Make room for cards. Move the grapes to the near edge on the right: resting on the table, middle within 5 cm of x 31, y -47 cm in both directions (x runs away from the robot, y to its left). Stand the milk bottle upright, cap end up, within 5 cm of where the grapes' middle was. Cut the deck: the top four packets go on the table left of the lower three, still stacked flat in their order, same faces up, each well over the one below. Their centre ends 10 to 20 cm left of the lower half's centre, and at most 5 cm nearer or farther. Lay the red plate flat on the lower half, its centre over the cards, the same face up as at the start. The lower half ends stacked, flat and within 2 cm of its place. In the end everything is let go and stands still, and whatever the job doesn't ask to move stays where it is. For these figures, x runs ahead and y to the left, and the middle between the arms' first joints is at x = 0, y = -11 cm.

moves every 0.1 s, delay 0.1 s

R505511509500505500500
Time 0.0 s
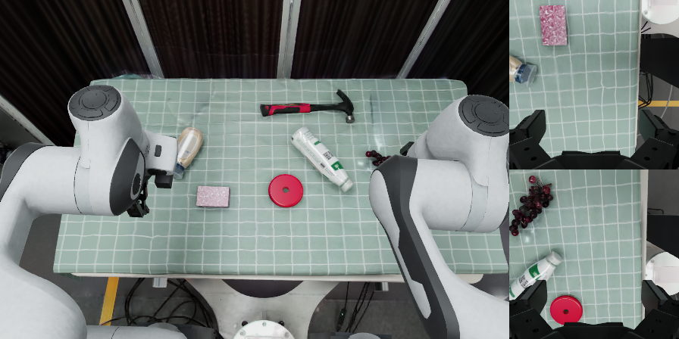C567 R575697319500600503493503400085e565615199 L445702321497600497495496400085e442615206

R509522519500509500500
R513533527499513500500
R512533523498512500500
R513538526496513501500
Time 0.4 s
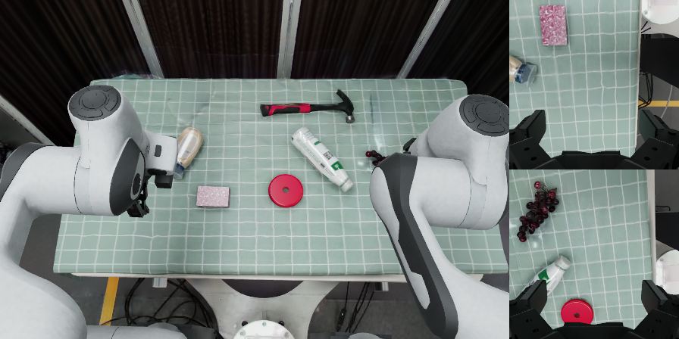C567 R576699322501600505487505401085e565614201 L445702321497600497495496400085e442615206

R513539528497514501500
R514540532497516501500
R511531527497512501500
R511532529497513501500
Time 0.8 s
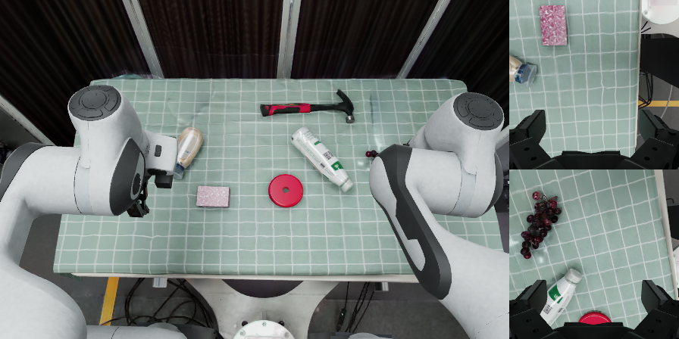C567 R581710329501600504474504404085e565609214 L445702321497600497495496400085e442615206

R512533532498514501500
R513537535498516501500
R510531528498513501500
R511534529497513501500
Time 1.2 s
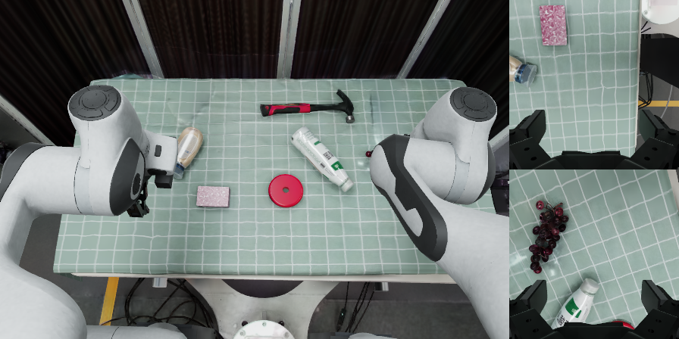C567 R584717336501600504463504407085e566607225 L445702321497600497495496400085e442615206

R511535531498514501500
R513538535498516501500
R510532529498512501500
R510534530498513501500
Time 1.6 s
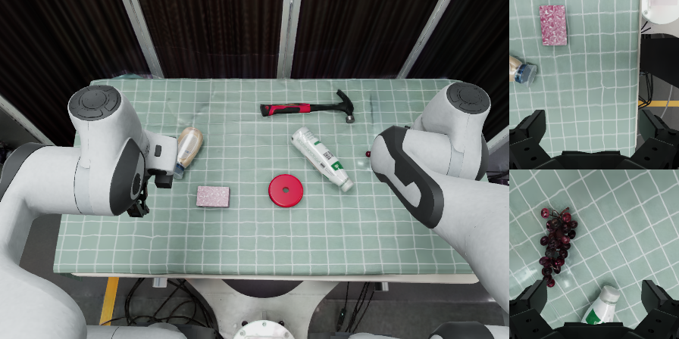C567 R588725343501600503452503413085e568607238 L445702321497600497495496400085e442615206

R511536532498514501500
R512538533499515501500
R510533528498512501500
R509532526498511501500
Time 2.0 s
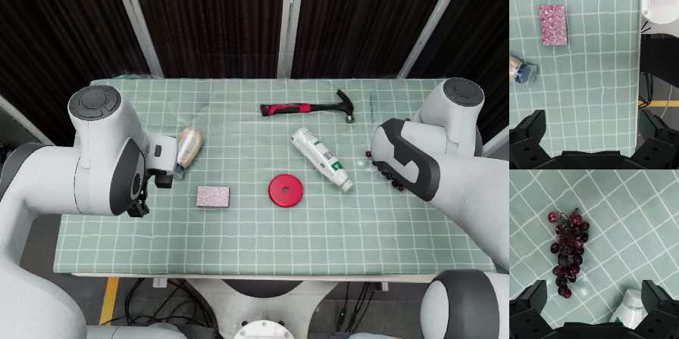C567 R592735351501600501440502420085e571608252 L445702321497600497495496400085e442615206

R508528524499511501500
R507524522499510501500
R507522519500509501500
R506519517500508501500
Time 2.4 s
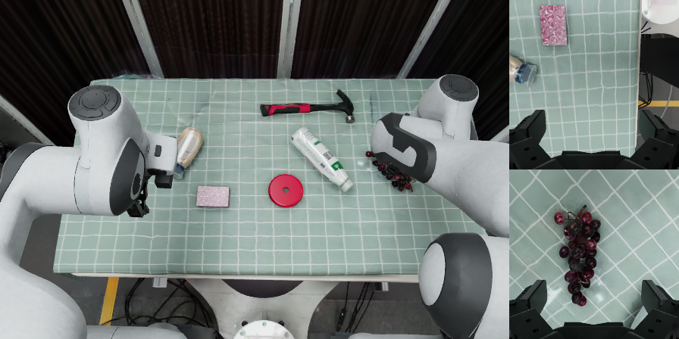C567 R595741356501600500433501425085e573611261 L445702321497600497495496400085e442615206

R505517514500507501500
R504515512499506501500
R504514512499505501500
R504514512500505501500
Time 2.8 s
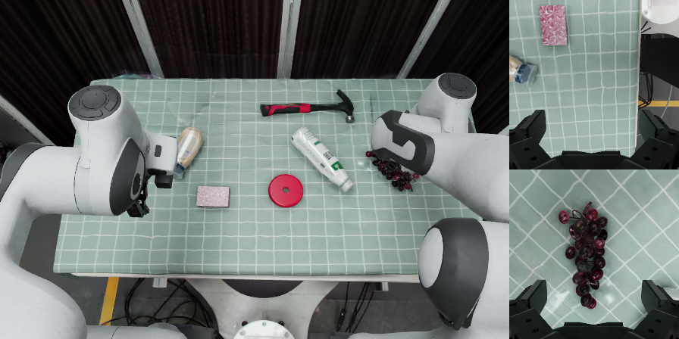C567 R596744359501600500430501429085e574613266 L445702321497600497495496400085e442615206

R505515511500506501500
R504514509500505501500
R503512507500504501500
R502510506500503501500
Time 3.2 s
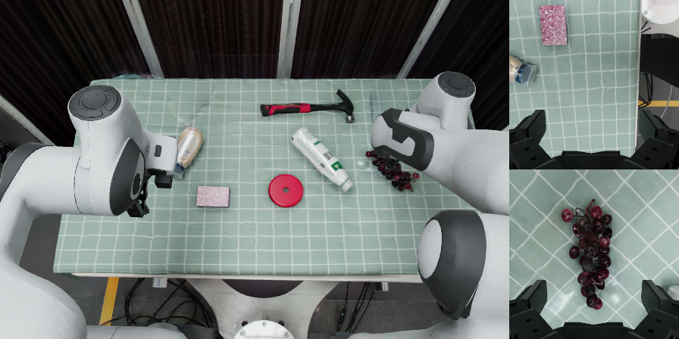C567 R597746361501600500428501430085e575614268 L445702321497600497495496400085e442615206

R502508505500503501500
R502507505
R502507504
R502507504
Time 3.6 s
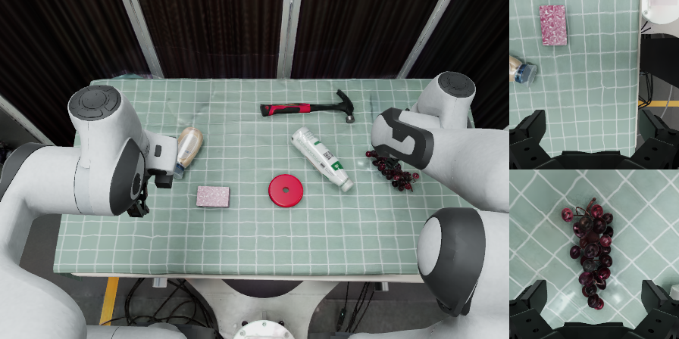C567 R597747361501600500428501431085e575614269 L445702321497600497495496400085e442615206

R501506503
R500503502
hold
hold
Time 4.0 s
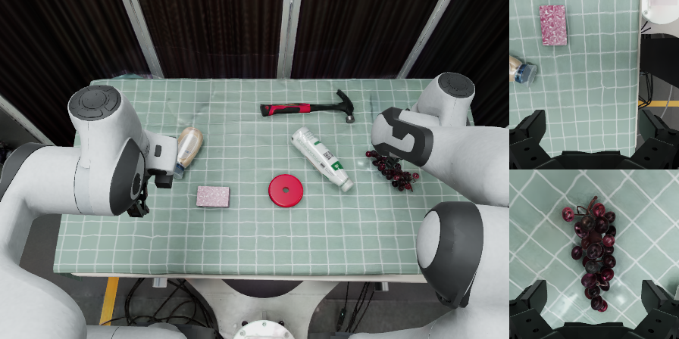C567 R597749362500600500426500433085e575615271 L445702321497600497495496400085e442615206

R499498499
R499498499
R499498498
R499498498
R499498498
R499498498
R499498498
R499498498
R499498498
R499498498
R499498498
R499498498
R499498498
R499499498
R499500498
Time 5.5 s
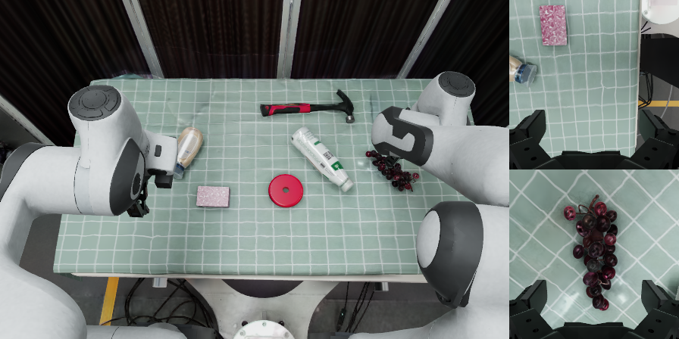C567 R597748363500600500426500433085e575615271 L445702321497600497495496400085e442615206

R499500497
R499501498
hold
hold
hold
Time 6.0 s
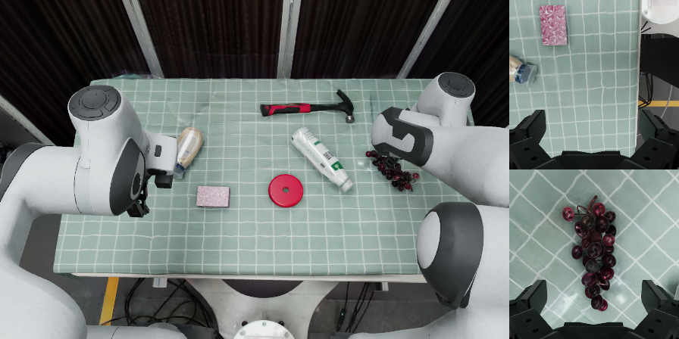C567 R597748362500600500426500433085e575615271 L445702321497600497495496400085e442615206

R503512499500494500500
R506524498500488500500
R507536498500487500500
R508544501500489500500
R509546504500492500500
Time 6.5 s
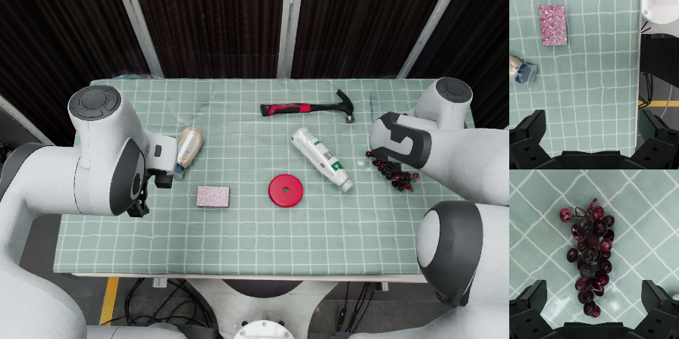C567 R597752360500600500432500427085e575616272 L445702321497600497495496400085e442615206

R509543506500494500500
R508537508500496500500
R507531509501497500500
R507525510501497500500
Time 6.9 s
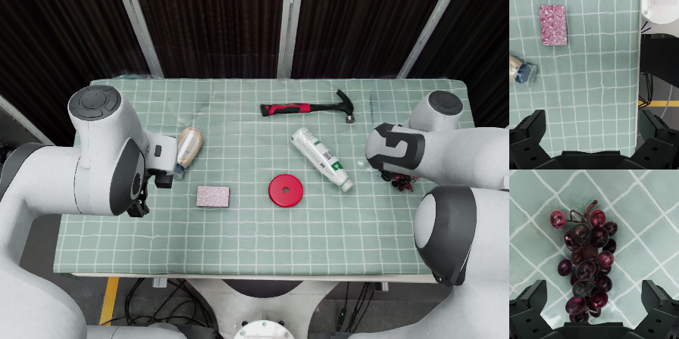C567 R597762359500600499434499425085e577619278 L445702321497600497495496400085e442615206

R507522511501497500500
R507520511501497500500
R507520511
R507520511
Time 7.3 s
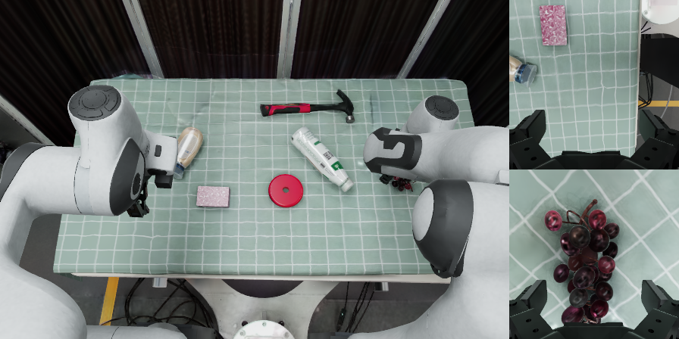C567 R597766359500600499434499425085e577621280 L445702321497600497495496400085e442615206

R507520511
R507518511
R507515512
R507513512
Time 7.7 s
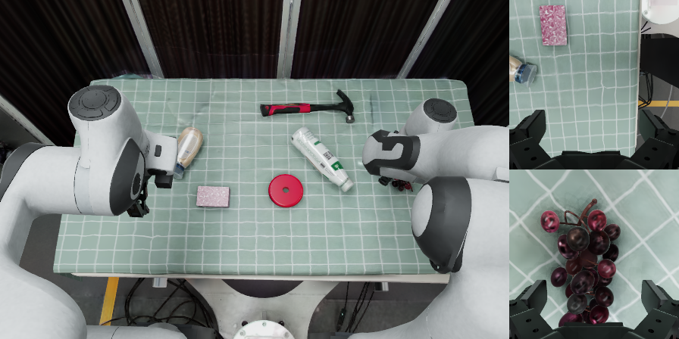C567 R597768359500600499434499424085e578622282 L445702321497600497495496400085e442615206

R507511512
R507511512
R507511512
R506511510
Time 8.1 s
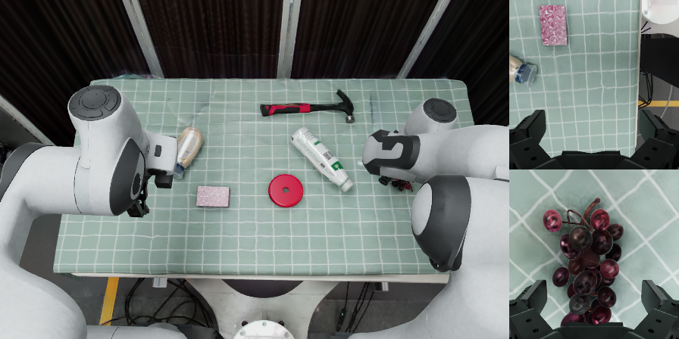C567 R598768359501600499435500424085e578623282 L445702321497600497495496400085e442615206

R504509507
R501506504
R498501502
R497498500
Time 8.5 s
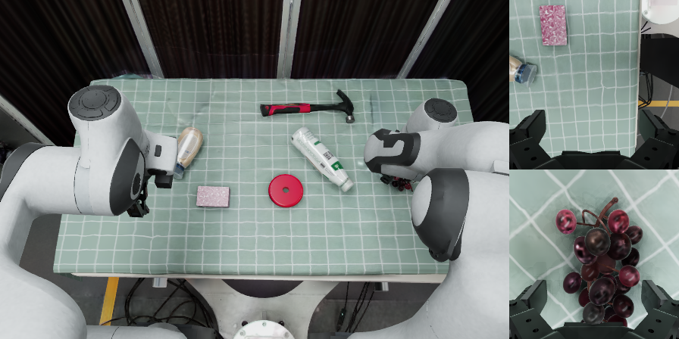C567 R600772362501600499436500423085e579625285 L445702321497600497495496400085e442615206

R498496499
R499495498
R500496498
R500496498
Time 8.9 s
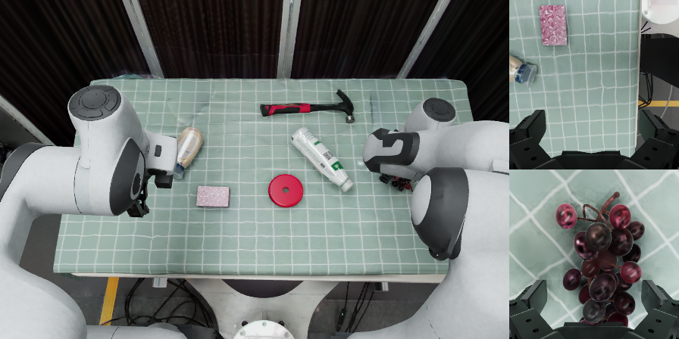C567 R599772362500600500437500423085e579625286 L445702321497600497495496400085e442615206

R500496498
R500496498
R500496498
R499497497
R499498496
R499499496
R499500495
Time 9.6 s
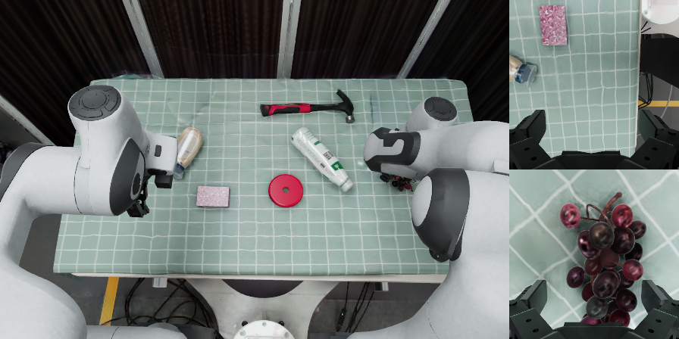C567 R599771363500600500436501423085e579625285 L445702321497600497495496400085e442615206

R499500496
R499500497
hold
hold
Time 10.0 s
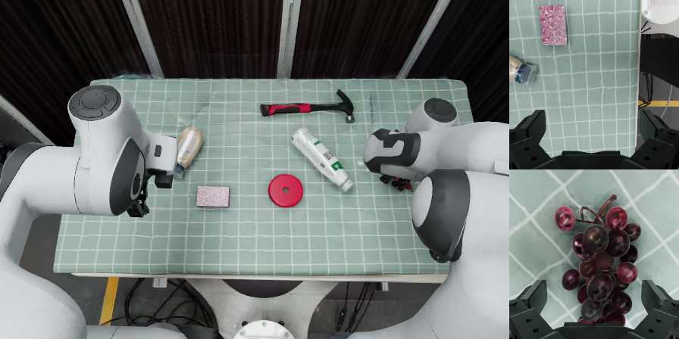C567 R599771361500600500436500423085e579625285 L445702321497600497495496400085e442615206

R500500500500500500460
R500500501500500500460
R500500500500500500460
R500500500500500500460
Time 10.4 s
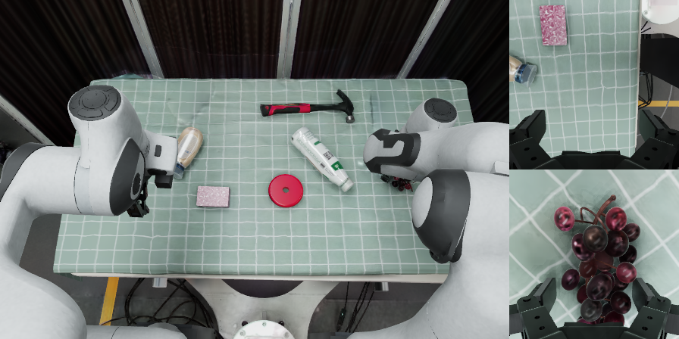C567 R599771361500600500436500423062e579625285 L445702321497600497495496400085e442615206

R500501500500500500460
R500502500500500500460
R500502501500500500460
R500501502
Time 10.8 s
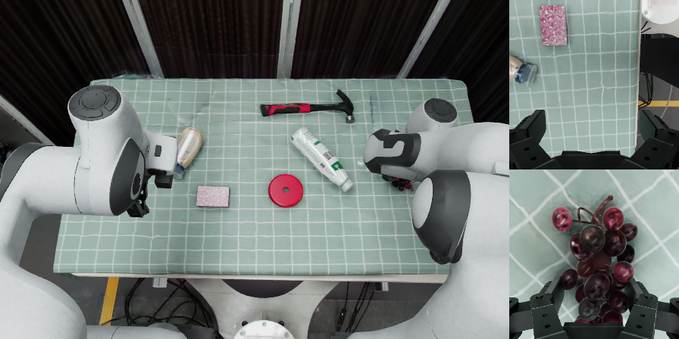C567 R599771361500600500436500423054e579624284 L445702321497600497495496400085e442615206

R500501502
R500501502
R500501502
R500501502
R500501502
R500501502
R500501502
R500501502
R500501502
R500501502
R500501502
R500501502
R500501502
R500501502
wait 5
R500483497
R500466494
R500459480
R499455465
R499463463
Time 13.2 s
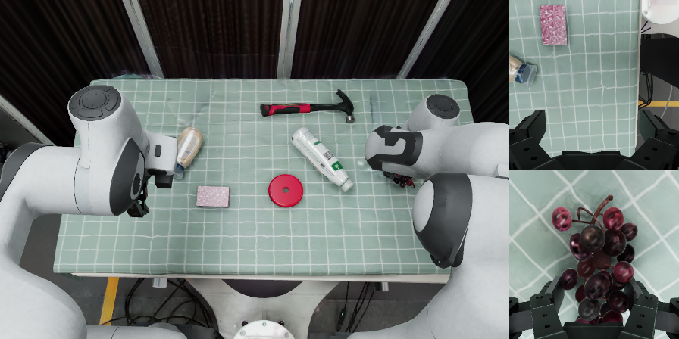C567 R599766362500600501436501423054e579623282 L445702321497600497495496400085e442615206

R499473450
R500483443
R501488440
R501490438
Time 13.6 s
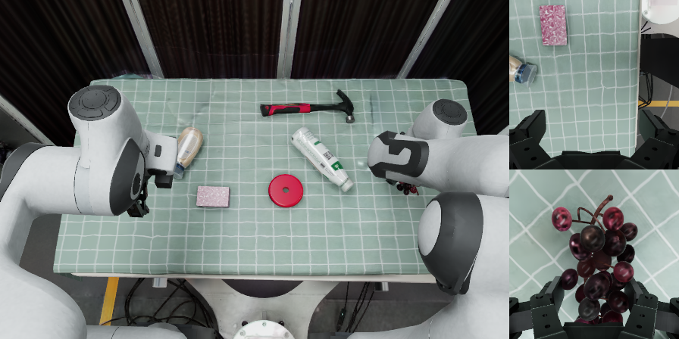C567 R598761353500600500436500423054e577617273 L445702321497600497495496400085e442615206

R502489438
R501489440
R501489439
R500489439
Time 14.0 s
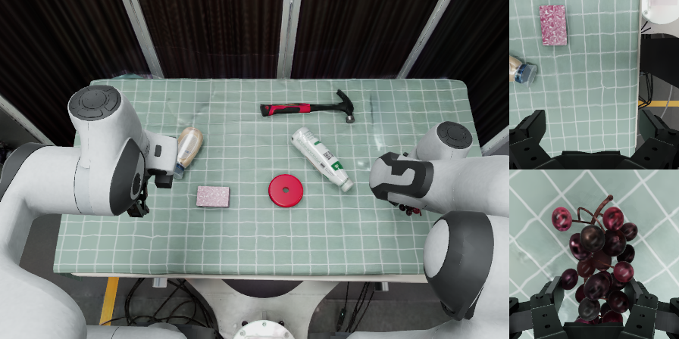C567 R598761339500600499435499424054e576613266 L445702321497600497495496400085e442615206

R500489442
R500496445
R500501450
R501504456
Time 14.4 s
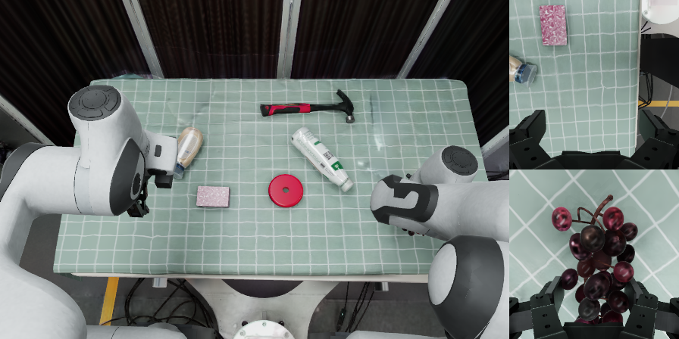C567 R597761326500600499435499424054e575610258 L445702321497600497495496400085e442615206

R501509466
R501510476
R501511483
R502512486
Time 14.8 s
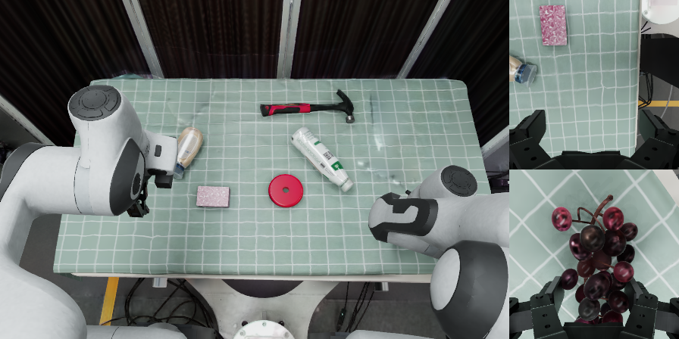C567 R597764318500600500435500424054e575610257 L445702321497600497495496400085e442615206

R502513487
R502514488
R503514488
R502513488
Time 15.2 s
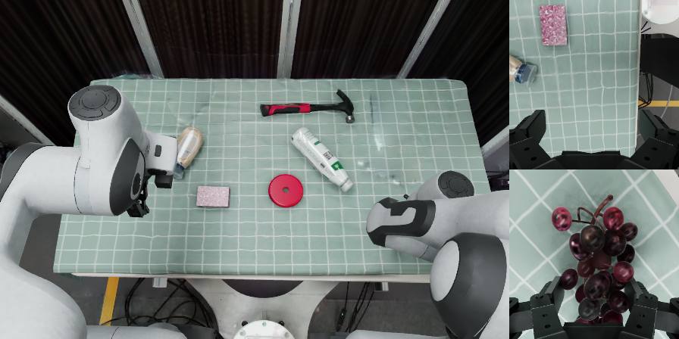C567 R597766317500600500435501424054e575610259 L445702321497600497495496400085e442615206

R502512489
R502509490
R502506491
R502503491
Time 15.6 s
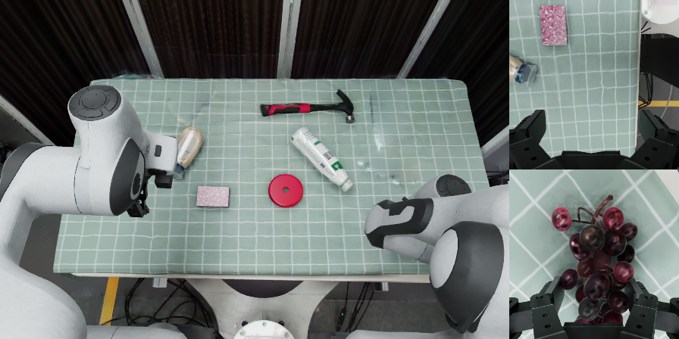C567 R597769317500600500435500424054e576612262 L445702321497600497495496400085e442615206

R502502492
R501501492
R501501493
R500501494
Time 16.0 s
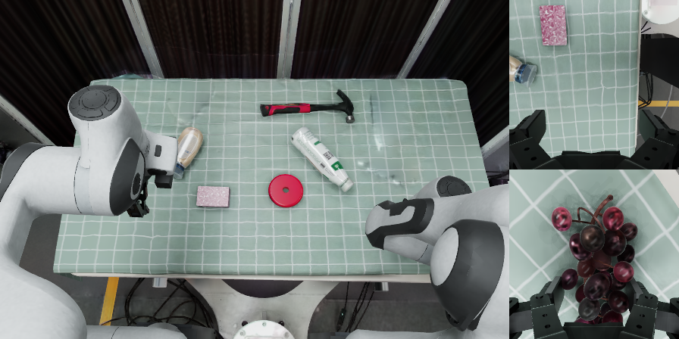C567 R598770316500600500436500423054e577612263 L445702321497600497495496400085e442615206

R499500496
R499499498
R499499500
R499499501
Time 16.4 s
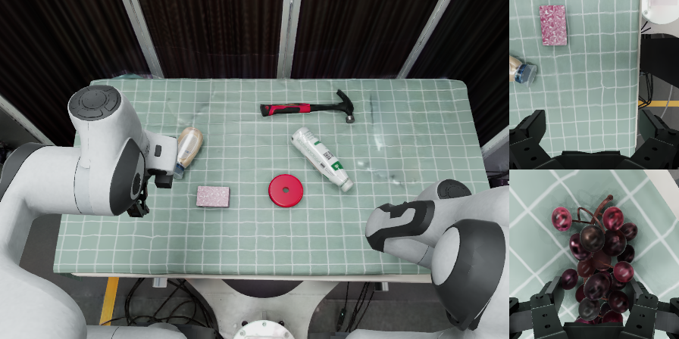C567 R598771314500600500436500423054e577612263 L445702321497600497495496400085e442615206

R499498501
R499499501
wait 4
R500499500500501500531 L506513504500500500491
R500499500500501500531 L511526509500500500491
R500499500500501500531 L517539513501500499491
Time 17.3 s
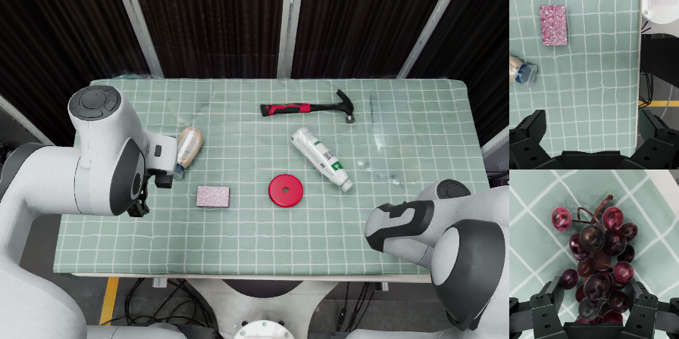C567 R597771314500600500436500423058e577612262 L445702322497600497495497400080e442614206

R500484500500500500524 L521548515
R500469500500500500511 L524552515
R500454500 L524551514498498499500
R500457498 L519539511498497499500
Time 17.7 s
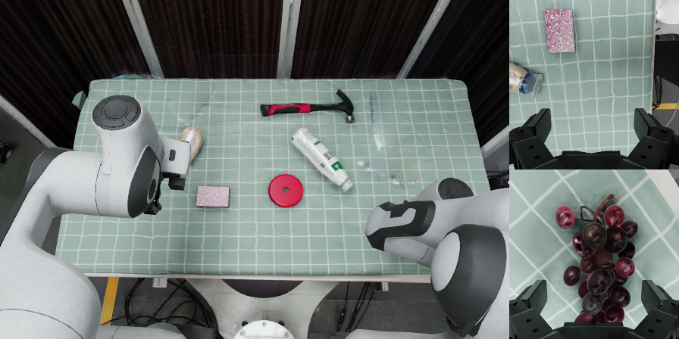C567 R597768315500600500437500423085e576611259 L449714326497600499493499400076e442611213

R500452497 L519538511499497498500
R500451494 L520538512500497498500
R500450491 L522542513500497498500
R501460491 L519536509
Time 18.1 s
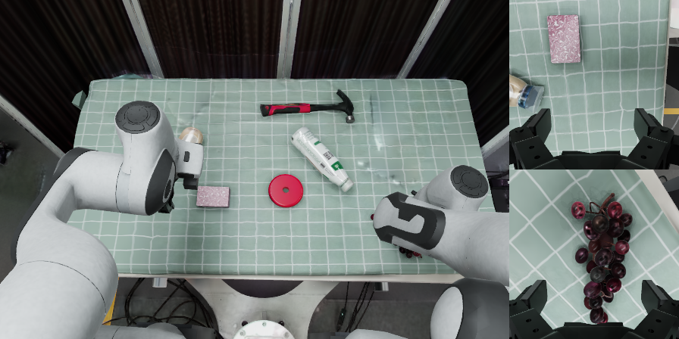C567 R597755317499600501437500422085e572607244 L454724330497600499494499400076e443608224

R502474491 L520539510
R503487491 L521542511
R503497490497502499500 L523545514500498498500
R503501490497502499500 L524549515500498498500
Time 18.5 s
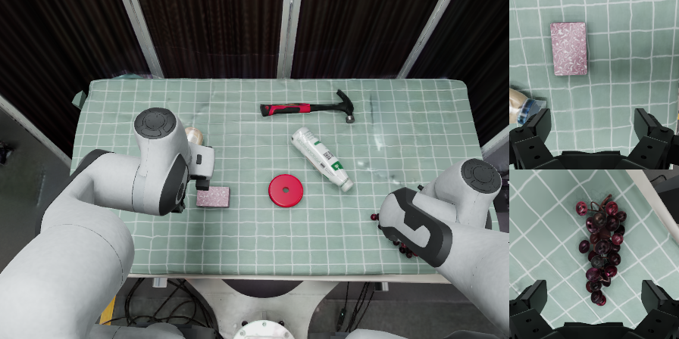C567 R597746317499600503437501422085e568607233 L458734333497600499494499400076e444607235

R503501491497502499500 L525551515500497498500
R503501492497502499500 L523549515499497498500
R503500494 L519537513499498498500
R501499497 L516531513
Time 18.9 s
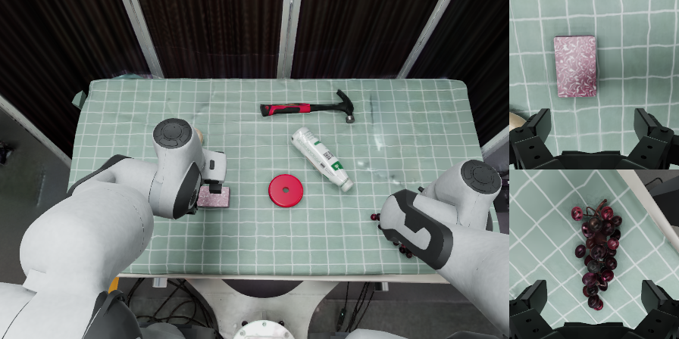C567 R597747315499600501436500423085e568607233 L464747335499600500495500400076e446607249

L514526514
L513523513
R499498501 L512521511
R499498501 L511520510
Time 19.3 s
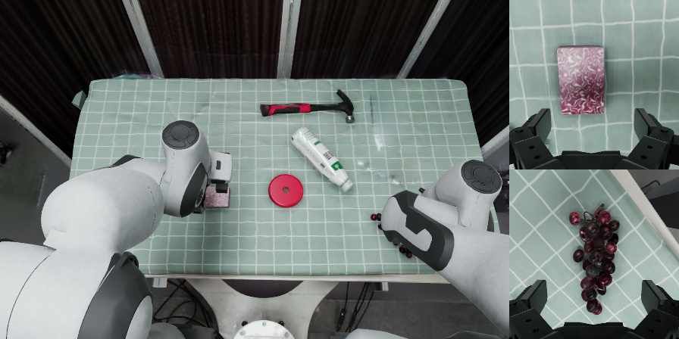C567 R598747314500600499436499423085e569607233 L467753338500600500495500400076e447609259

R499499501 L509517509
R499499501 L508516508
L507515508
L507514507
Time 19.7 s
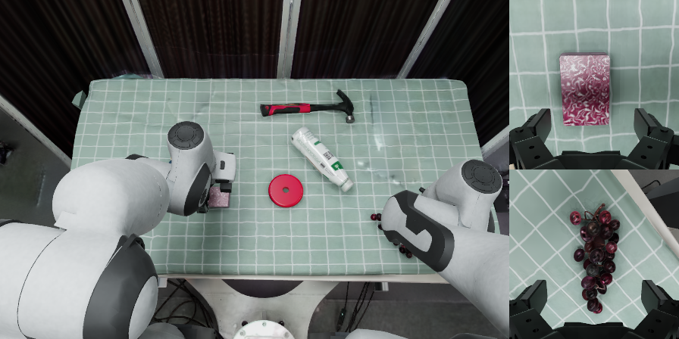C567 R598746314500600500436500423085e568607232 L469757339500600499495499400076e448610264

L507514507
L506512506
L505510506
L504507505
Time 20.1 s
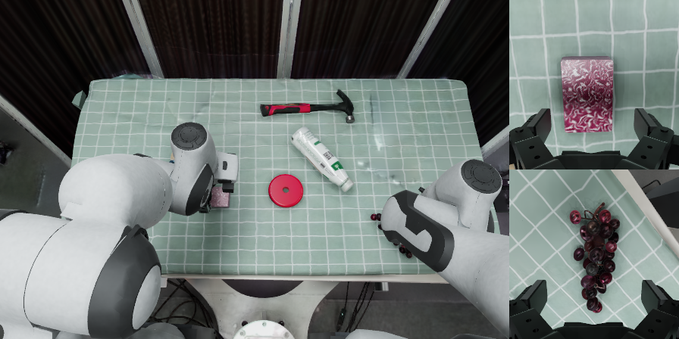C567 R597746314500600500436500423085e568607232 L470759340500600499496499400076e448611267

L503506505
L503505504
L503505504
L503505503
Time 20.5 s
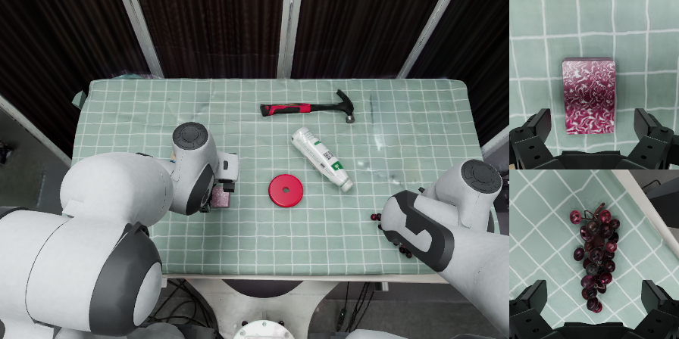C567 R597746314500600500436500423085e568607232 L470760340500600499496499400076e449611268

L502505503
L502503502
hold
hold
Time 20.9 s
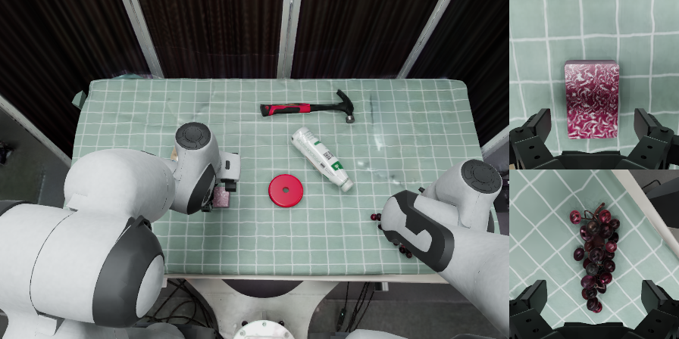C567 R597746314500600500436500423085e568607232 L471761341500600499496499400076e449612270

hold
L499498499
L499498499
L499498499
L499498499
L499498499
L499498499
L499498499
L499498499
L499498499
L499498499
L499498499
L499498499
L499498499
L499506499
L500512499
L500517499501499500500
L500521498
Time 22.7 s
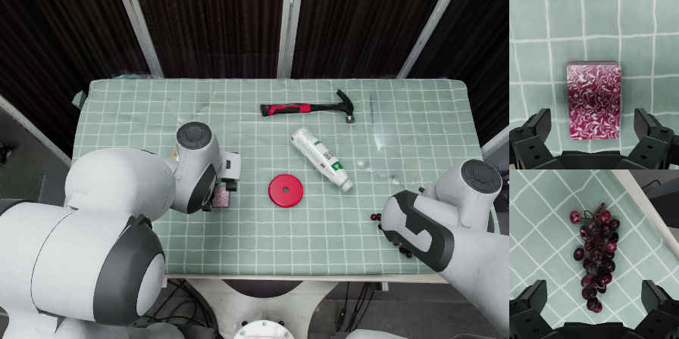C567 R597746314500600500436500423085e568607232 L471761342499600500496500400076e449612270

L500523498
L500524498
L500523499
L500522500
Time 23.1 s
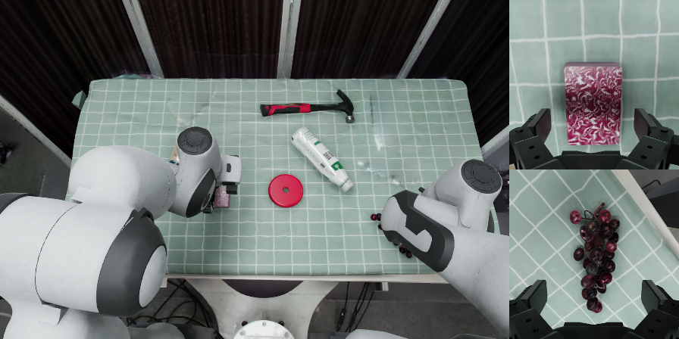C567 R597746314500600500436500423085e568607232 L471764341499600501496501400076e449613273

L501522500
L501519501
L501516501
L501513502
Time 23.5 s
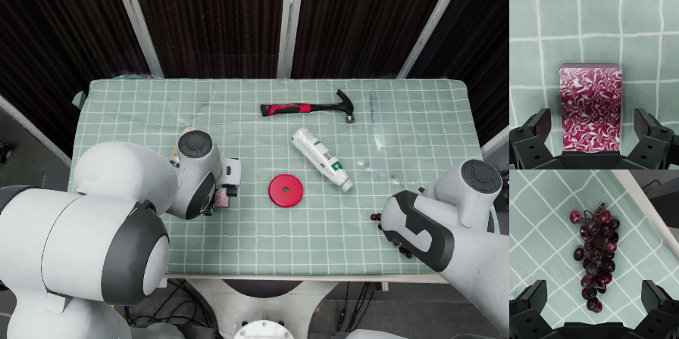C567 R597746314500600500436500423085e568607232 L471767341500600501496501400076e449614275

L501511502
L501510503
L501510503
L501510503
L501508503
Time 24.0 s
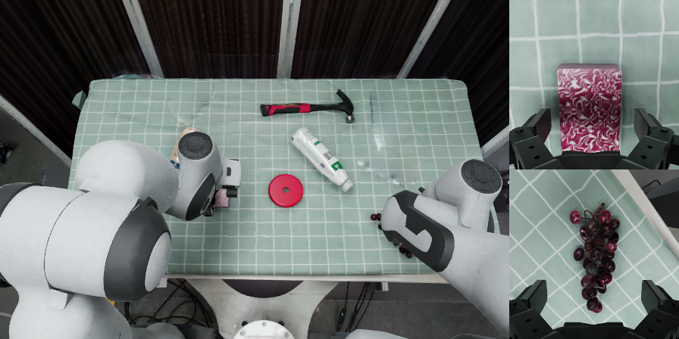C567 R597746314500600500436500423085e568607232 L471769340500600501497501400076e450615277

L501505503
L501502503
L500499502
L500497501
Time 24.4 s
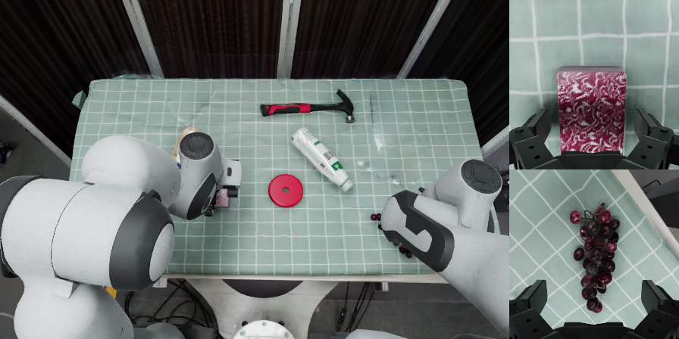C567 R597746314500600500436500423085e568607232 L471771341500600500497500400076e450616279

L499497499
L499498498
L499498498
L499498498
L499498498
L499498498
L499498498
L499498498
L499498498
L499498498
L499498498
L499498498
L499498498
L499498498
L499498498
L499498498
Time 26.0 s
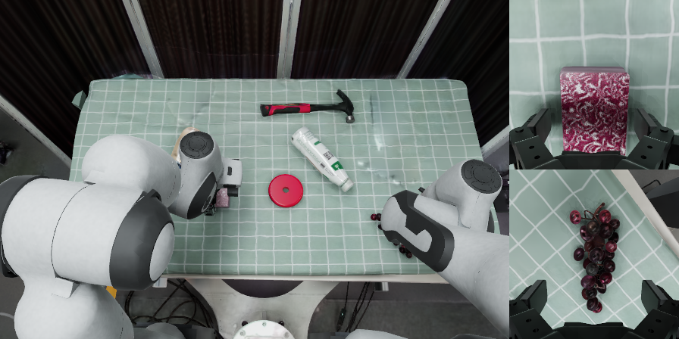C567 R597746314500600500436500423085e568607232 L471771342500600500497500400076e450616279

L499499498
L500499499
hold
hold
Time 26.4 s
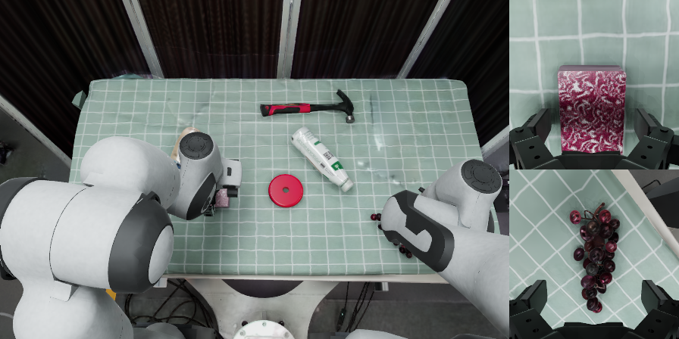C567 R597746314500600500436500423085e568607232 L471770341500600500497500400076e450616278

hold
hold
L500501501500500500460
L500501501500500500460
L500501501500500500460
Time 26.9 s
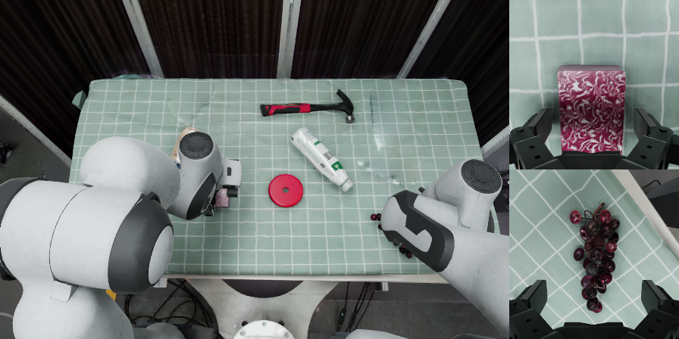C567 R597746314500600500436500423085e568607232 L471770341500600500497500400067e450616278

L500501501500500500471
L500501500500500500475
L500501500500500500475
L500501500500500500475
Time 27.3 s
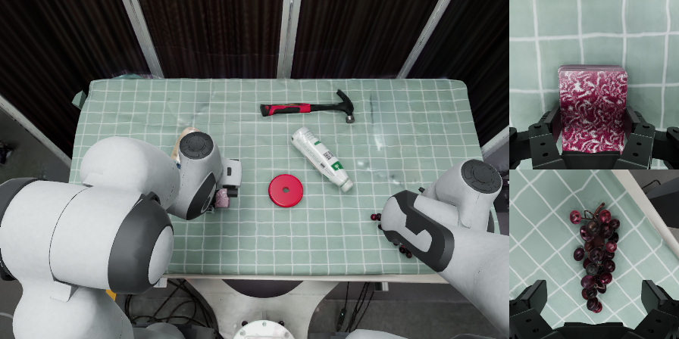C567 R597746314500600500436500423085e568607232 L471770341500600500497500400055e450616278

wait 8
L499490500
L499479500
L484476498
L471474496
L470478495
L463485491
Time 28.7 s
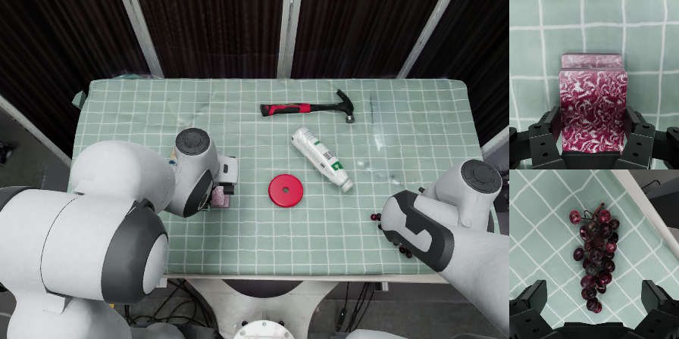C567 R597746314500600500436500423085e568607232 L469767341498600500497500400055e449614275

L459490488
L455494487
L466495490
L466496492
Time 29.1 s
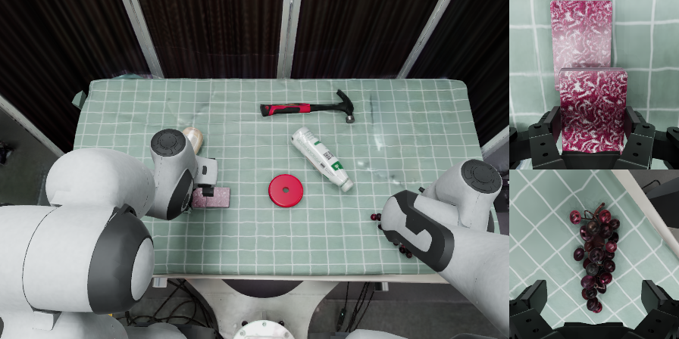C567 R598746314500600500436500423085e568607232 L456765339498600500497500400055e445612271

L467496493502501497490
L467496494502501497490
L470496494502501498490
L477501496
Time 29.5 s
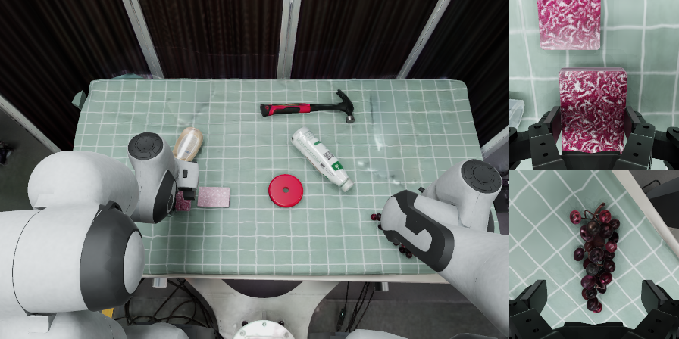C567 R598746314500600500436500423085e569607232 L444765337498600499497499400055e443612270

L485505498502501498490
L490508499502501498490
L493510500
L493512501
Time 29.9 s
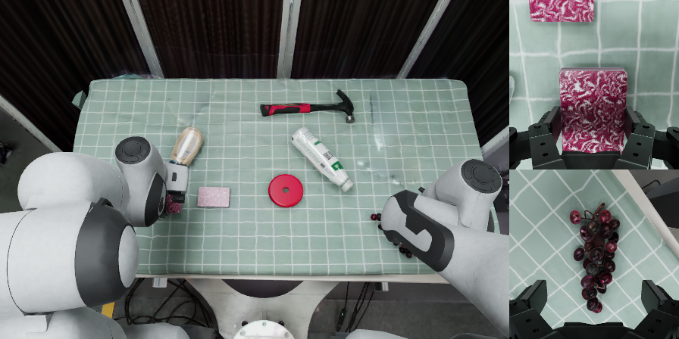C567 R598746314500600500436500423085e569607232 L439766335498600499497499400055e441612270

L493513502
L493514502
L493514502
L493514503
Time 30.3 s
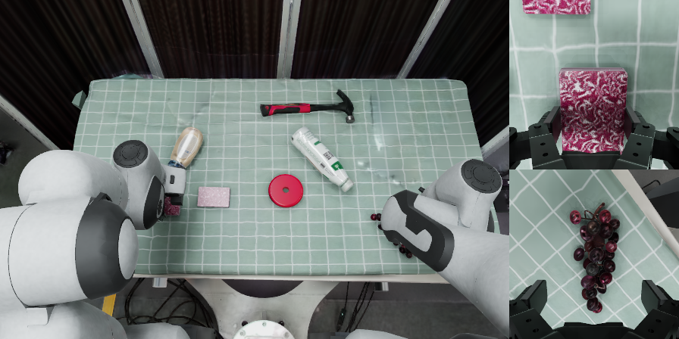C567 R598746314500600500436500423085e569607232 L438768335499600500498500400055e440613272

L494511503
L496508504
L497506505
L497504506
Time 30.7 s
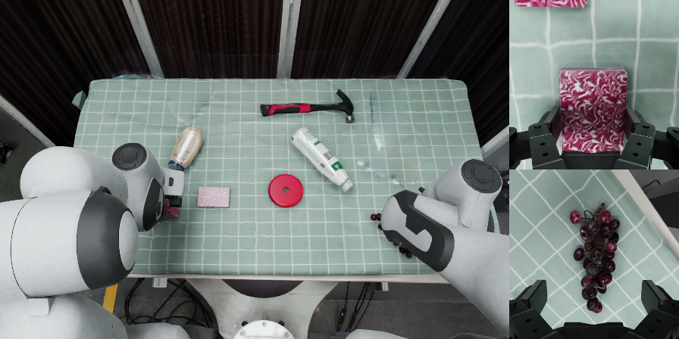C567 R598746314500600500436500423085e569607232 L437770334499600499498499400055e440614274

L497504506
L497504506
L498504505
L499504504
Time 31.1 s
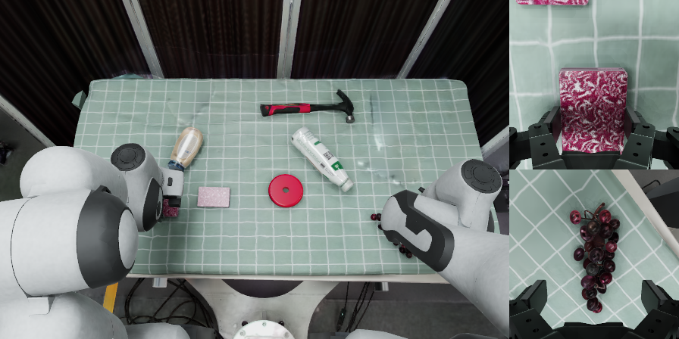C567 R598746314500600500436500423085e569607232 L436771335499600500497500400055e440614275

L500503504
L502502504
L502500503
L502499502
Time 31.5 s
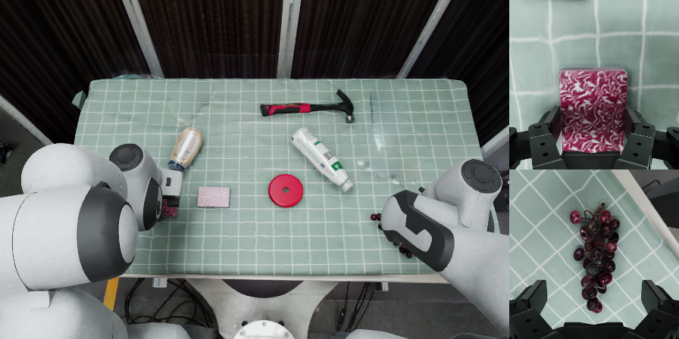C567 R598746314500600500436500423085e569607232 L436772335500600500497500400055e439614276

hold
hold
hold
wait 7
R485500505502497502465 L500500499500500500525
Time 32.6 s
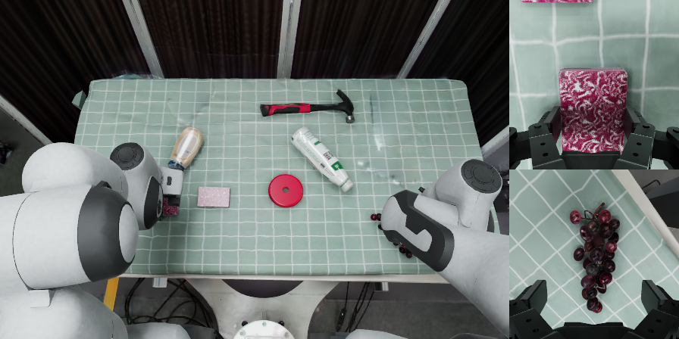C567 R598746314500600500436500423085e569607232 L436772336500600500497500400055e439615276

R470500509504493505465 L500499499500500500525
R457500513506490507466 L500499499500500500525
R465500510506490506481 L500499499500500500518
R465501509506490506500 L500487499500500500505
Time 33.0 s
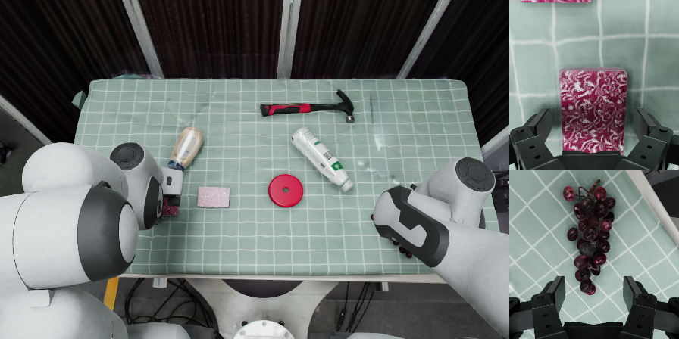C567 R590746318495600502439498421052e569607232 L436772336500600500497500400077e439614276

R464501507507489507500 L500474499
R459502508508488508500 L499462500
R468502505507490506500 L499463501
R467502505507490506500 L497458500
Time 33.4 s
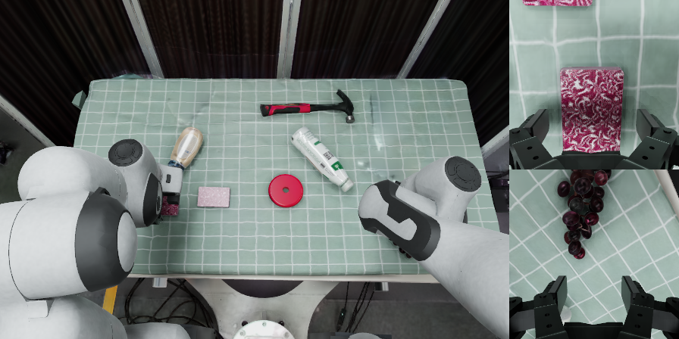C567 R578746322486599507446499416050e570607233 L436768336500600499497499400080e440613272

R465503506507489506500 L496456497
R460503508508488507500 L495455494
R470503505506490505500 L496464494
R469503506506490505500 L495463493
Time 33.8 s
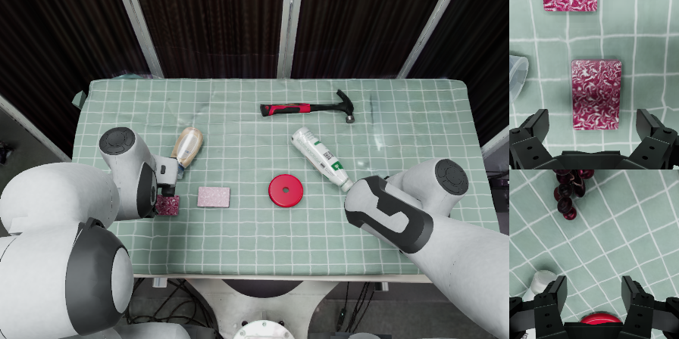C567 R568745325479597512452500412050e571607233 L435759337500600499497499400080e441609262

R467503509506490506500 L494462491
R461502512508488507500 L492459490
R471502511506490504500 L493466491
R470502512506490504500 L493464492
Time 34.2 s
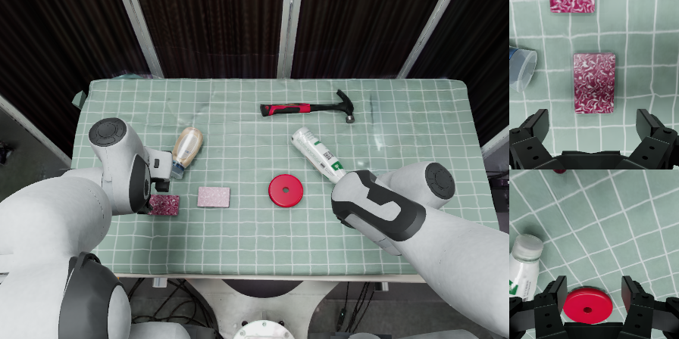C567 R555746327469594515460502408050e572607237 L434748336500600499497499400080e442607251

R467502513507490505500 L492462492
R462501515508488507500 L491459491
R472502512506490504500 L493466493
R471503513506490504500 L492464495
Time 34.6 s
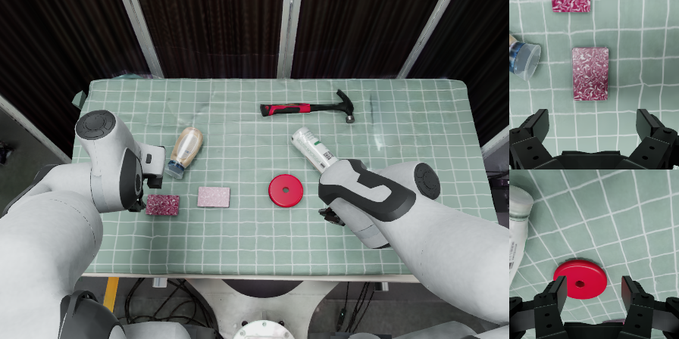C567 R544746330461590518468505406050e570607241 L432738335500600499497499400080e443607241

R467502514506490505500 L492462495
R460502515507488507500 L490458495
R469502512505490505500 L491466496
R469507512506490506500 L493476497
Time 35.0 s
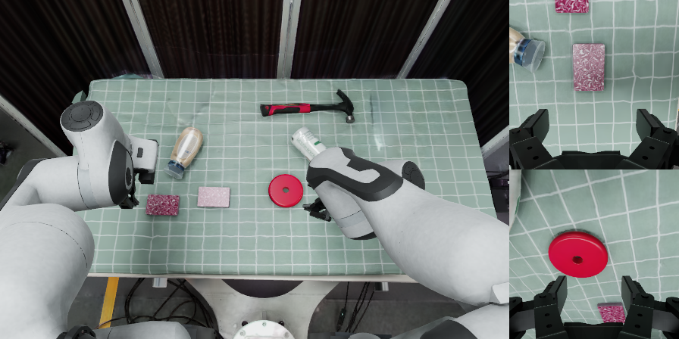C567 R535746333455587520474508404050e568607246 L430730334500600499497499400080e444607233

R470511512507489507500 L496488497
R470513511507489507500 L497495496
R478518509505491504500 L497497497
R485521507503494502500 L497498497
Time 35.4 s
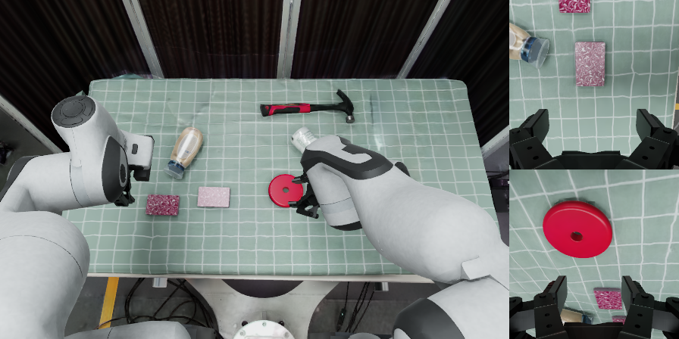C567 R524748337447582521482513403050e562609253 L429725334500600500497500400080e444607229

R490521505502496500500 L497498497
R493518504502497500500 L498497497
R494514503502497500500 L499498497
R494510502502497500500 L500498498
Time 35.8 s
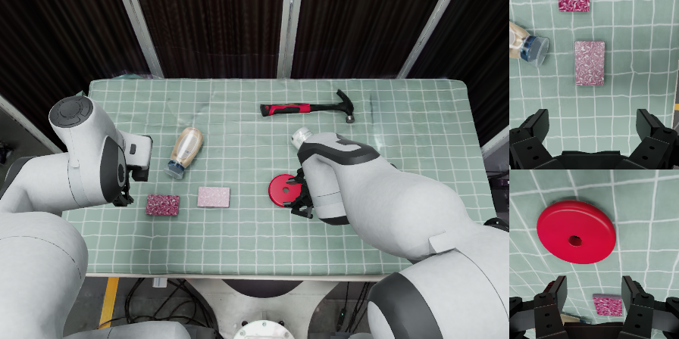C567 R522754338446582520483513402050e557611260 L429724334501600500497500400080e444607229

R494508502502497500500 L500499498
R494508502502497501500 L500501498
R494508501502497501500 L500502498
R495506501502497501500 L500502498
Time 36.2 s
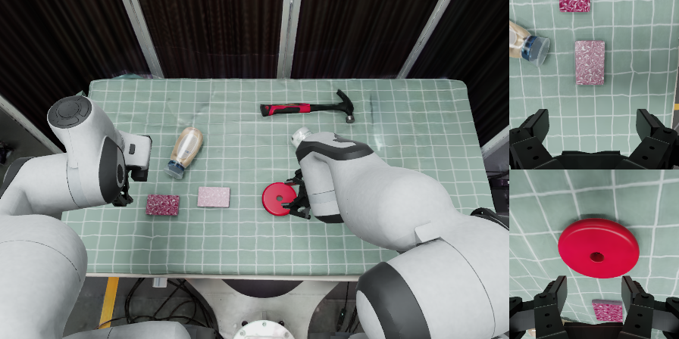C567 R521757339446582520483513402050e555612263 L429724334501600501497501400080e444608228

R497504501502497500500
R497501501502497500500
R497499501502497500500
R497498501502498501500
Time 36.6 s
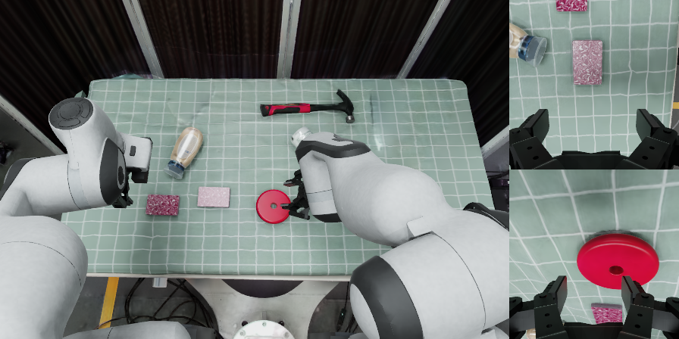C567 R521759339446582520484513402050e554613264 L429724333500600500496500400080e444608228

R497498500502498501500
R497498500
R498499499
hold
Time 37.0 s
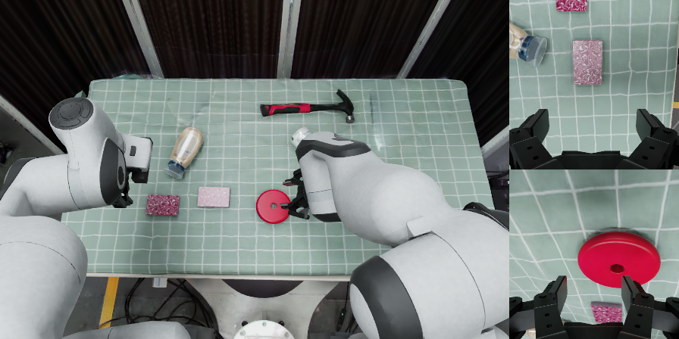C567 R520759339445581520485514402050e554613265 L429724333500600500496500400080e444608227

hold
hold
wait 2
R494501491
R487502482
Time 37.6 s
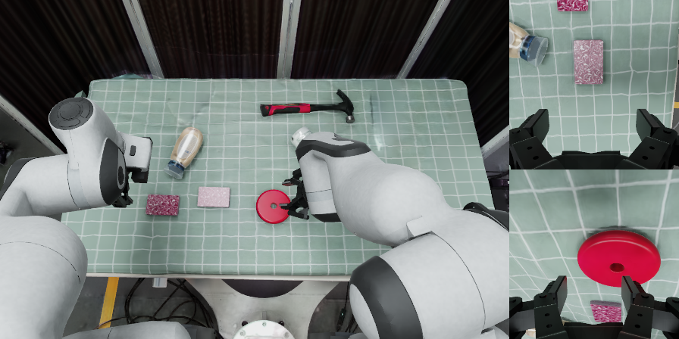C567 R520759339445581520485515402050e554613264 L429724333500600501496501400080e444608227

R481504473
R481505468
R489504474
R494507478
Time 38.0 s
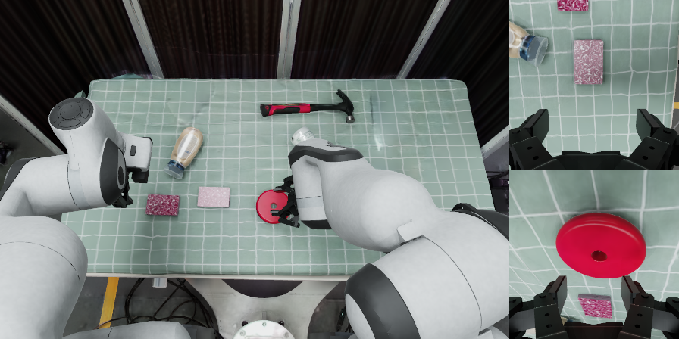C567 R513760333443580520485514402050e552613264 L429724333500600501497501400080e444608227

R498508483
R500509486
R503512490500500497500
R504514493499500497500
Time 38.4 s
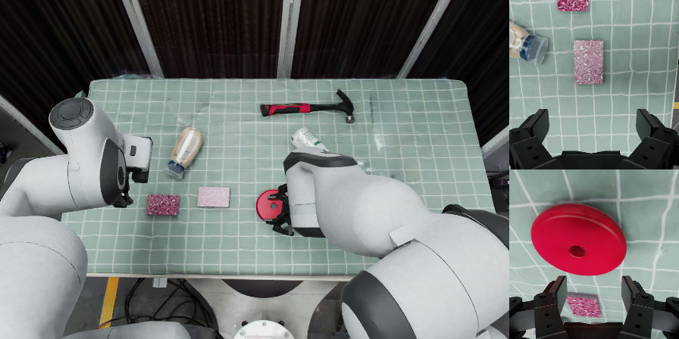C567 R510762329443579521485515402050e550613263 L429724333500600501497501400080e444608227

R505515495499500497500
R505515497
R503515498
R502514500
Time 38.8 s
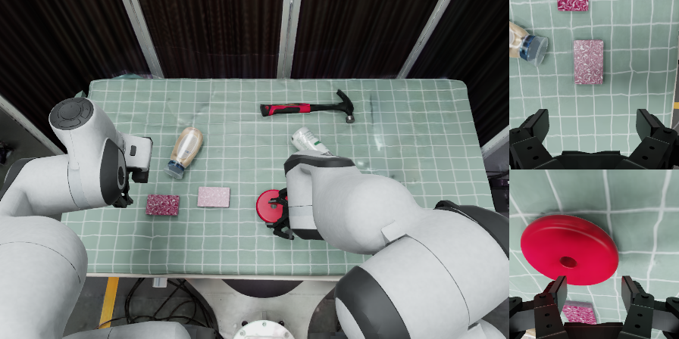C567 R511765327444580520485515402050e549614265 L429724333500600501497501400080e444608227

R500513501
R500510502
R500507502
R500505502
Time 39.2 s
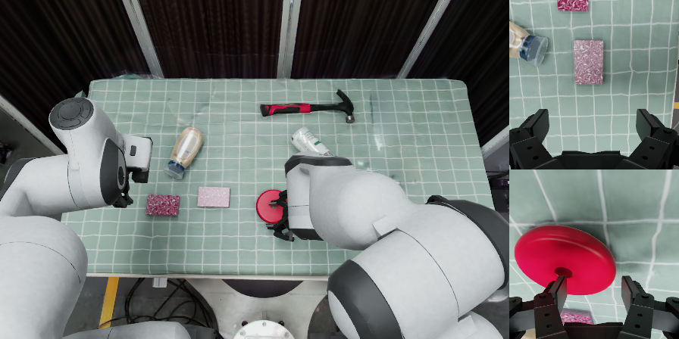C567 R511768327445581520485515402050e547616267 L429724333500600501497501400080e444608227

R500503502
R500502501
R500502501
R500502500
hold
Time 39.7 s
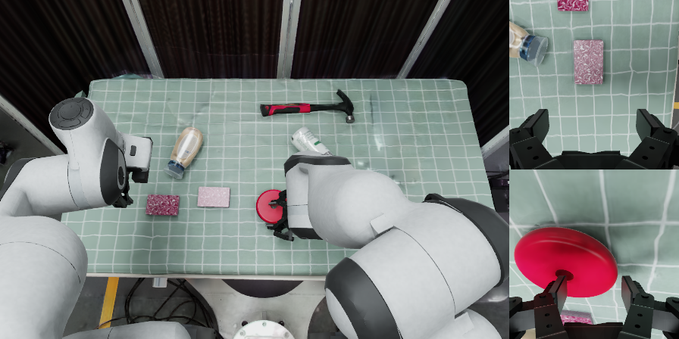C567 R511768328445581520485515402050e547616267 L429724333500600501497501400080e444608227

hold
hold
R501500501500500500470
R501500501500500500470
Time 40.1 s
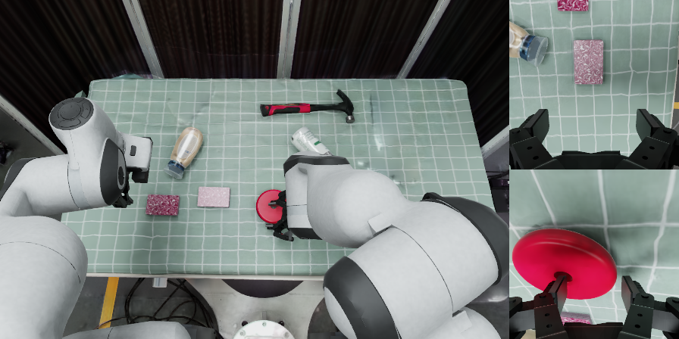C567 R511769327445581520486514402050e546616268 L429724333500600501497501400080e444608227

R501499501500500500470
R502499497500499500481
R502499497500500500481
R502499497500500500481
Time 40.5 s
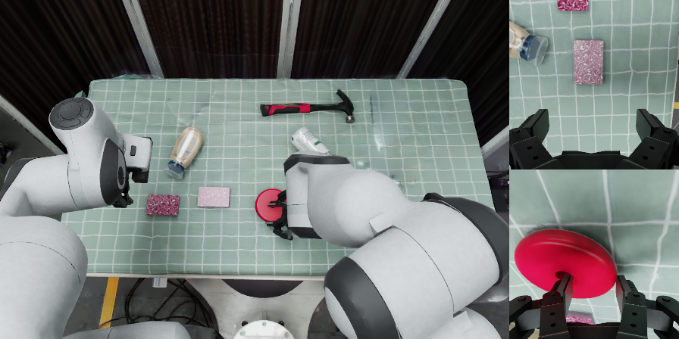C567 R511768328445581521485515402039e547616268 L429724333500600501497501400080e444608227

R502499497
R502499497
R502499497
R502499497
R502499497
R502499497
R502499497
R502499497
R502499497
R502499497
R502499497
R502499497
R500481497
R498464498
R490453501499499500490
R479442507
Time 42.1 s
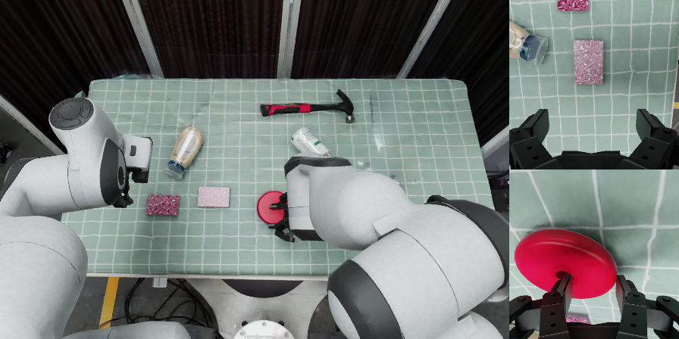C567 R512768326445582519486514402039e547616267 L429724333500600501497501400080e444608227

R463443512502496502490
R453450513503493502490
R457462511503493501490
R454474513502492500490
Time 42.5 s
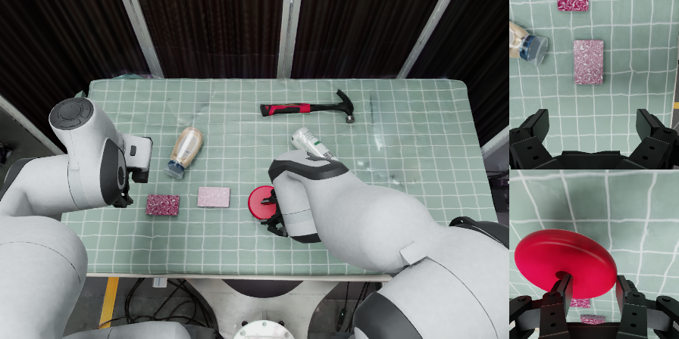C567 R506757326444581516490512401039e553611258 L429724333500600501497501400080e444608227

R451482517502492500490
R445485521502492500490
R441490524502492500490
R441495524501492499490
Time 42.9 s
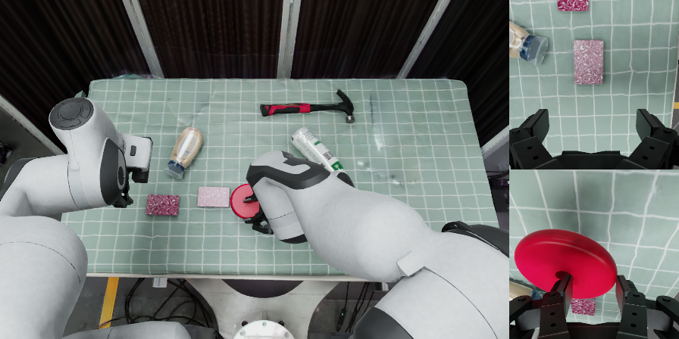C567 R494752326442581511500514401039e551611257 L429724333500600501497501400080e444608227

R446498523501493499490
R455500522501495499490
R463503521501496499490
R469505520
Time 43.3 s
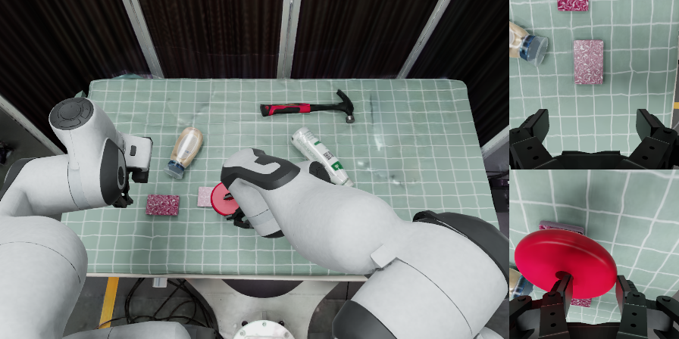C567 R483752328442581507508514401039e546613260 L429724333500600501497501400080e444608227

R473505519
R474503517501499500490
R475501517
R475500516
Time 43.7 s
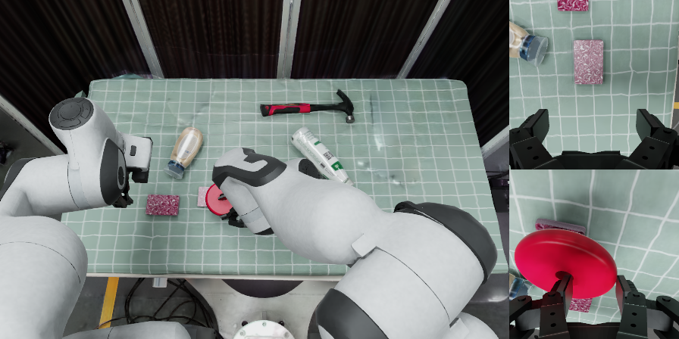C567 R479756329443582505510513401039e542616264 L429724333500600501497501400080e444608227

R475499516502499501490
R475499516
R476498517502499502490
R478496516502499502490
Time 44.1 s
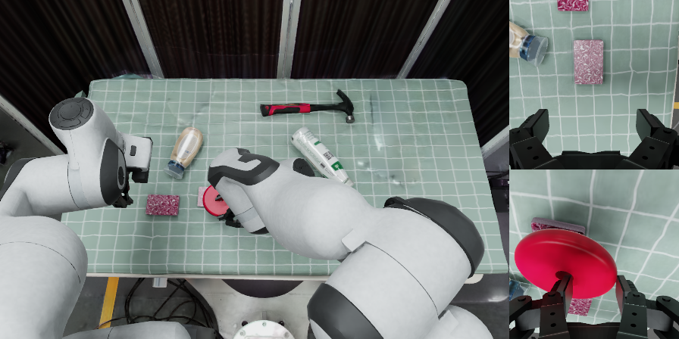C567 R477758329443582504511512401039e540617265 L429724333500600501497501400080e444608227

R480494516503500502490
R481492515503500502490
R481491515503500502490
R481491515503500502490
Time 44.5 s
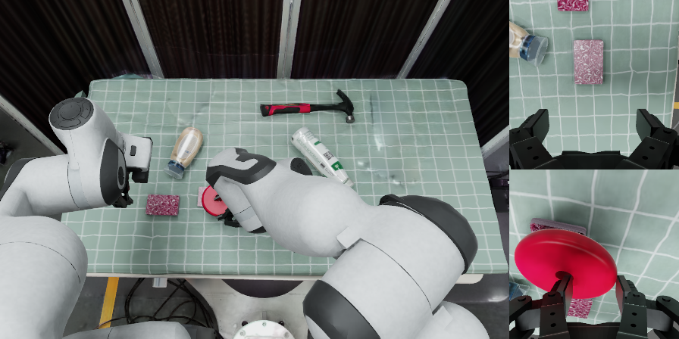C567 R476759330443582503512512401039e539618266 L429724333500600501497501400080e444608227

R484492513502500502490
R489496509
R495500504
R500502501
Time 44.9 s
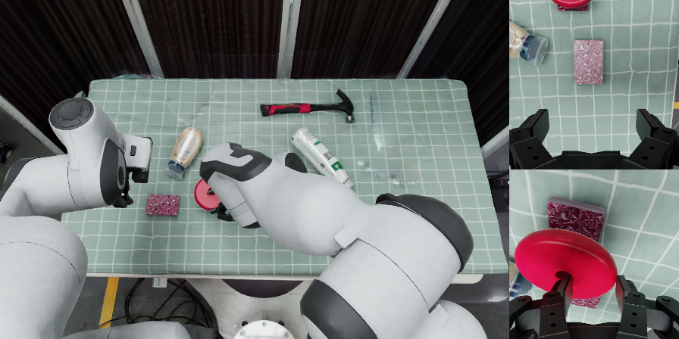C567 R472757334441581505512515402039e538619267 L429724333500600501497501400080e444608227

R502502499
R502500499
R501498500
R501498500
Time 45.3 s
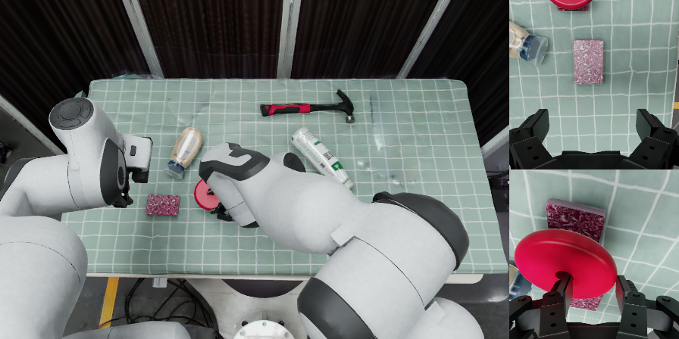C567 R472758334442581505512514402039e538619267 L429724333500600501497501400080e444608227

R501498500
R501498500
R501498500
R501498500
R501498500
R501498500
R501498500
R501498500
R501497499
R501497499
R501497499
R501498499
R501498499
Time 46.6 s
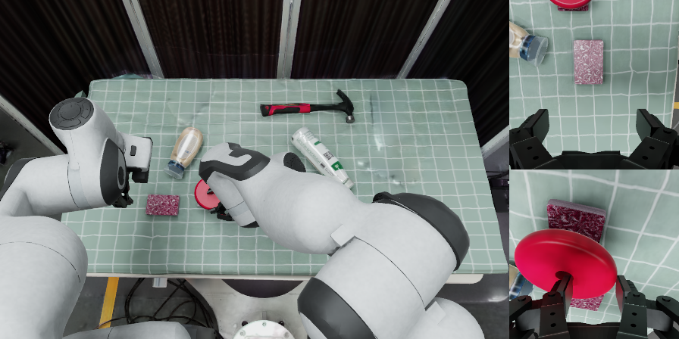C567 R472758334442581505511514402039e538619267 L429724333500600501497501400080e444608227

hold
R501500498
R501500498
R502501498
R502501498
R501507498
R501513499
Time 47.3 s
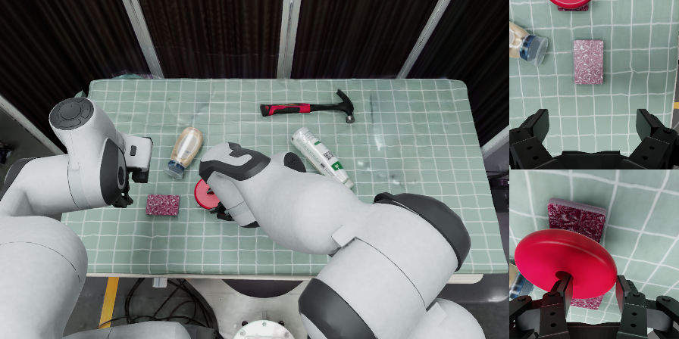C567 R472757334442581505511514402039e538619267 L429724333500600501497501400080e444608227

R500516500
R499519501
R498521502
R498522502
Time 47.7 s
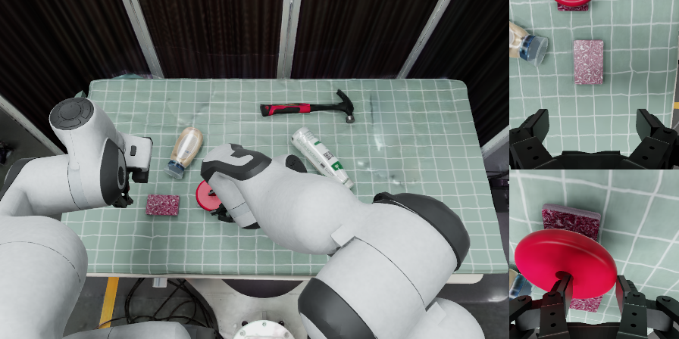C567 R473759333442581505510513401039e538619267 L429724333500600500497500400080e444608227

R497522503
R496522504
R495521506
R494518507
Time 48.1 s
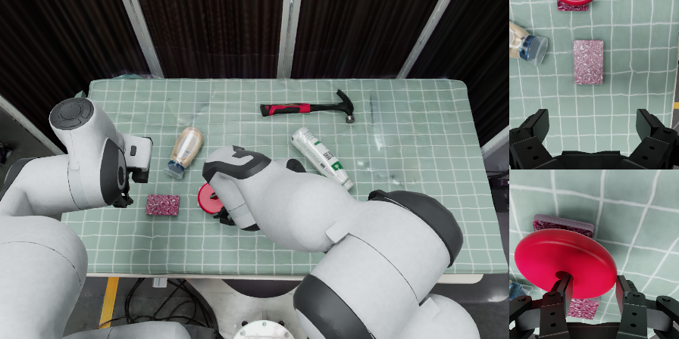C567 R473762332442581505510513401039e536620268 L429724333500600500497500400080e444608227

R493515508
R492512509
R492511509502498501490
R493510507
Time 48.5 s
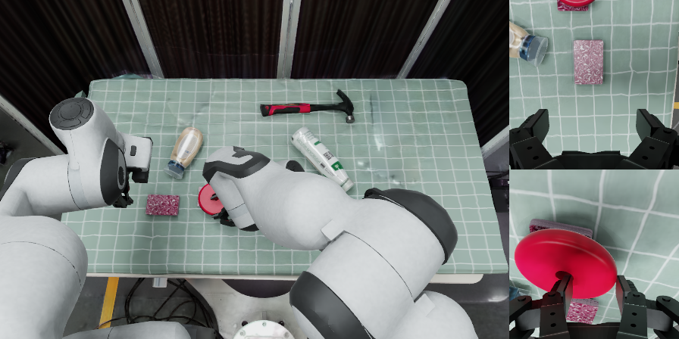C567 R474763332442582505510513401039e536621269 L429724333500600500497500400080e444608227

R496509505
R498506503
R500501501
hold
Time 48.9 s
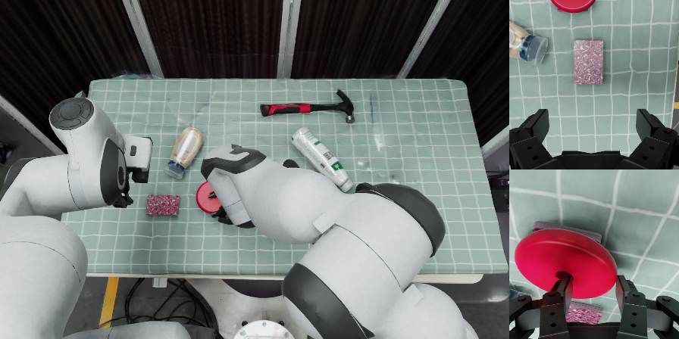C567 R472766334442581505512515402039e533624272 L429724333500600500497500400080e444608227

R501499497
R501499497
R501499497
R501499497
R501499497
R501499497
R501499497
R501499497
R501499497
R501499498
R502499498
R502499498
R502499498
R502499498
R501498498
R501498498
R501499499500500500514
R501499500500500500511
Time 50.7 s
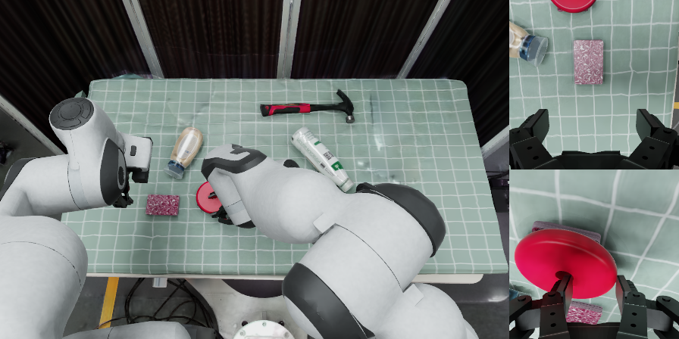C567 R472766334442581505512514402039e534624272 L429724333500600500497500400080e444608227

R500499501500500500511
R500499501500500500505
hold
R501503500
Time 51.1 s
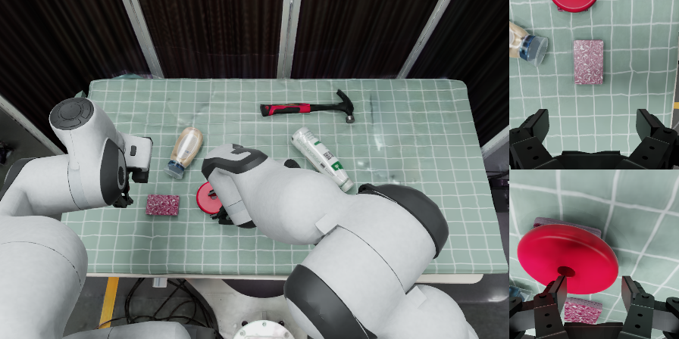C567 R472765334441581505512515402050e534623272 L429724333500600500497500400080e444608227

R501504500
R501504501
R500503501
R500503501
R500503501
R500480501
R500456501
R506440503500501499534
R512430503500502500534
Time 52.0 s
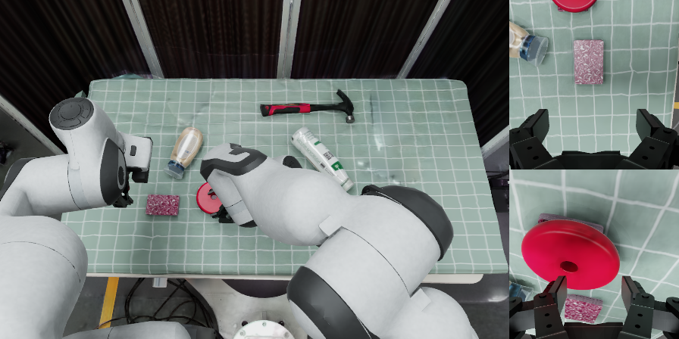C567 R472762334442581504513514402051e536621270 L429724333500600501497501400080e444608227

R528441505499509498534
R541457506496515495521
R539475504496515495509
R542489507496515494500
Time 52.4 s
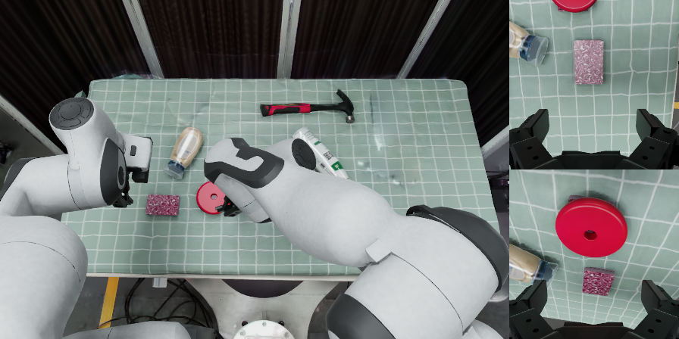C567 R477745337443582507505512401085e545614261 L429724333500600501497501400080e444608227

R543496510496516493500
R544498512496516492500
R545497515496517492500
R546495515496518493500
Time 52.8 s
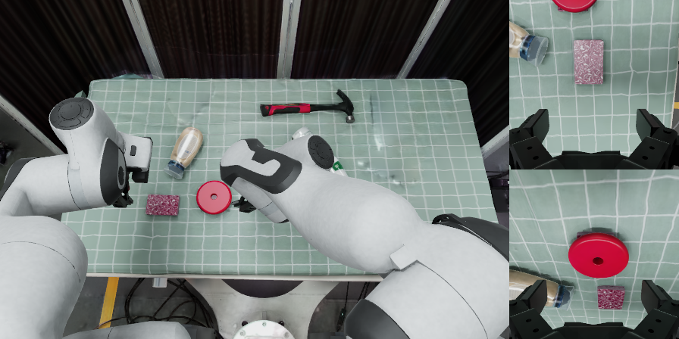C567 R490745340450586510491507401085e550612258 L429724333500600501497501400080e444608227

R544493515496517494500
R545492514496518494500
R546492515497518493500
R544492514497517493500
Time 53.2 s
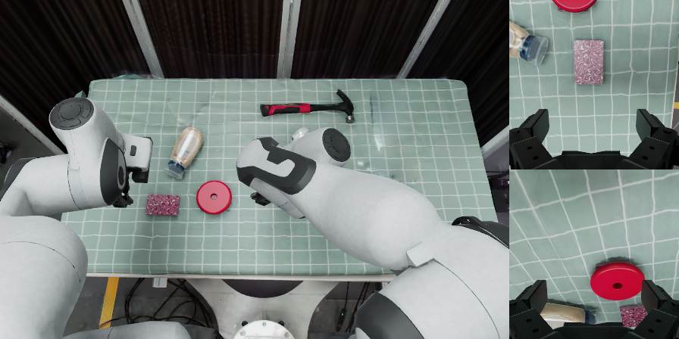C567 R504745344457590513475502403085e553611258 L429724333500600501497501400080e444608227

R544492514497518494500
R545493515497518494500
R544493515498517494500
R544493515498518494500
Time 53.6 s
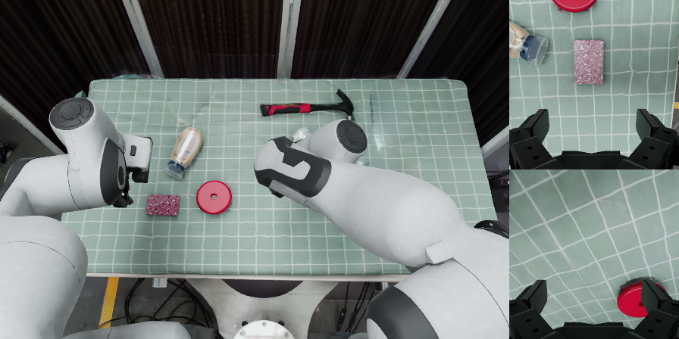C567 R515745348465593514461499408085e556610258 L429724333500600501497501400080e444608227

R544493515497518494500
R542492515497517494500
R542492515497517494500
R541492515497517494500
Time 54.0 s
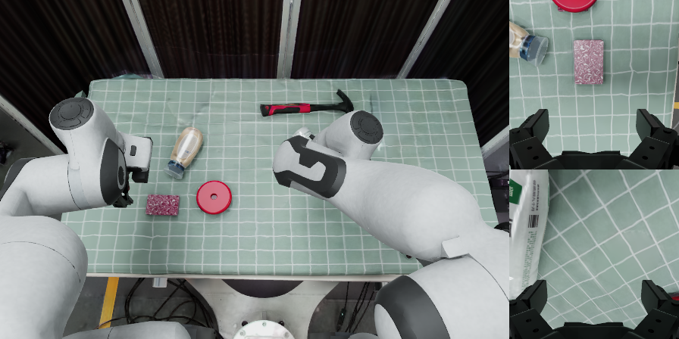C567 R532745353475596515444499417085e559610258 L429724333500600501497501400080e444608227

R538492515497516495500
R526492512498512497500
R521491512498511498500
R517492513498509498500
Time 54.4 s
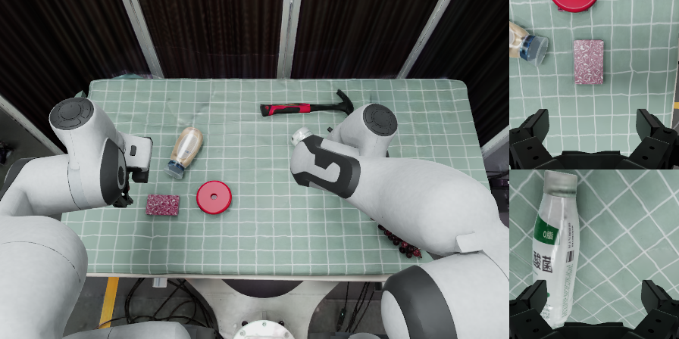C567 R543745355482597515433499426085e561610259 L429724333500600501497501400080e444608227

R516492513499509497500
R514493513499508497500
R512494512499507498500
R510495511499506498500
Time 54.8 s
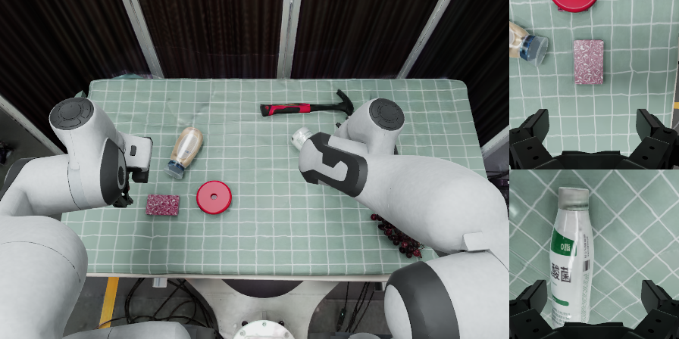C567 R549744357485598514427499431085e562610259 L429724333500600501497501400080e444608228

R510495512499505498500
R509496512500505497500
R509496512500505497500
R508497512500504497500
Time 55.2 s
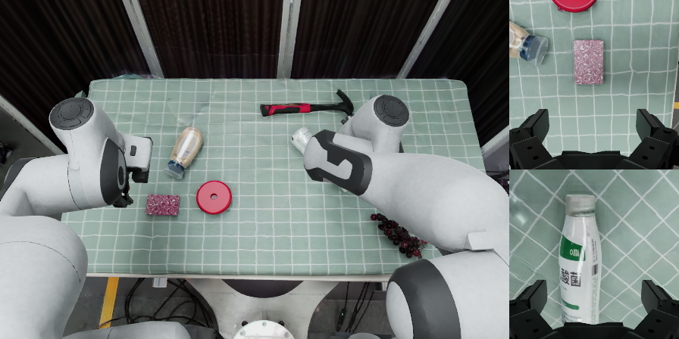C567 R552744357487598513424499435085e563610259 L429724333500600501497501400080e444608228

R505497511500503498500
R503497510
R502498510
R501498510
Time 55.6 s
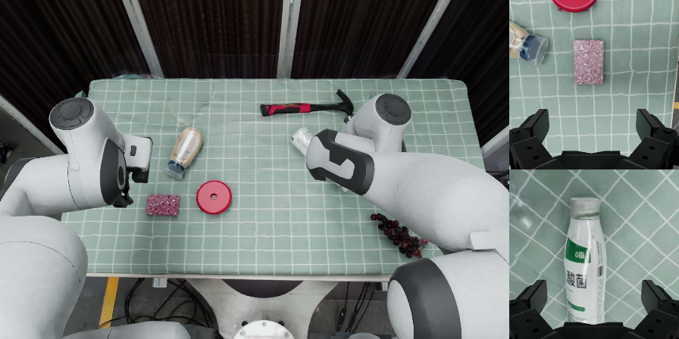C567 R553743358487598513423499436085e563610259 L429724333500600501497501400080e444608228

R501498509
R501498509
R501499509
R500500507
R500502504
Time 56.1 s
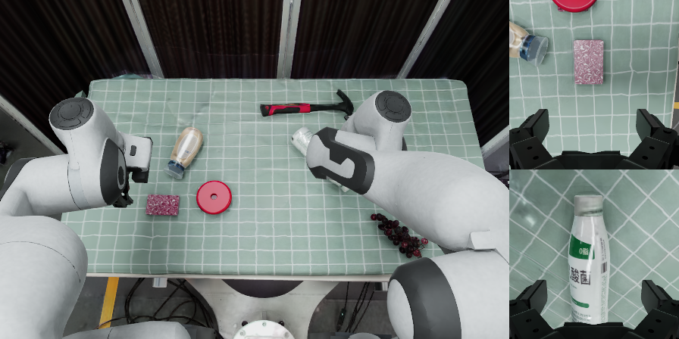C567 R553742359488598514422500437085e563610259 L429724333500600501497501400080e444608228

R499503502
R499502500
hold
hold
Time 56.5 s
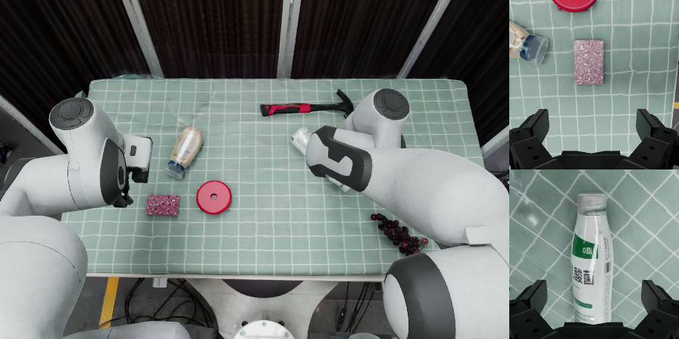C567 R554743360489599513422500437085e563611260 L429724333500600501497501400080e444608228

R498499499
R499499499
hold
hold
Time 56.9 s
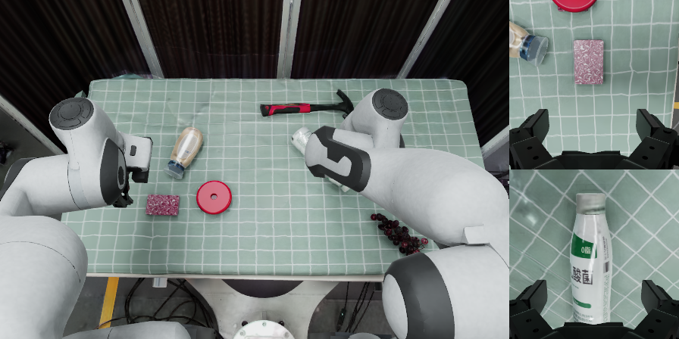C567 R553743360489599513422500437085e562611261 L429724333500600501497501400080e444608228

hold
R498510504
R497522508
R495533511
R494542514
R495545513
R497542511
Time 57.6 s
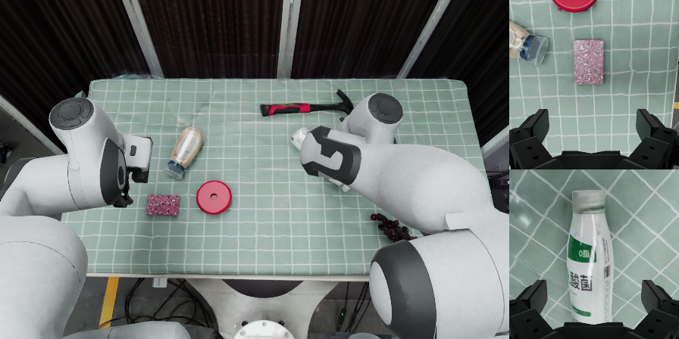C567 R553748361489599513421499438085e560613265 L429724333500600501497501400080e444608228

R500536509
R502524508
R502517507
R502513506
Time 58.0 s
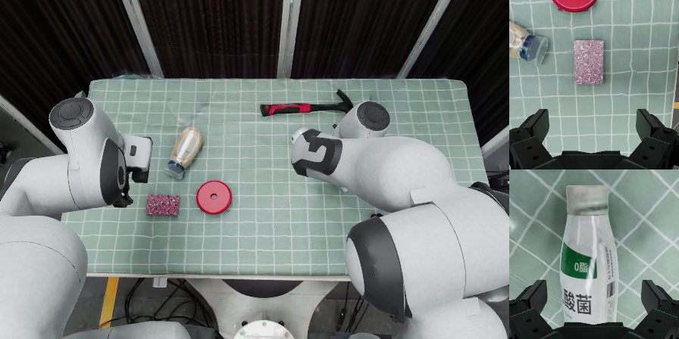C567 R552759362491599512422500438085e555617274 L429724333500600501497501400080e444608228

R501512505
R500513505
R500514505
R500514505
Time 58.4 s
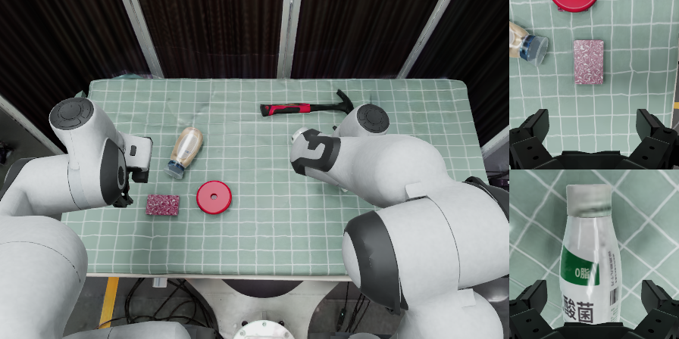C567 R552762363490599512422500438085e554619276 L429724333500600501497501400080e444608228

R501515505
R501512505
R501509505
R501506504
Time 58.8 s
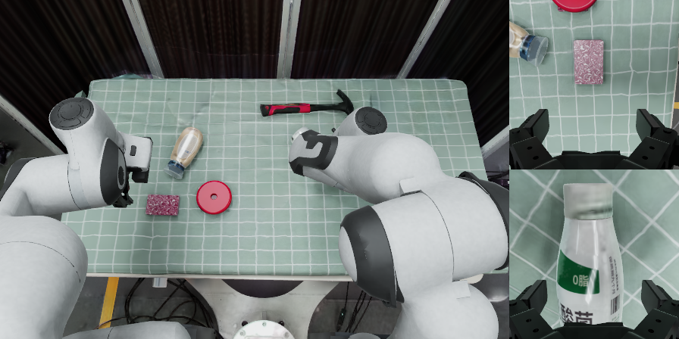C567 R552765363490599512422500438085e554620279 L429724333500600501497501400080e444608228

R501504504
R501503503
R501502502
hold
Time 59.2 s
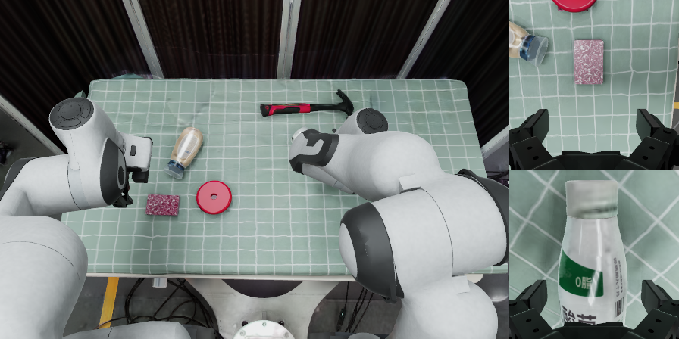C567 R552766363489599513422500437085e554621280 L429724333500600501497501400080e444608228

hold
hold
hold
R500500500500500500460
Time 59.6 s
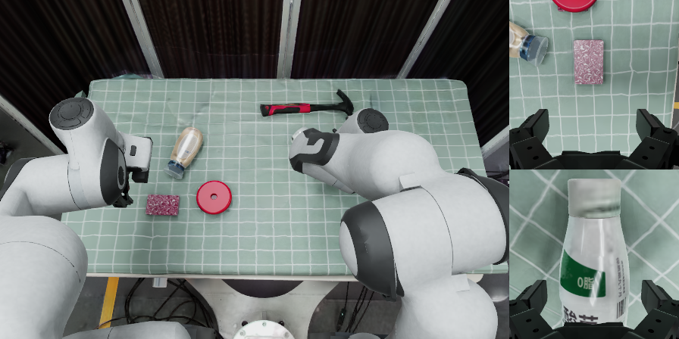C567 R552767364489598513422500437085e554621280 L429724333500600501497501400080e444608228

R500500500500500500460
R500500500500500500460
R500500500500500500460
R500500499500500500460
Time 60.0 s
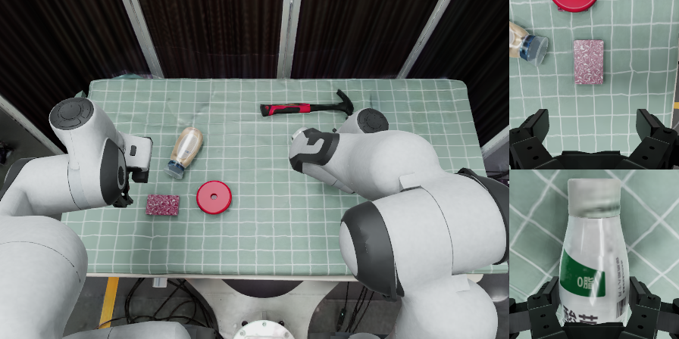C567 R552767364489598514422500437058e554621280 L429724333500600501497501400080e444608228

R500500499500500500460
R500500499500500500460
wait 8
R501477499
R503454499
R509439499496498494490
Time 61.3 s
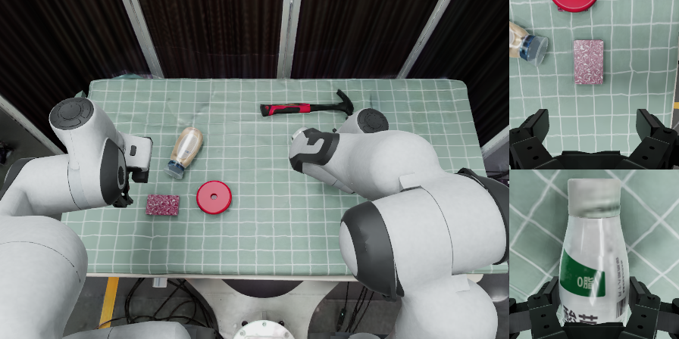C567 R552766364490599514423501436057e554621279 L429724333500600500497500400080e444608228

R512428497493497490490
R517427495490496486490
R521433494489496483490
R529443494488496481490
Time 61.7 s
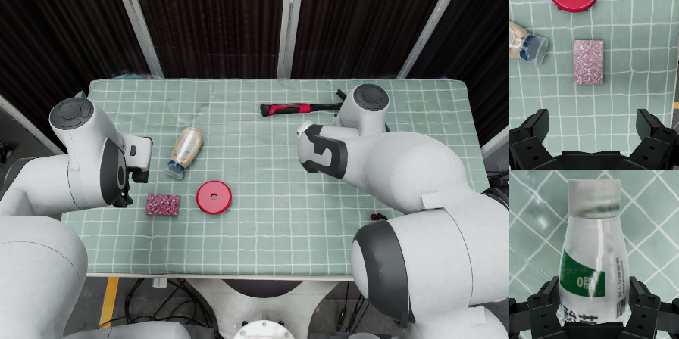C567 R557751364501600506428504431057e556616271 L429724333500600500497500400080e444608228

R536451496488496478490
R538461497488495477490
R538469498488495476490
R534475499488495475490
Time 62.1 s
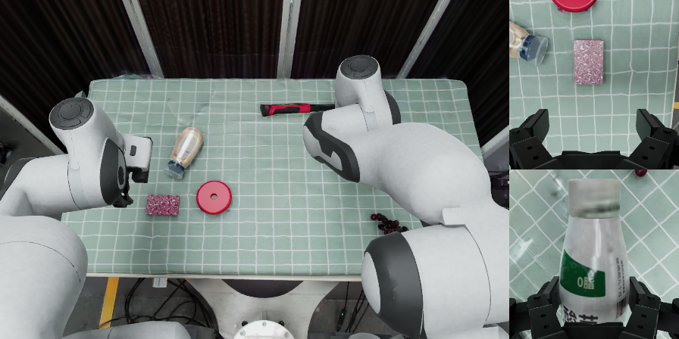C567 R565739363520598493435508424057e558614267 L429724333500600500497500400080e444608228

R531481502488495474490
R530485504489495473490
R530487506489495472490
R532487507489495471490
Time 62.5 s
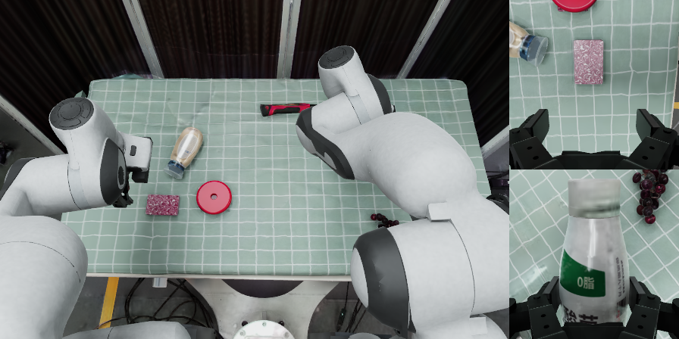C567 R571736361537591484443509418057e555615269 L429724333500600500497500400080e444608228

R534485507489495470490
R535484508490494470490
R536482508490494470490
R536482507490494471490
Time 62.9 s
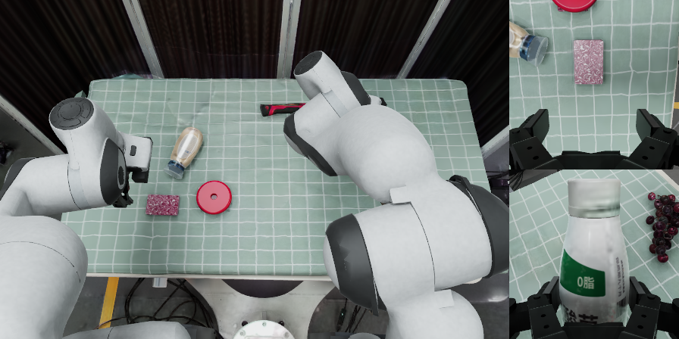C567 R578737360561576476454509411057e548621277 L429724333500600500497500400080e444608228

R537480507490493471490
R537479508490493470490
R537478508489492470490
R534477508489492471490
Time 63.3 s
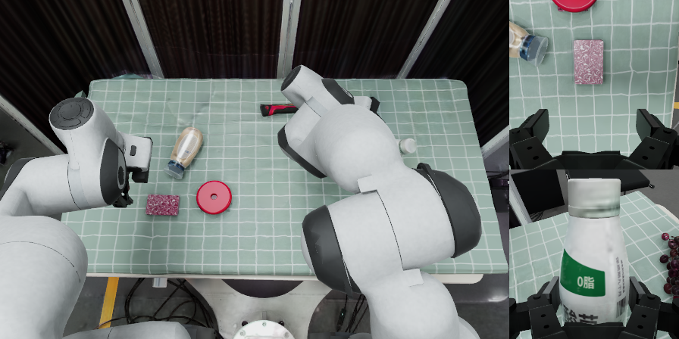C567 R585737360576559474462507408057e542626282 L429724333500600500497500400080e444608228

R531477509491493474490
R527475509493494477490
R520474510496496482490
R518472509497496484490
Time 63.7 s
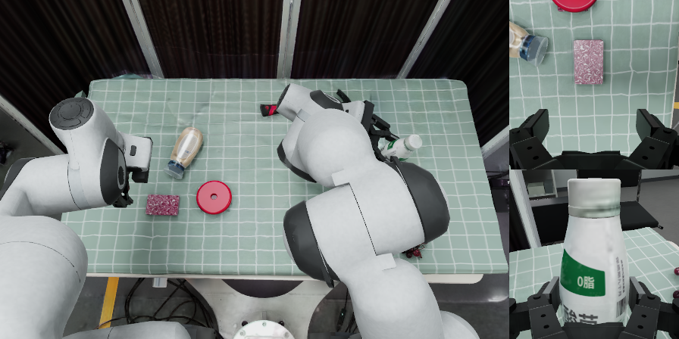C567 R592738360589538474471502404057e537633287 L429724333500600500497500400080e444608228

R517471509497496484490
R518470508496496483490
R519471508496496483490
R518473508496496483490
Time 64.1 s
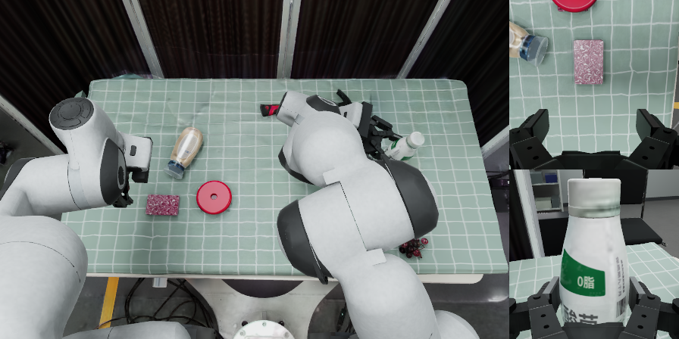C567 R595738360592531476474500403057e535636288 L429724333500600500497500400080e444608228

R515474509498497485490
R511473509499498487490
R509472509501498489490
R507471509501498490490
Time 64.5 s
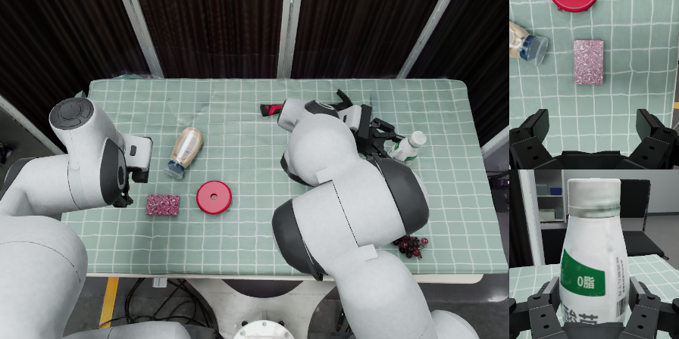C567 R598738360594524477477497403057e533638290 L429724333500600500497500400080e444608228

R507471509502499491490
R508471508502499491490
R506476507502499493490
R504485504501500496490
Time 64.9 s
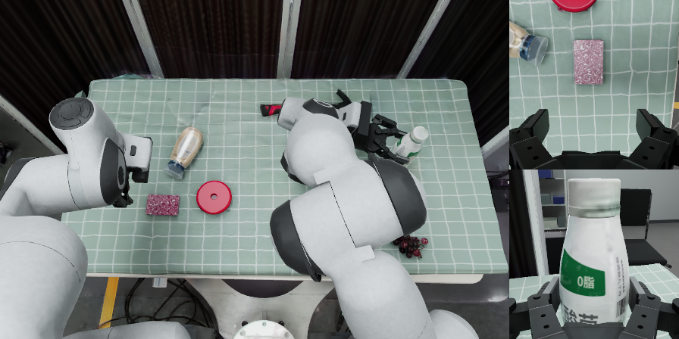C567 R599734361596519478478499403057e532638290 L429724333500600500497500400080e444608228

R502494501
hold
hold
hold
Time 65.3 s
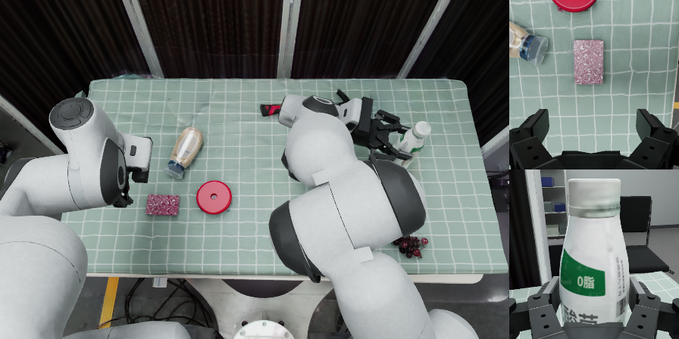C567 R599731362596516478478500403057e532639289 L429724333500600500497500400080e444608228

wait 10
R500508499
R500514499
R500519499
R500521500
R500520502
R499518503503500501490
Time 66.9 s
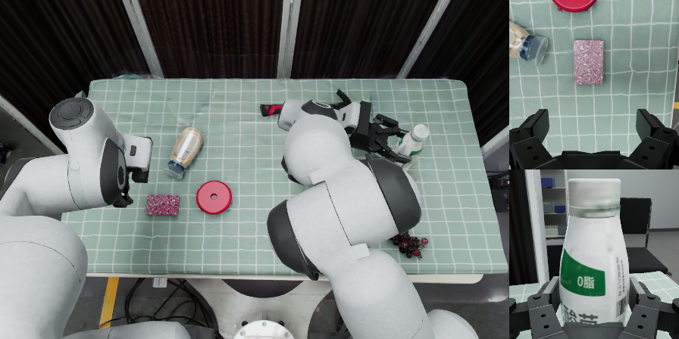C567 R600734361596515478478498402057e531640291 L429724333500600500497500400080e444608228

R499516503504500501490
R498515504504501502490
R498515504504501502490
R498512505504501502490
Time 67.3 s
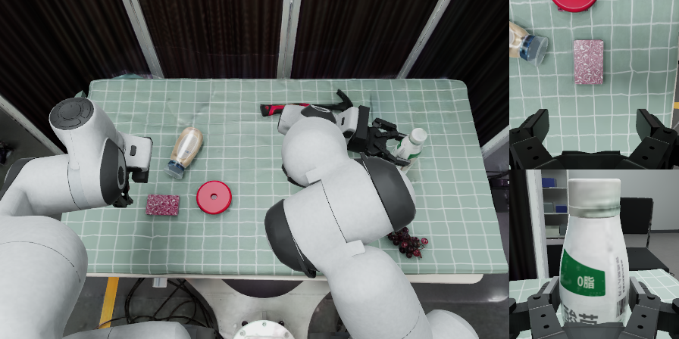C567 R600738361597514479479497402057e531642292 L429724333500600500497500400080e444608228

R498510505504501502490
R498508505504501502490
R498507505504502502490
R498506504504502502490
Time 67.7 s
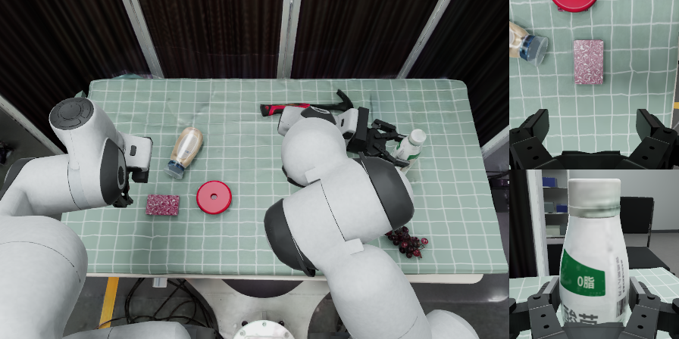C567 R600739361597514479479497402057e530643292 L429724333500600500497500400080e444608228

R498506504504502502490
R498506503503502502490
R498505501
R498503500
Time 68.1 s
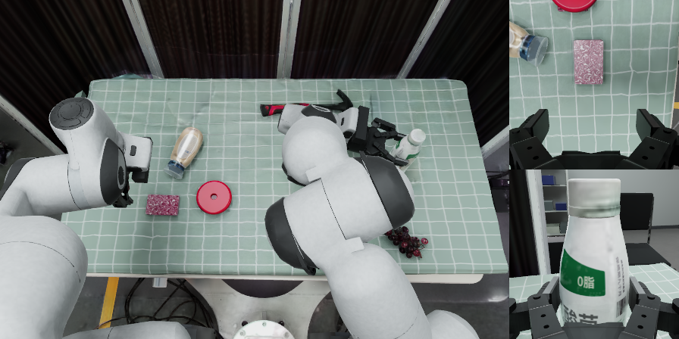C567 R600740362596515479478499402057e531644293 L429724333500600500497500400080e444608228

hold
hold
hold
R500499499500500500528
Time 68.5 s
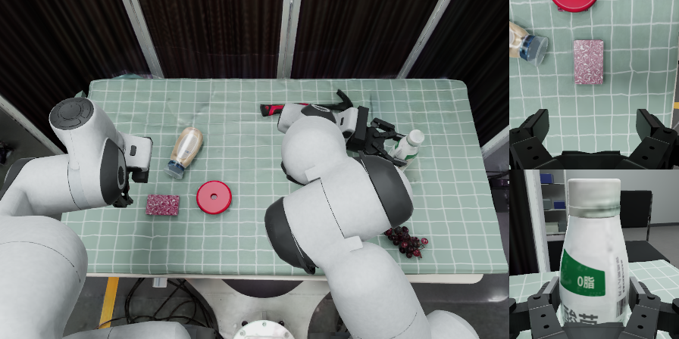C567 R599741362596516478477500403057e531644293 L429724333500600500497500400080e444608228

R500499499500500500528
R500499499500500500528
R500499499500500500522
R501499499500500500509
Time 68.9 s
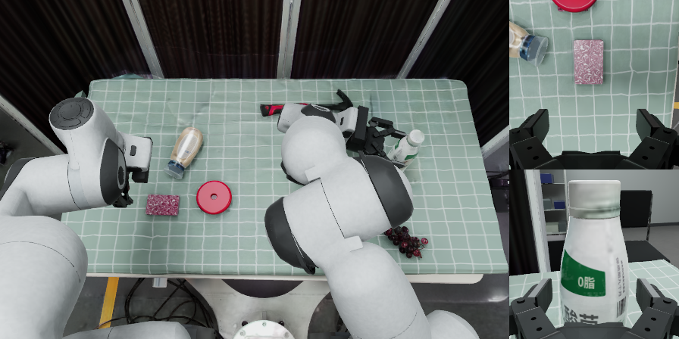C567 R599741362596516478477500403080e531644293 L429724333500600500497500400080e444608228

hold
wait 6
R490489500
R481479502
R471470505
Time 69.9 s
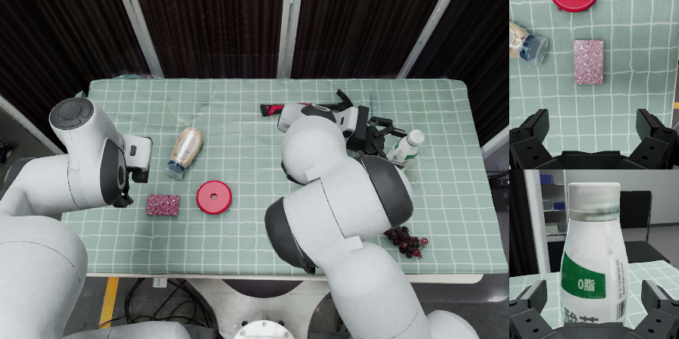C567 R599740362596516477477500403085e531644293 L429724333500600500497500400080e444608228

R464464507
R461463507
R462464506498499502500
R473476504497500503500
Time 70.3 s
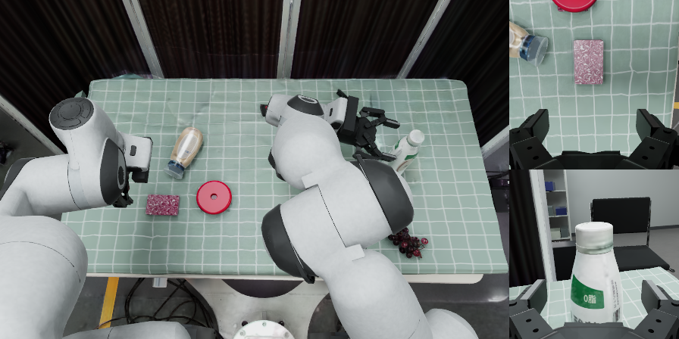C567 R591730365597514478478503403085e529641290 L429724333500600500497500400080e444608228

R484488501497500503500
R493497500497501502500
R497501499497501502500
R497501499497501502500
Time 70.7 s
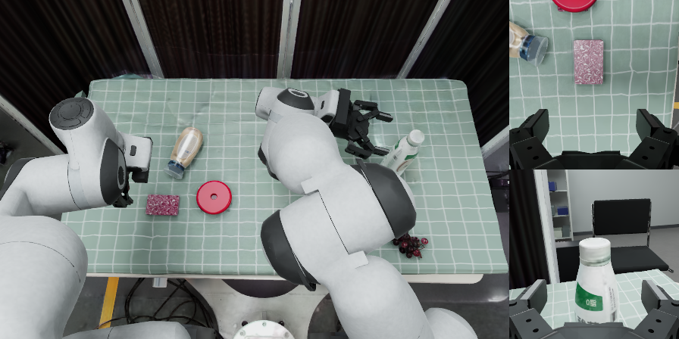C567 R586725365597515479478503402085e529639287 L429724333500600500497500400080e444608228

R497501499497501502500
R498501500
R498500501
R498500501
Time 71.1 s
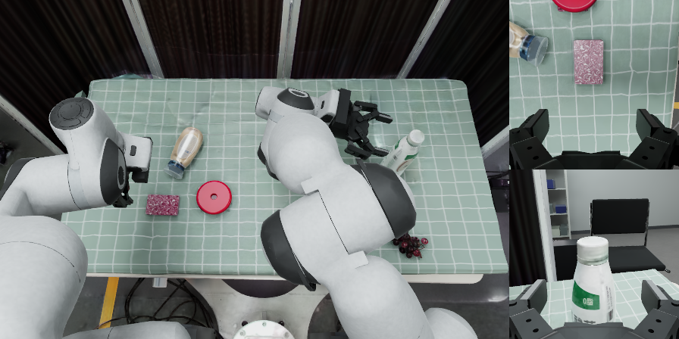C567 R585725365596516478478501403085e529639287 L429724333500600500497500400080e444608228

hold
hold
hold
hold
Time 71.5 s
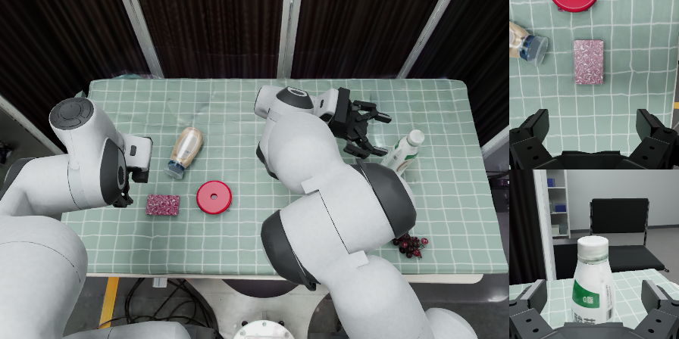C567 R585725365596516478477500403085e529639287 L429724333500600500497500400080e444608228

hold
hold
hold
hold
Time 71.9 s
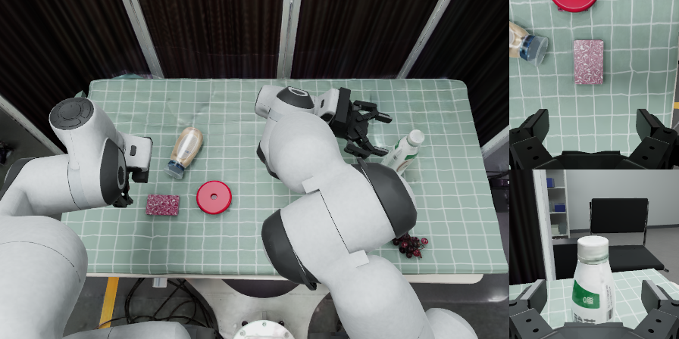C567 R585725365596516478477500403085e529639288 L429724333500600500497500400080e444608228

hold
hold
hold
hold
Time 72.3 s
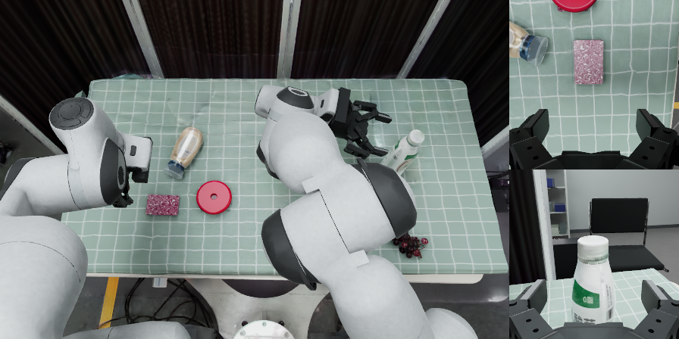C567 R585725365596516478477500403085e529639288 L429724333500600500497500400080e444608228

hold
hold
hold
hold
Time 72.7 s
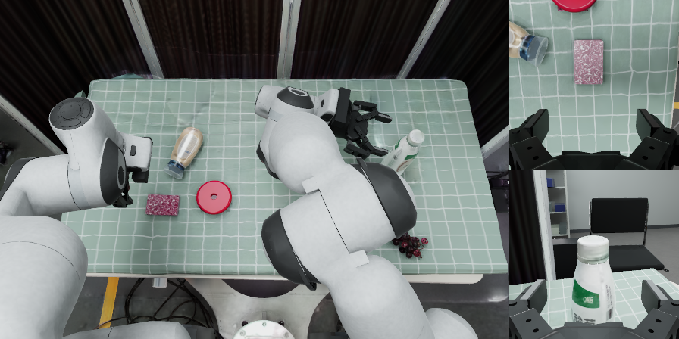C567 R585725365596516478477500403085e529639288 L429724333500600500497500400080e444608228

done
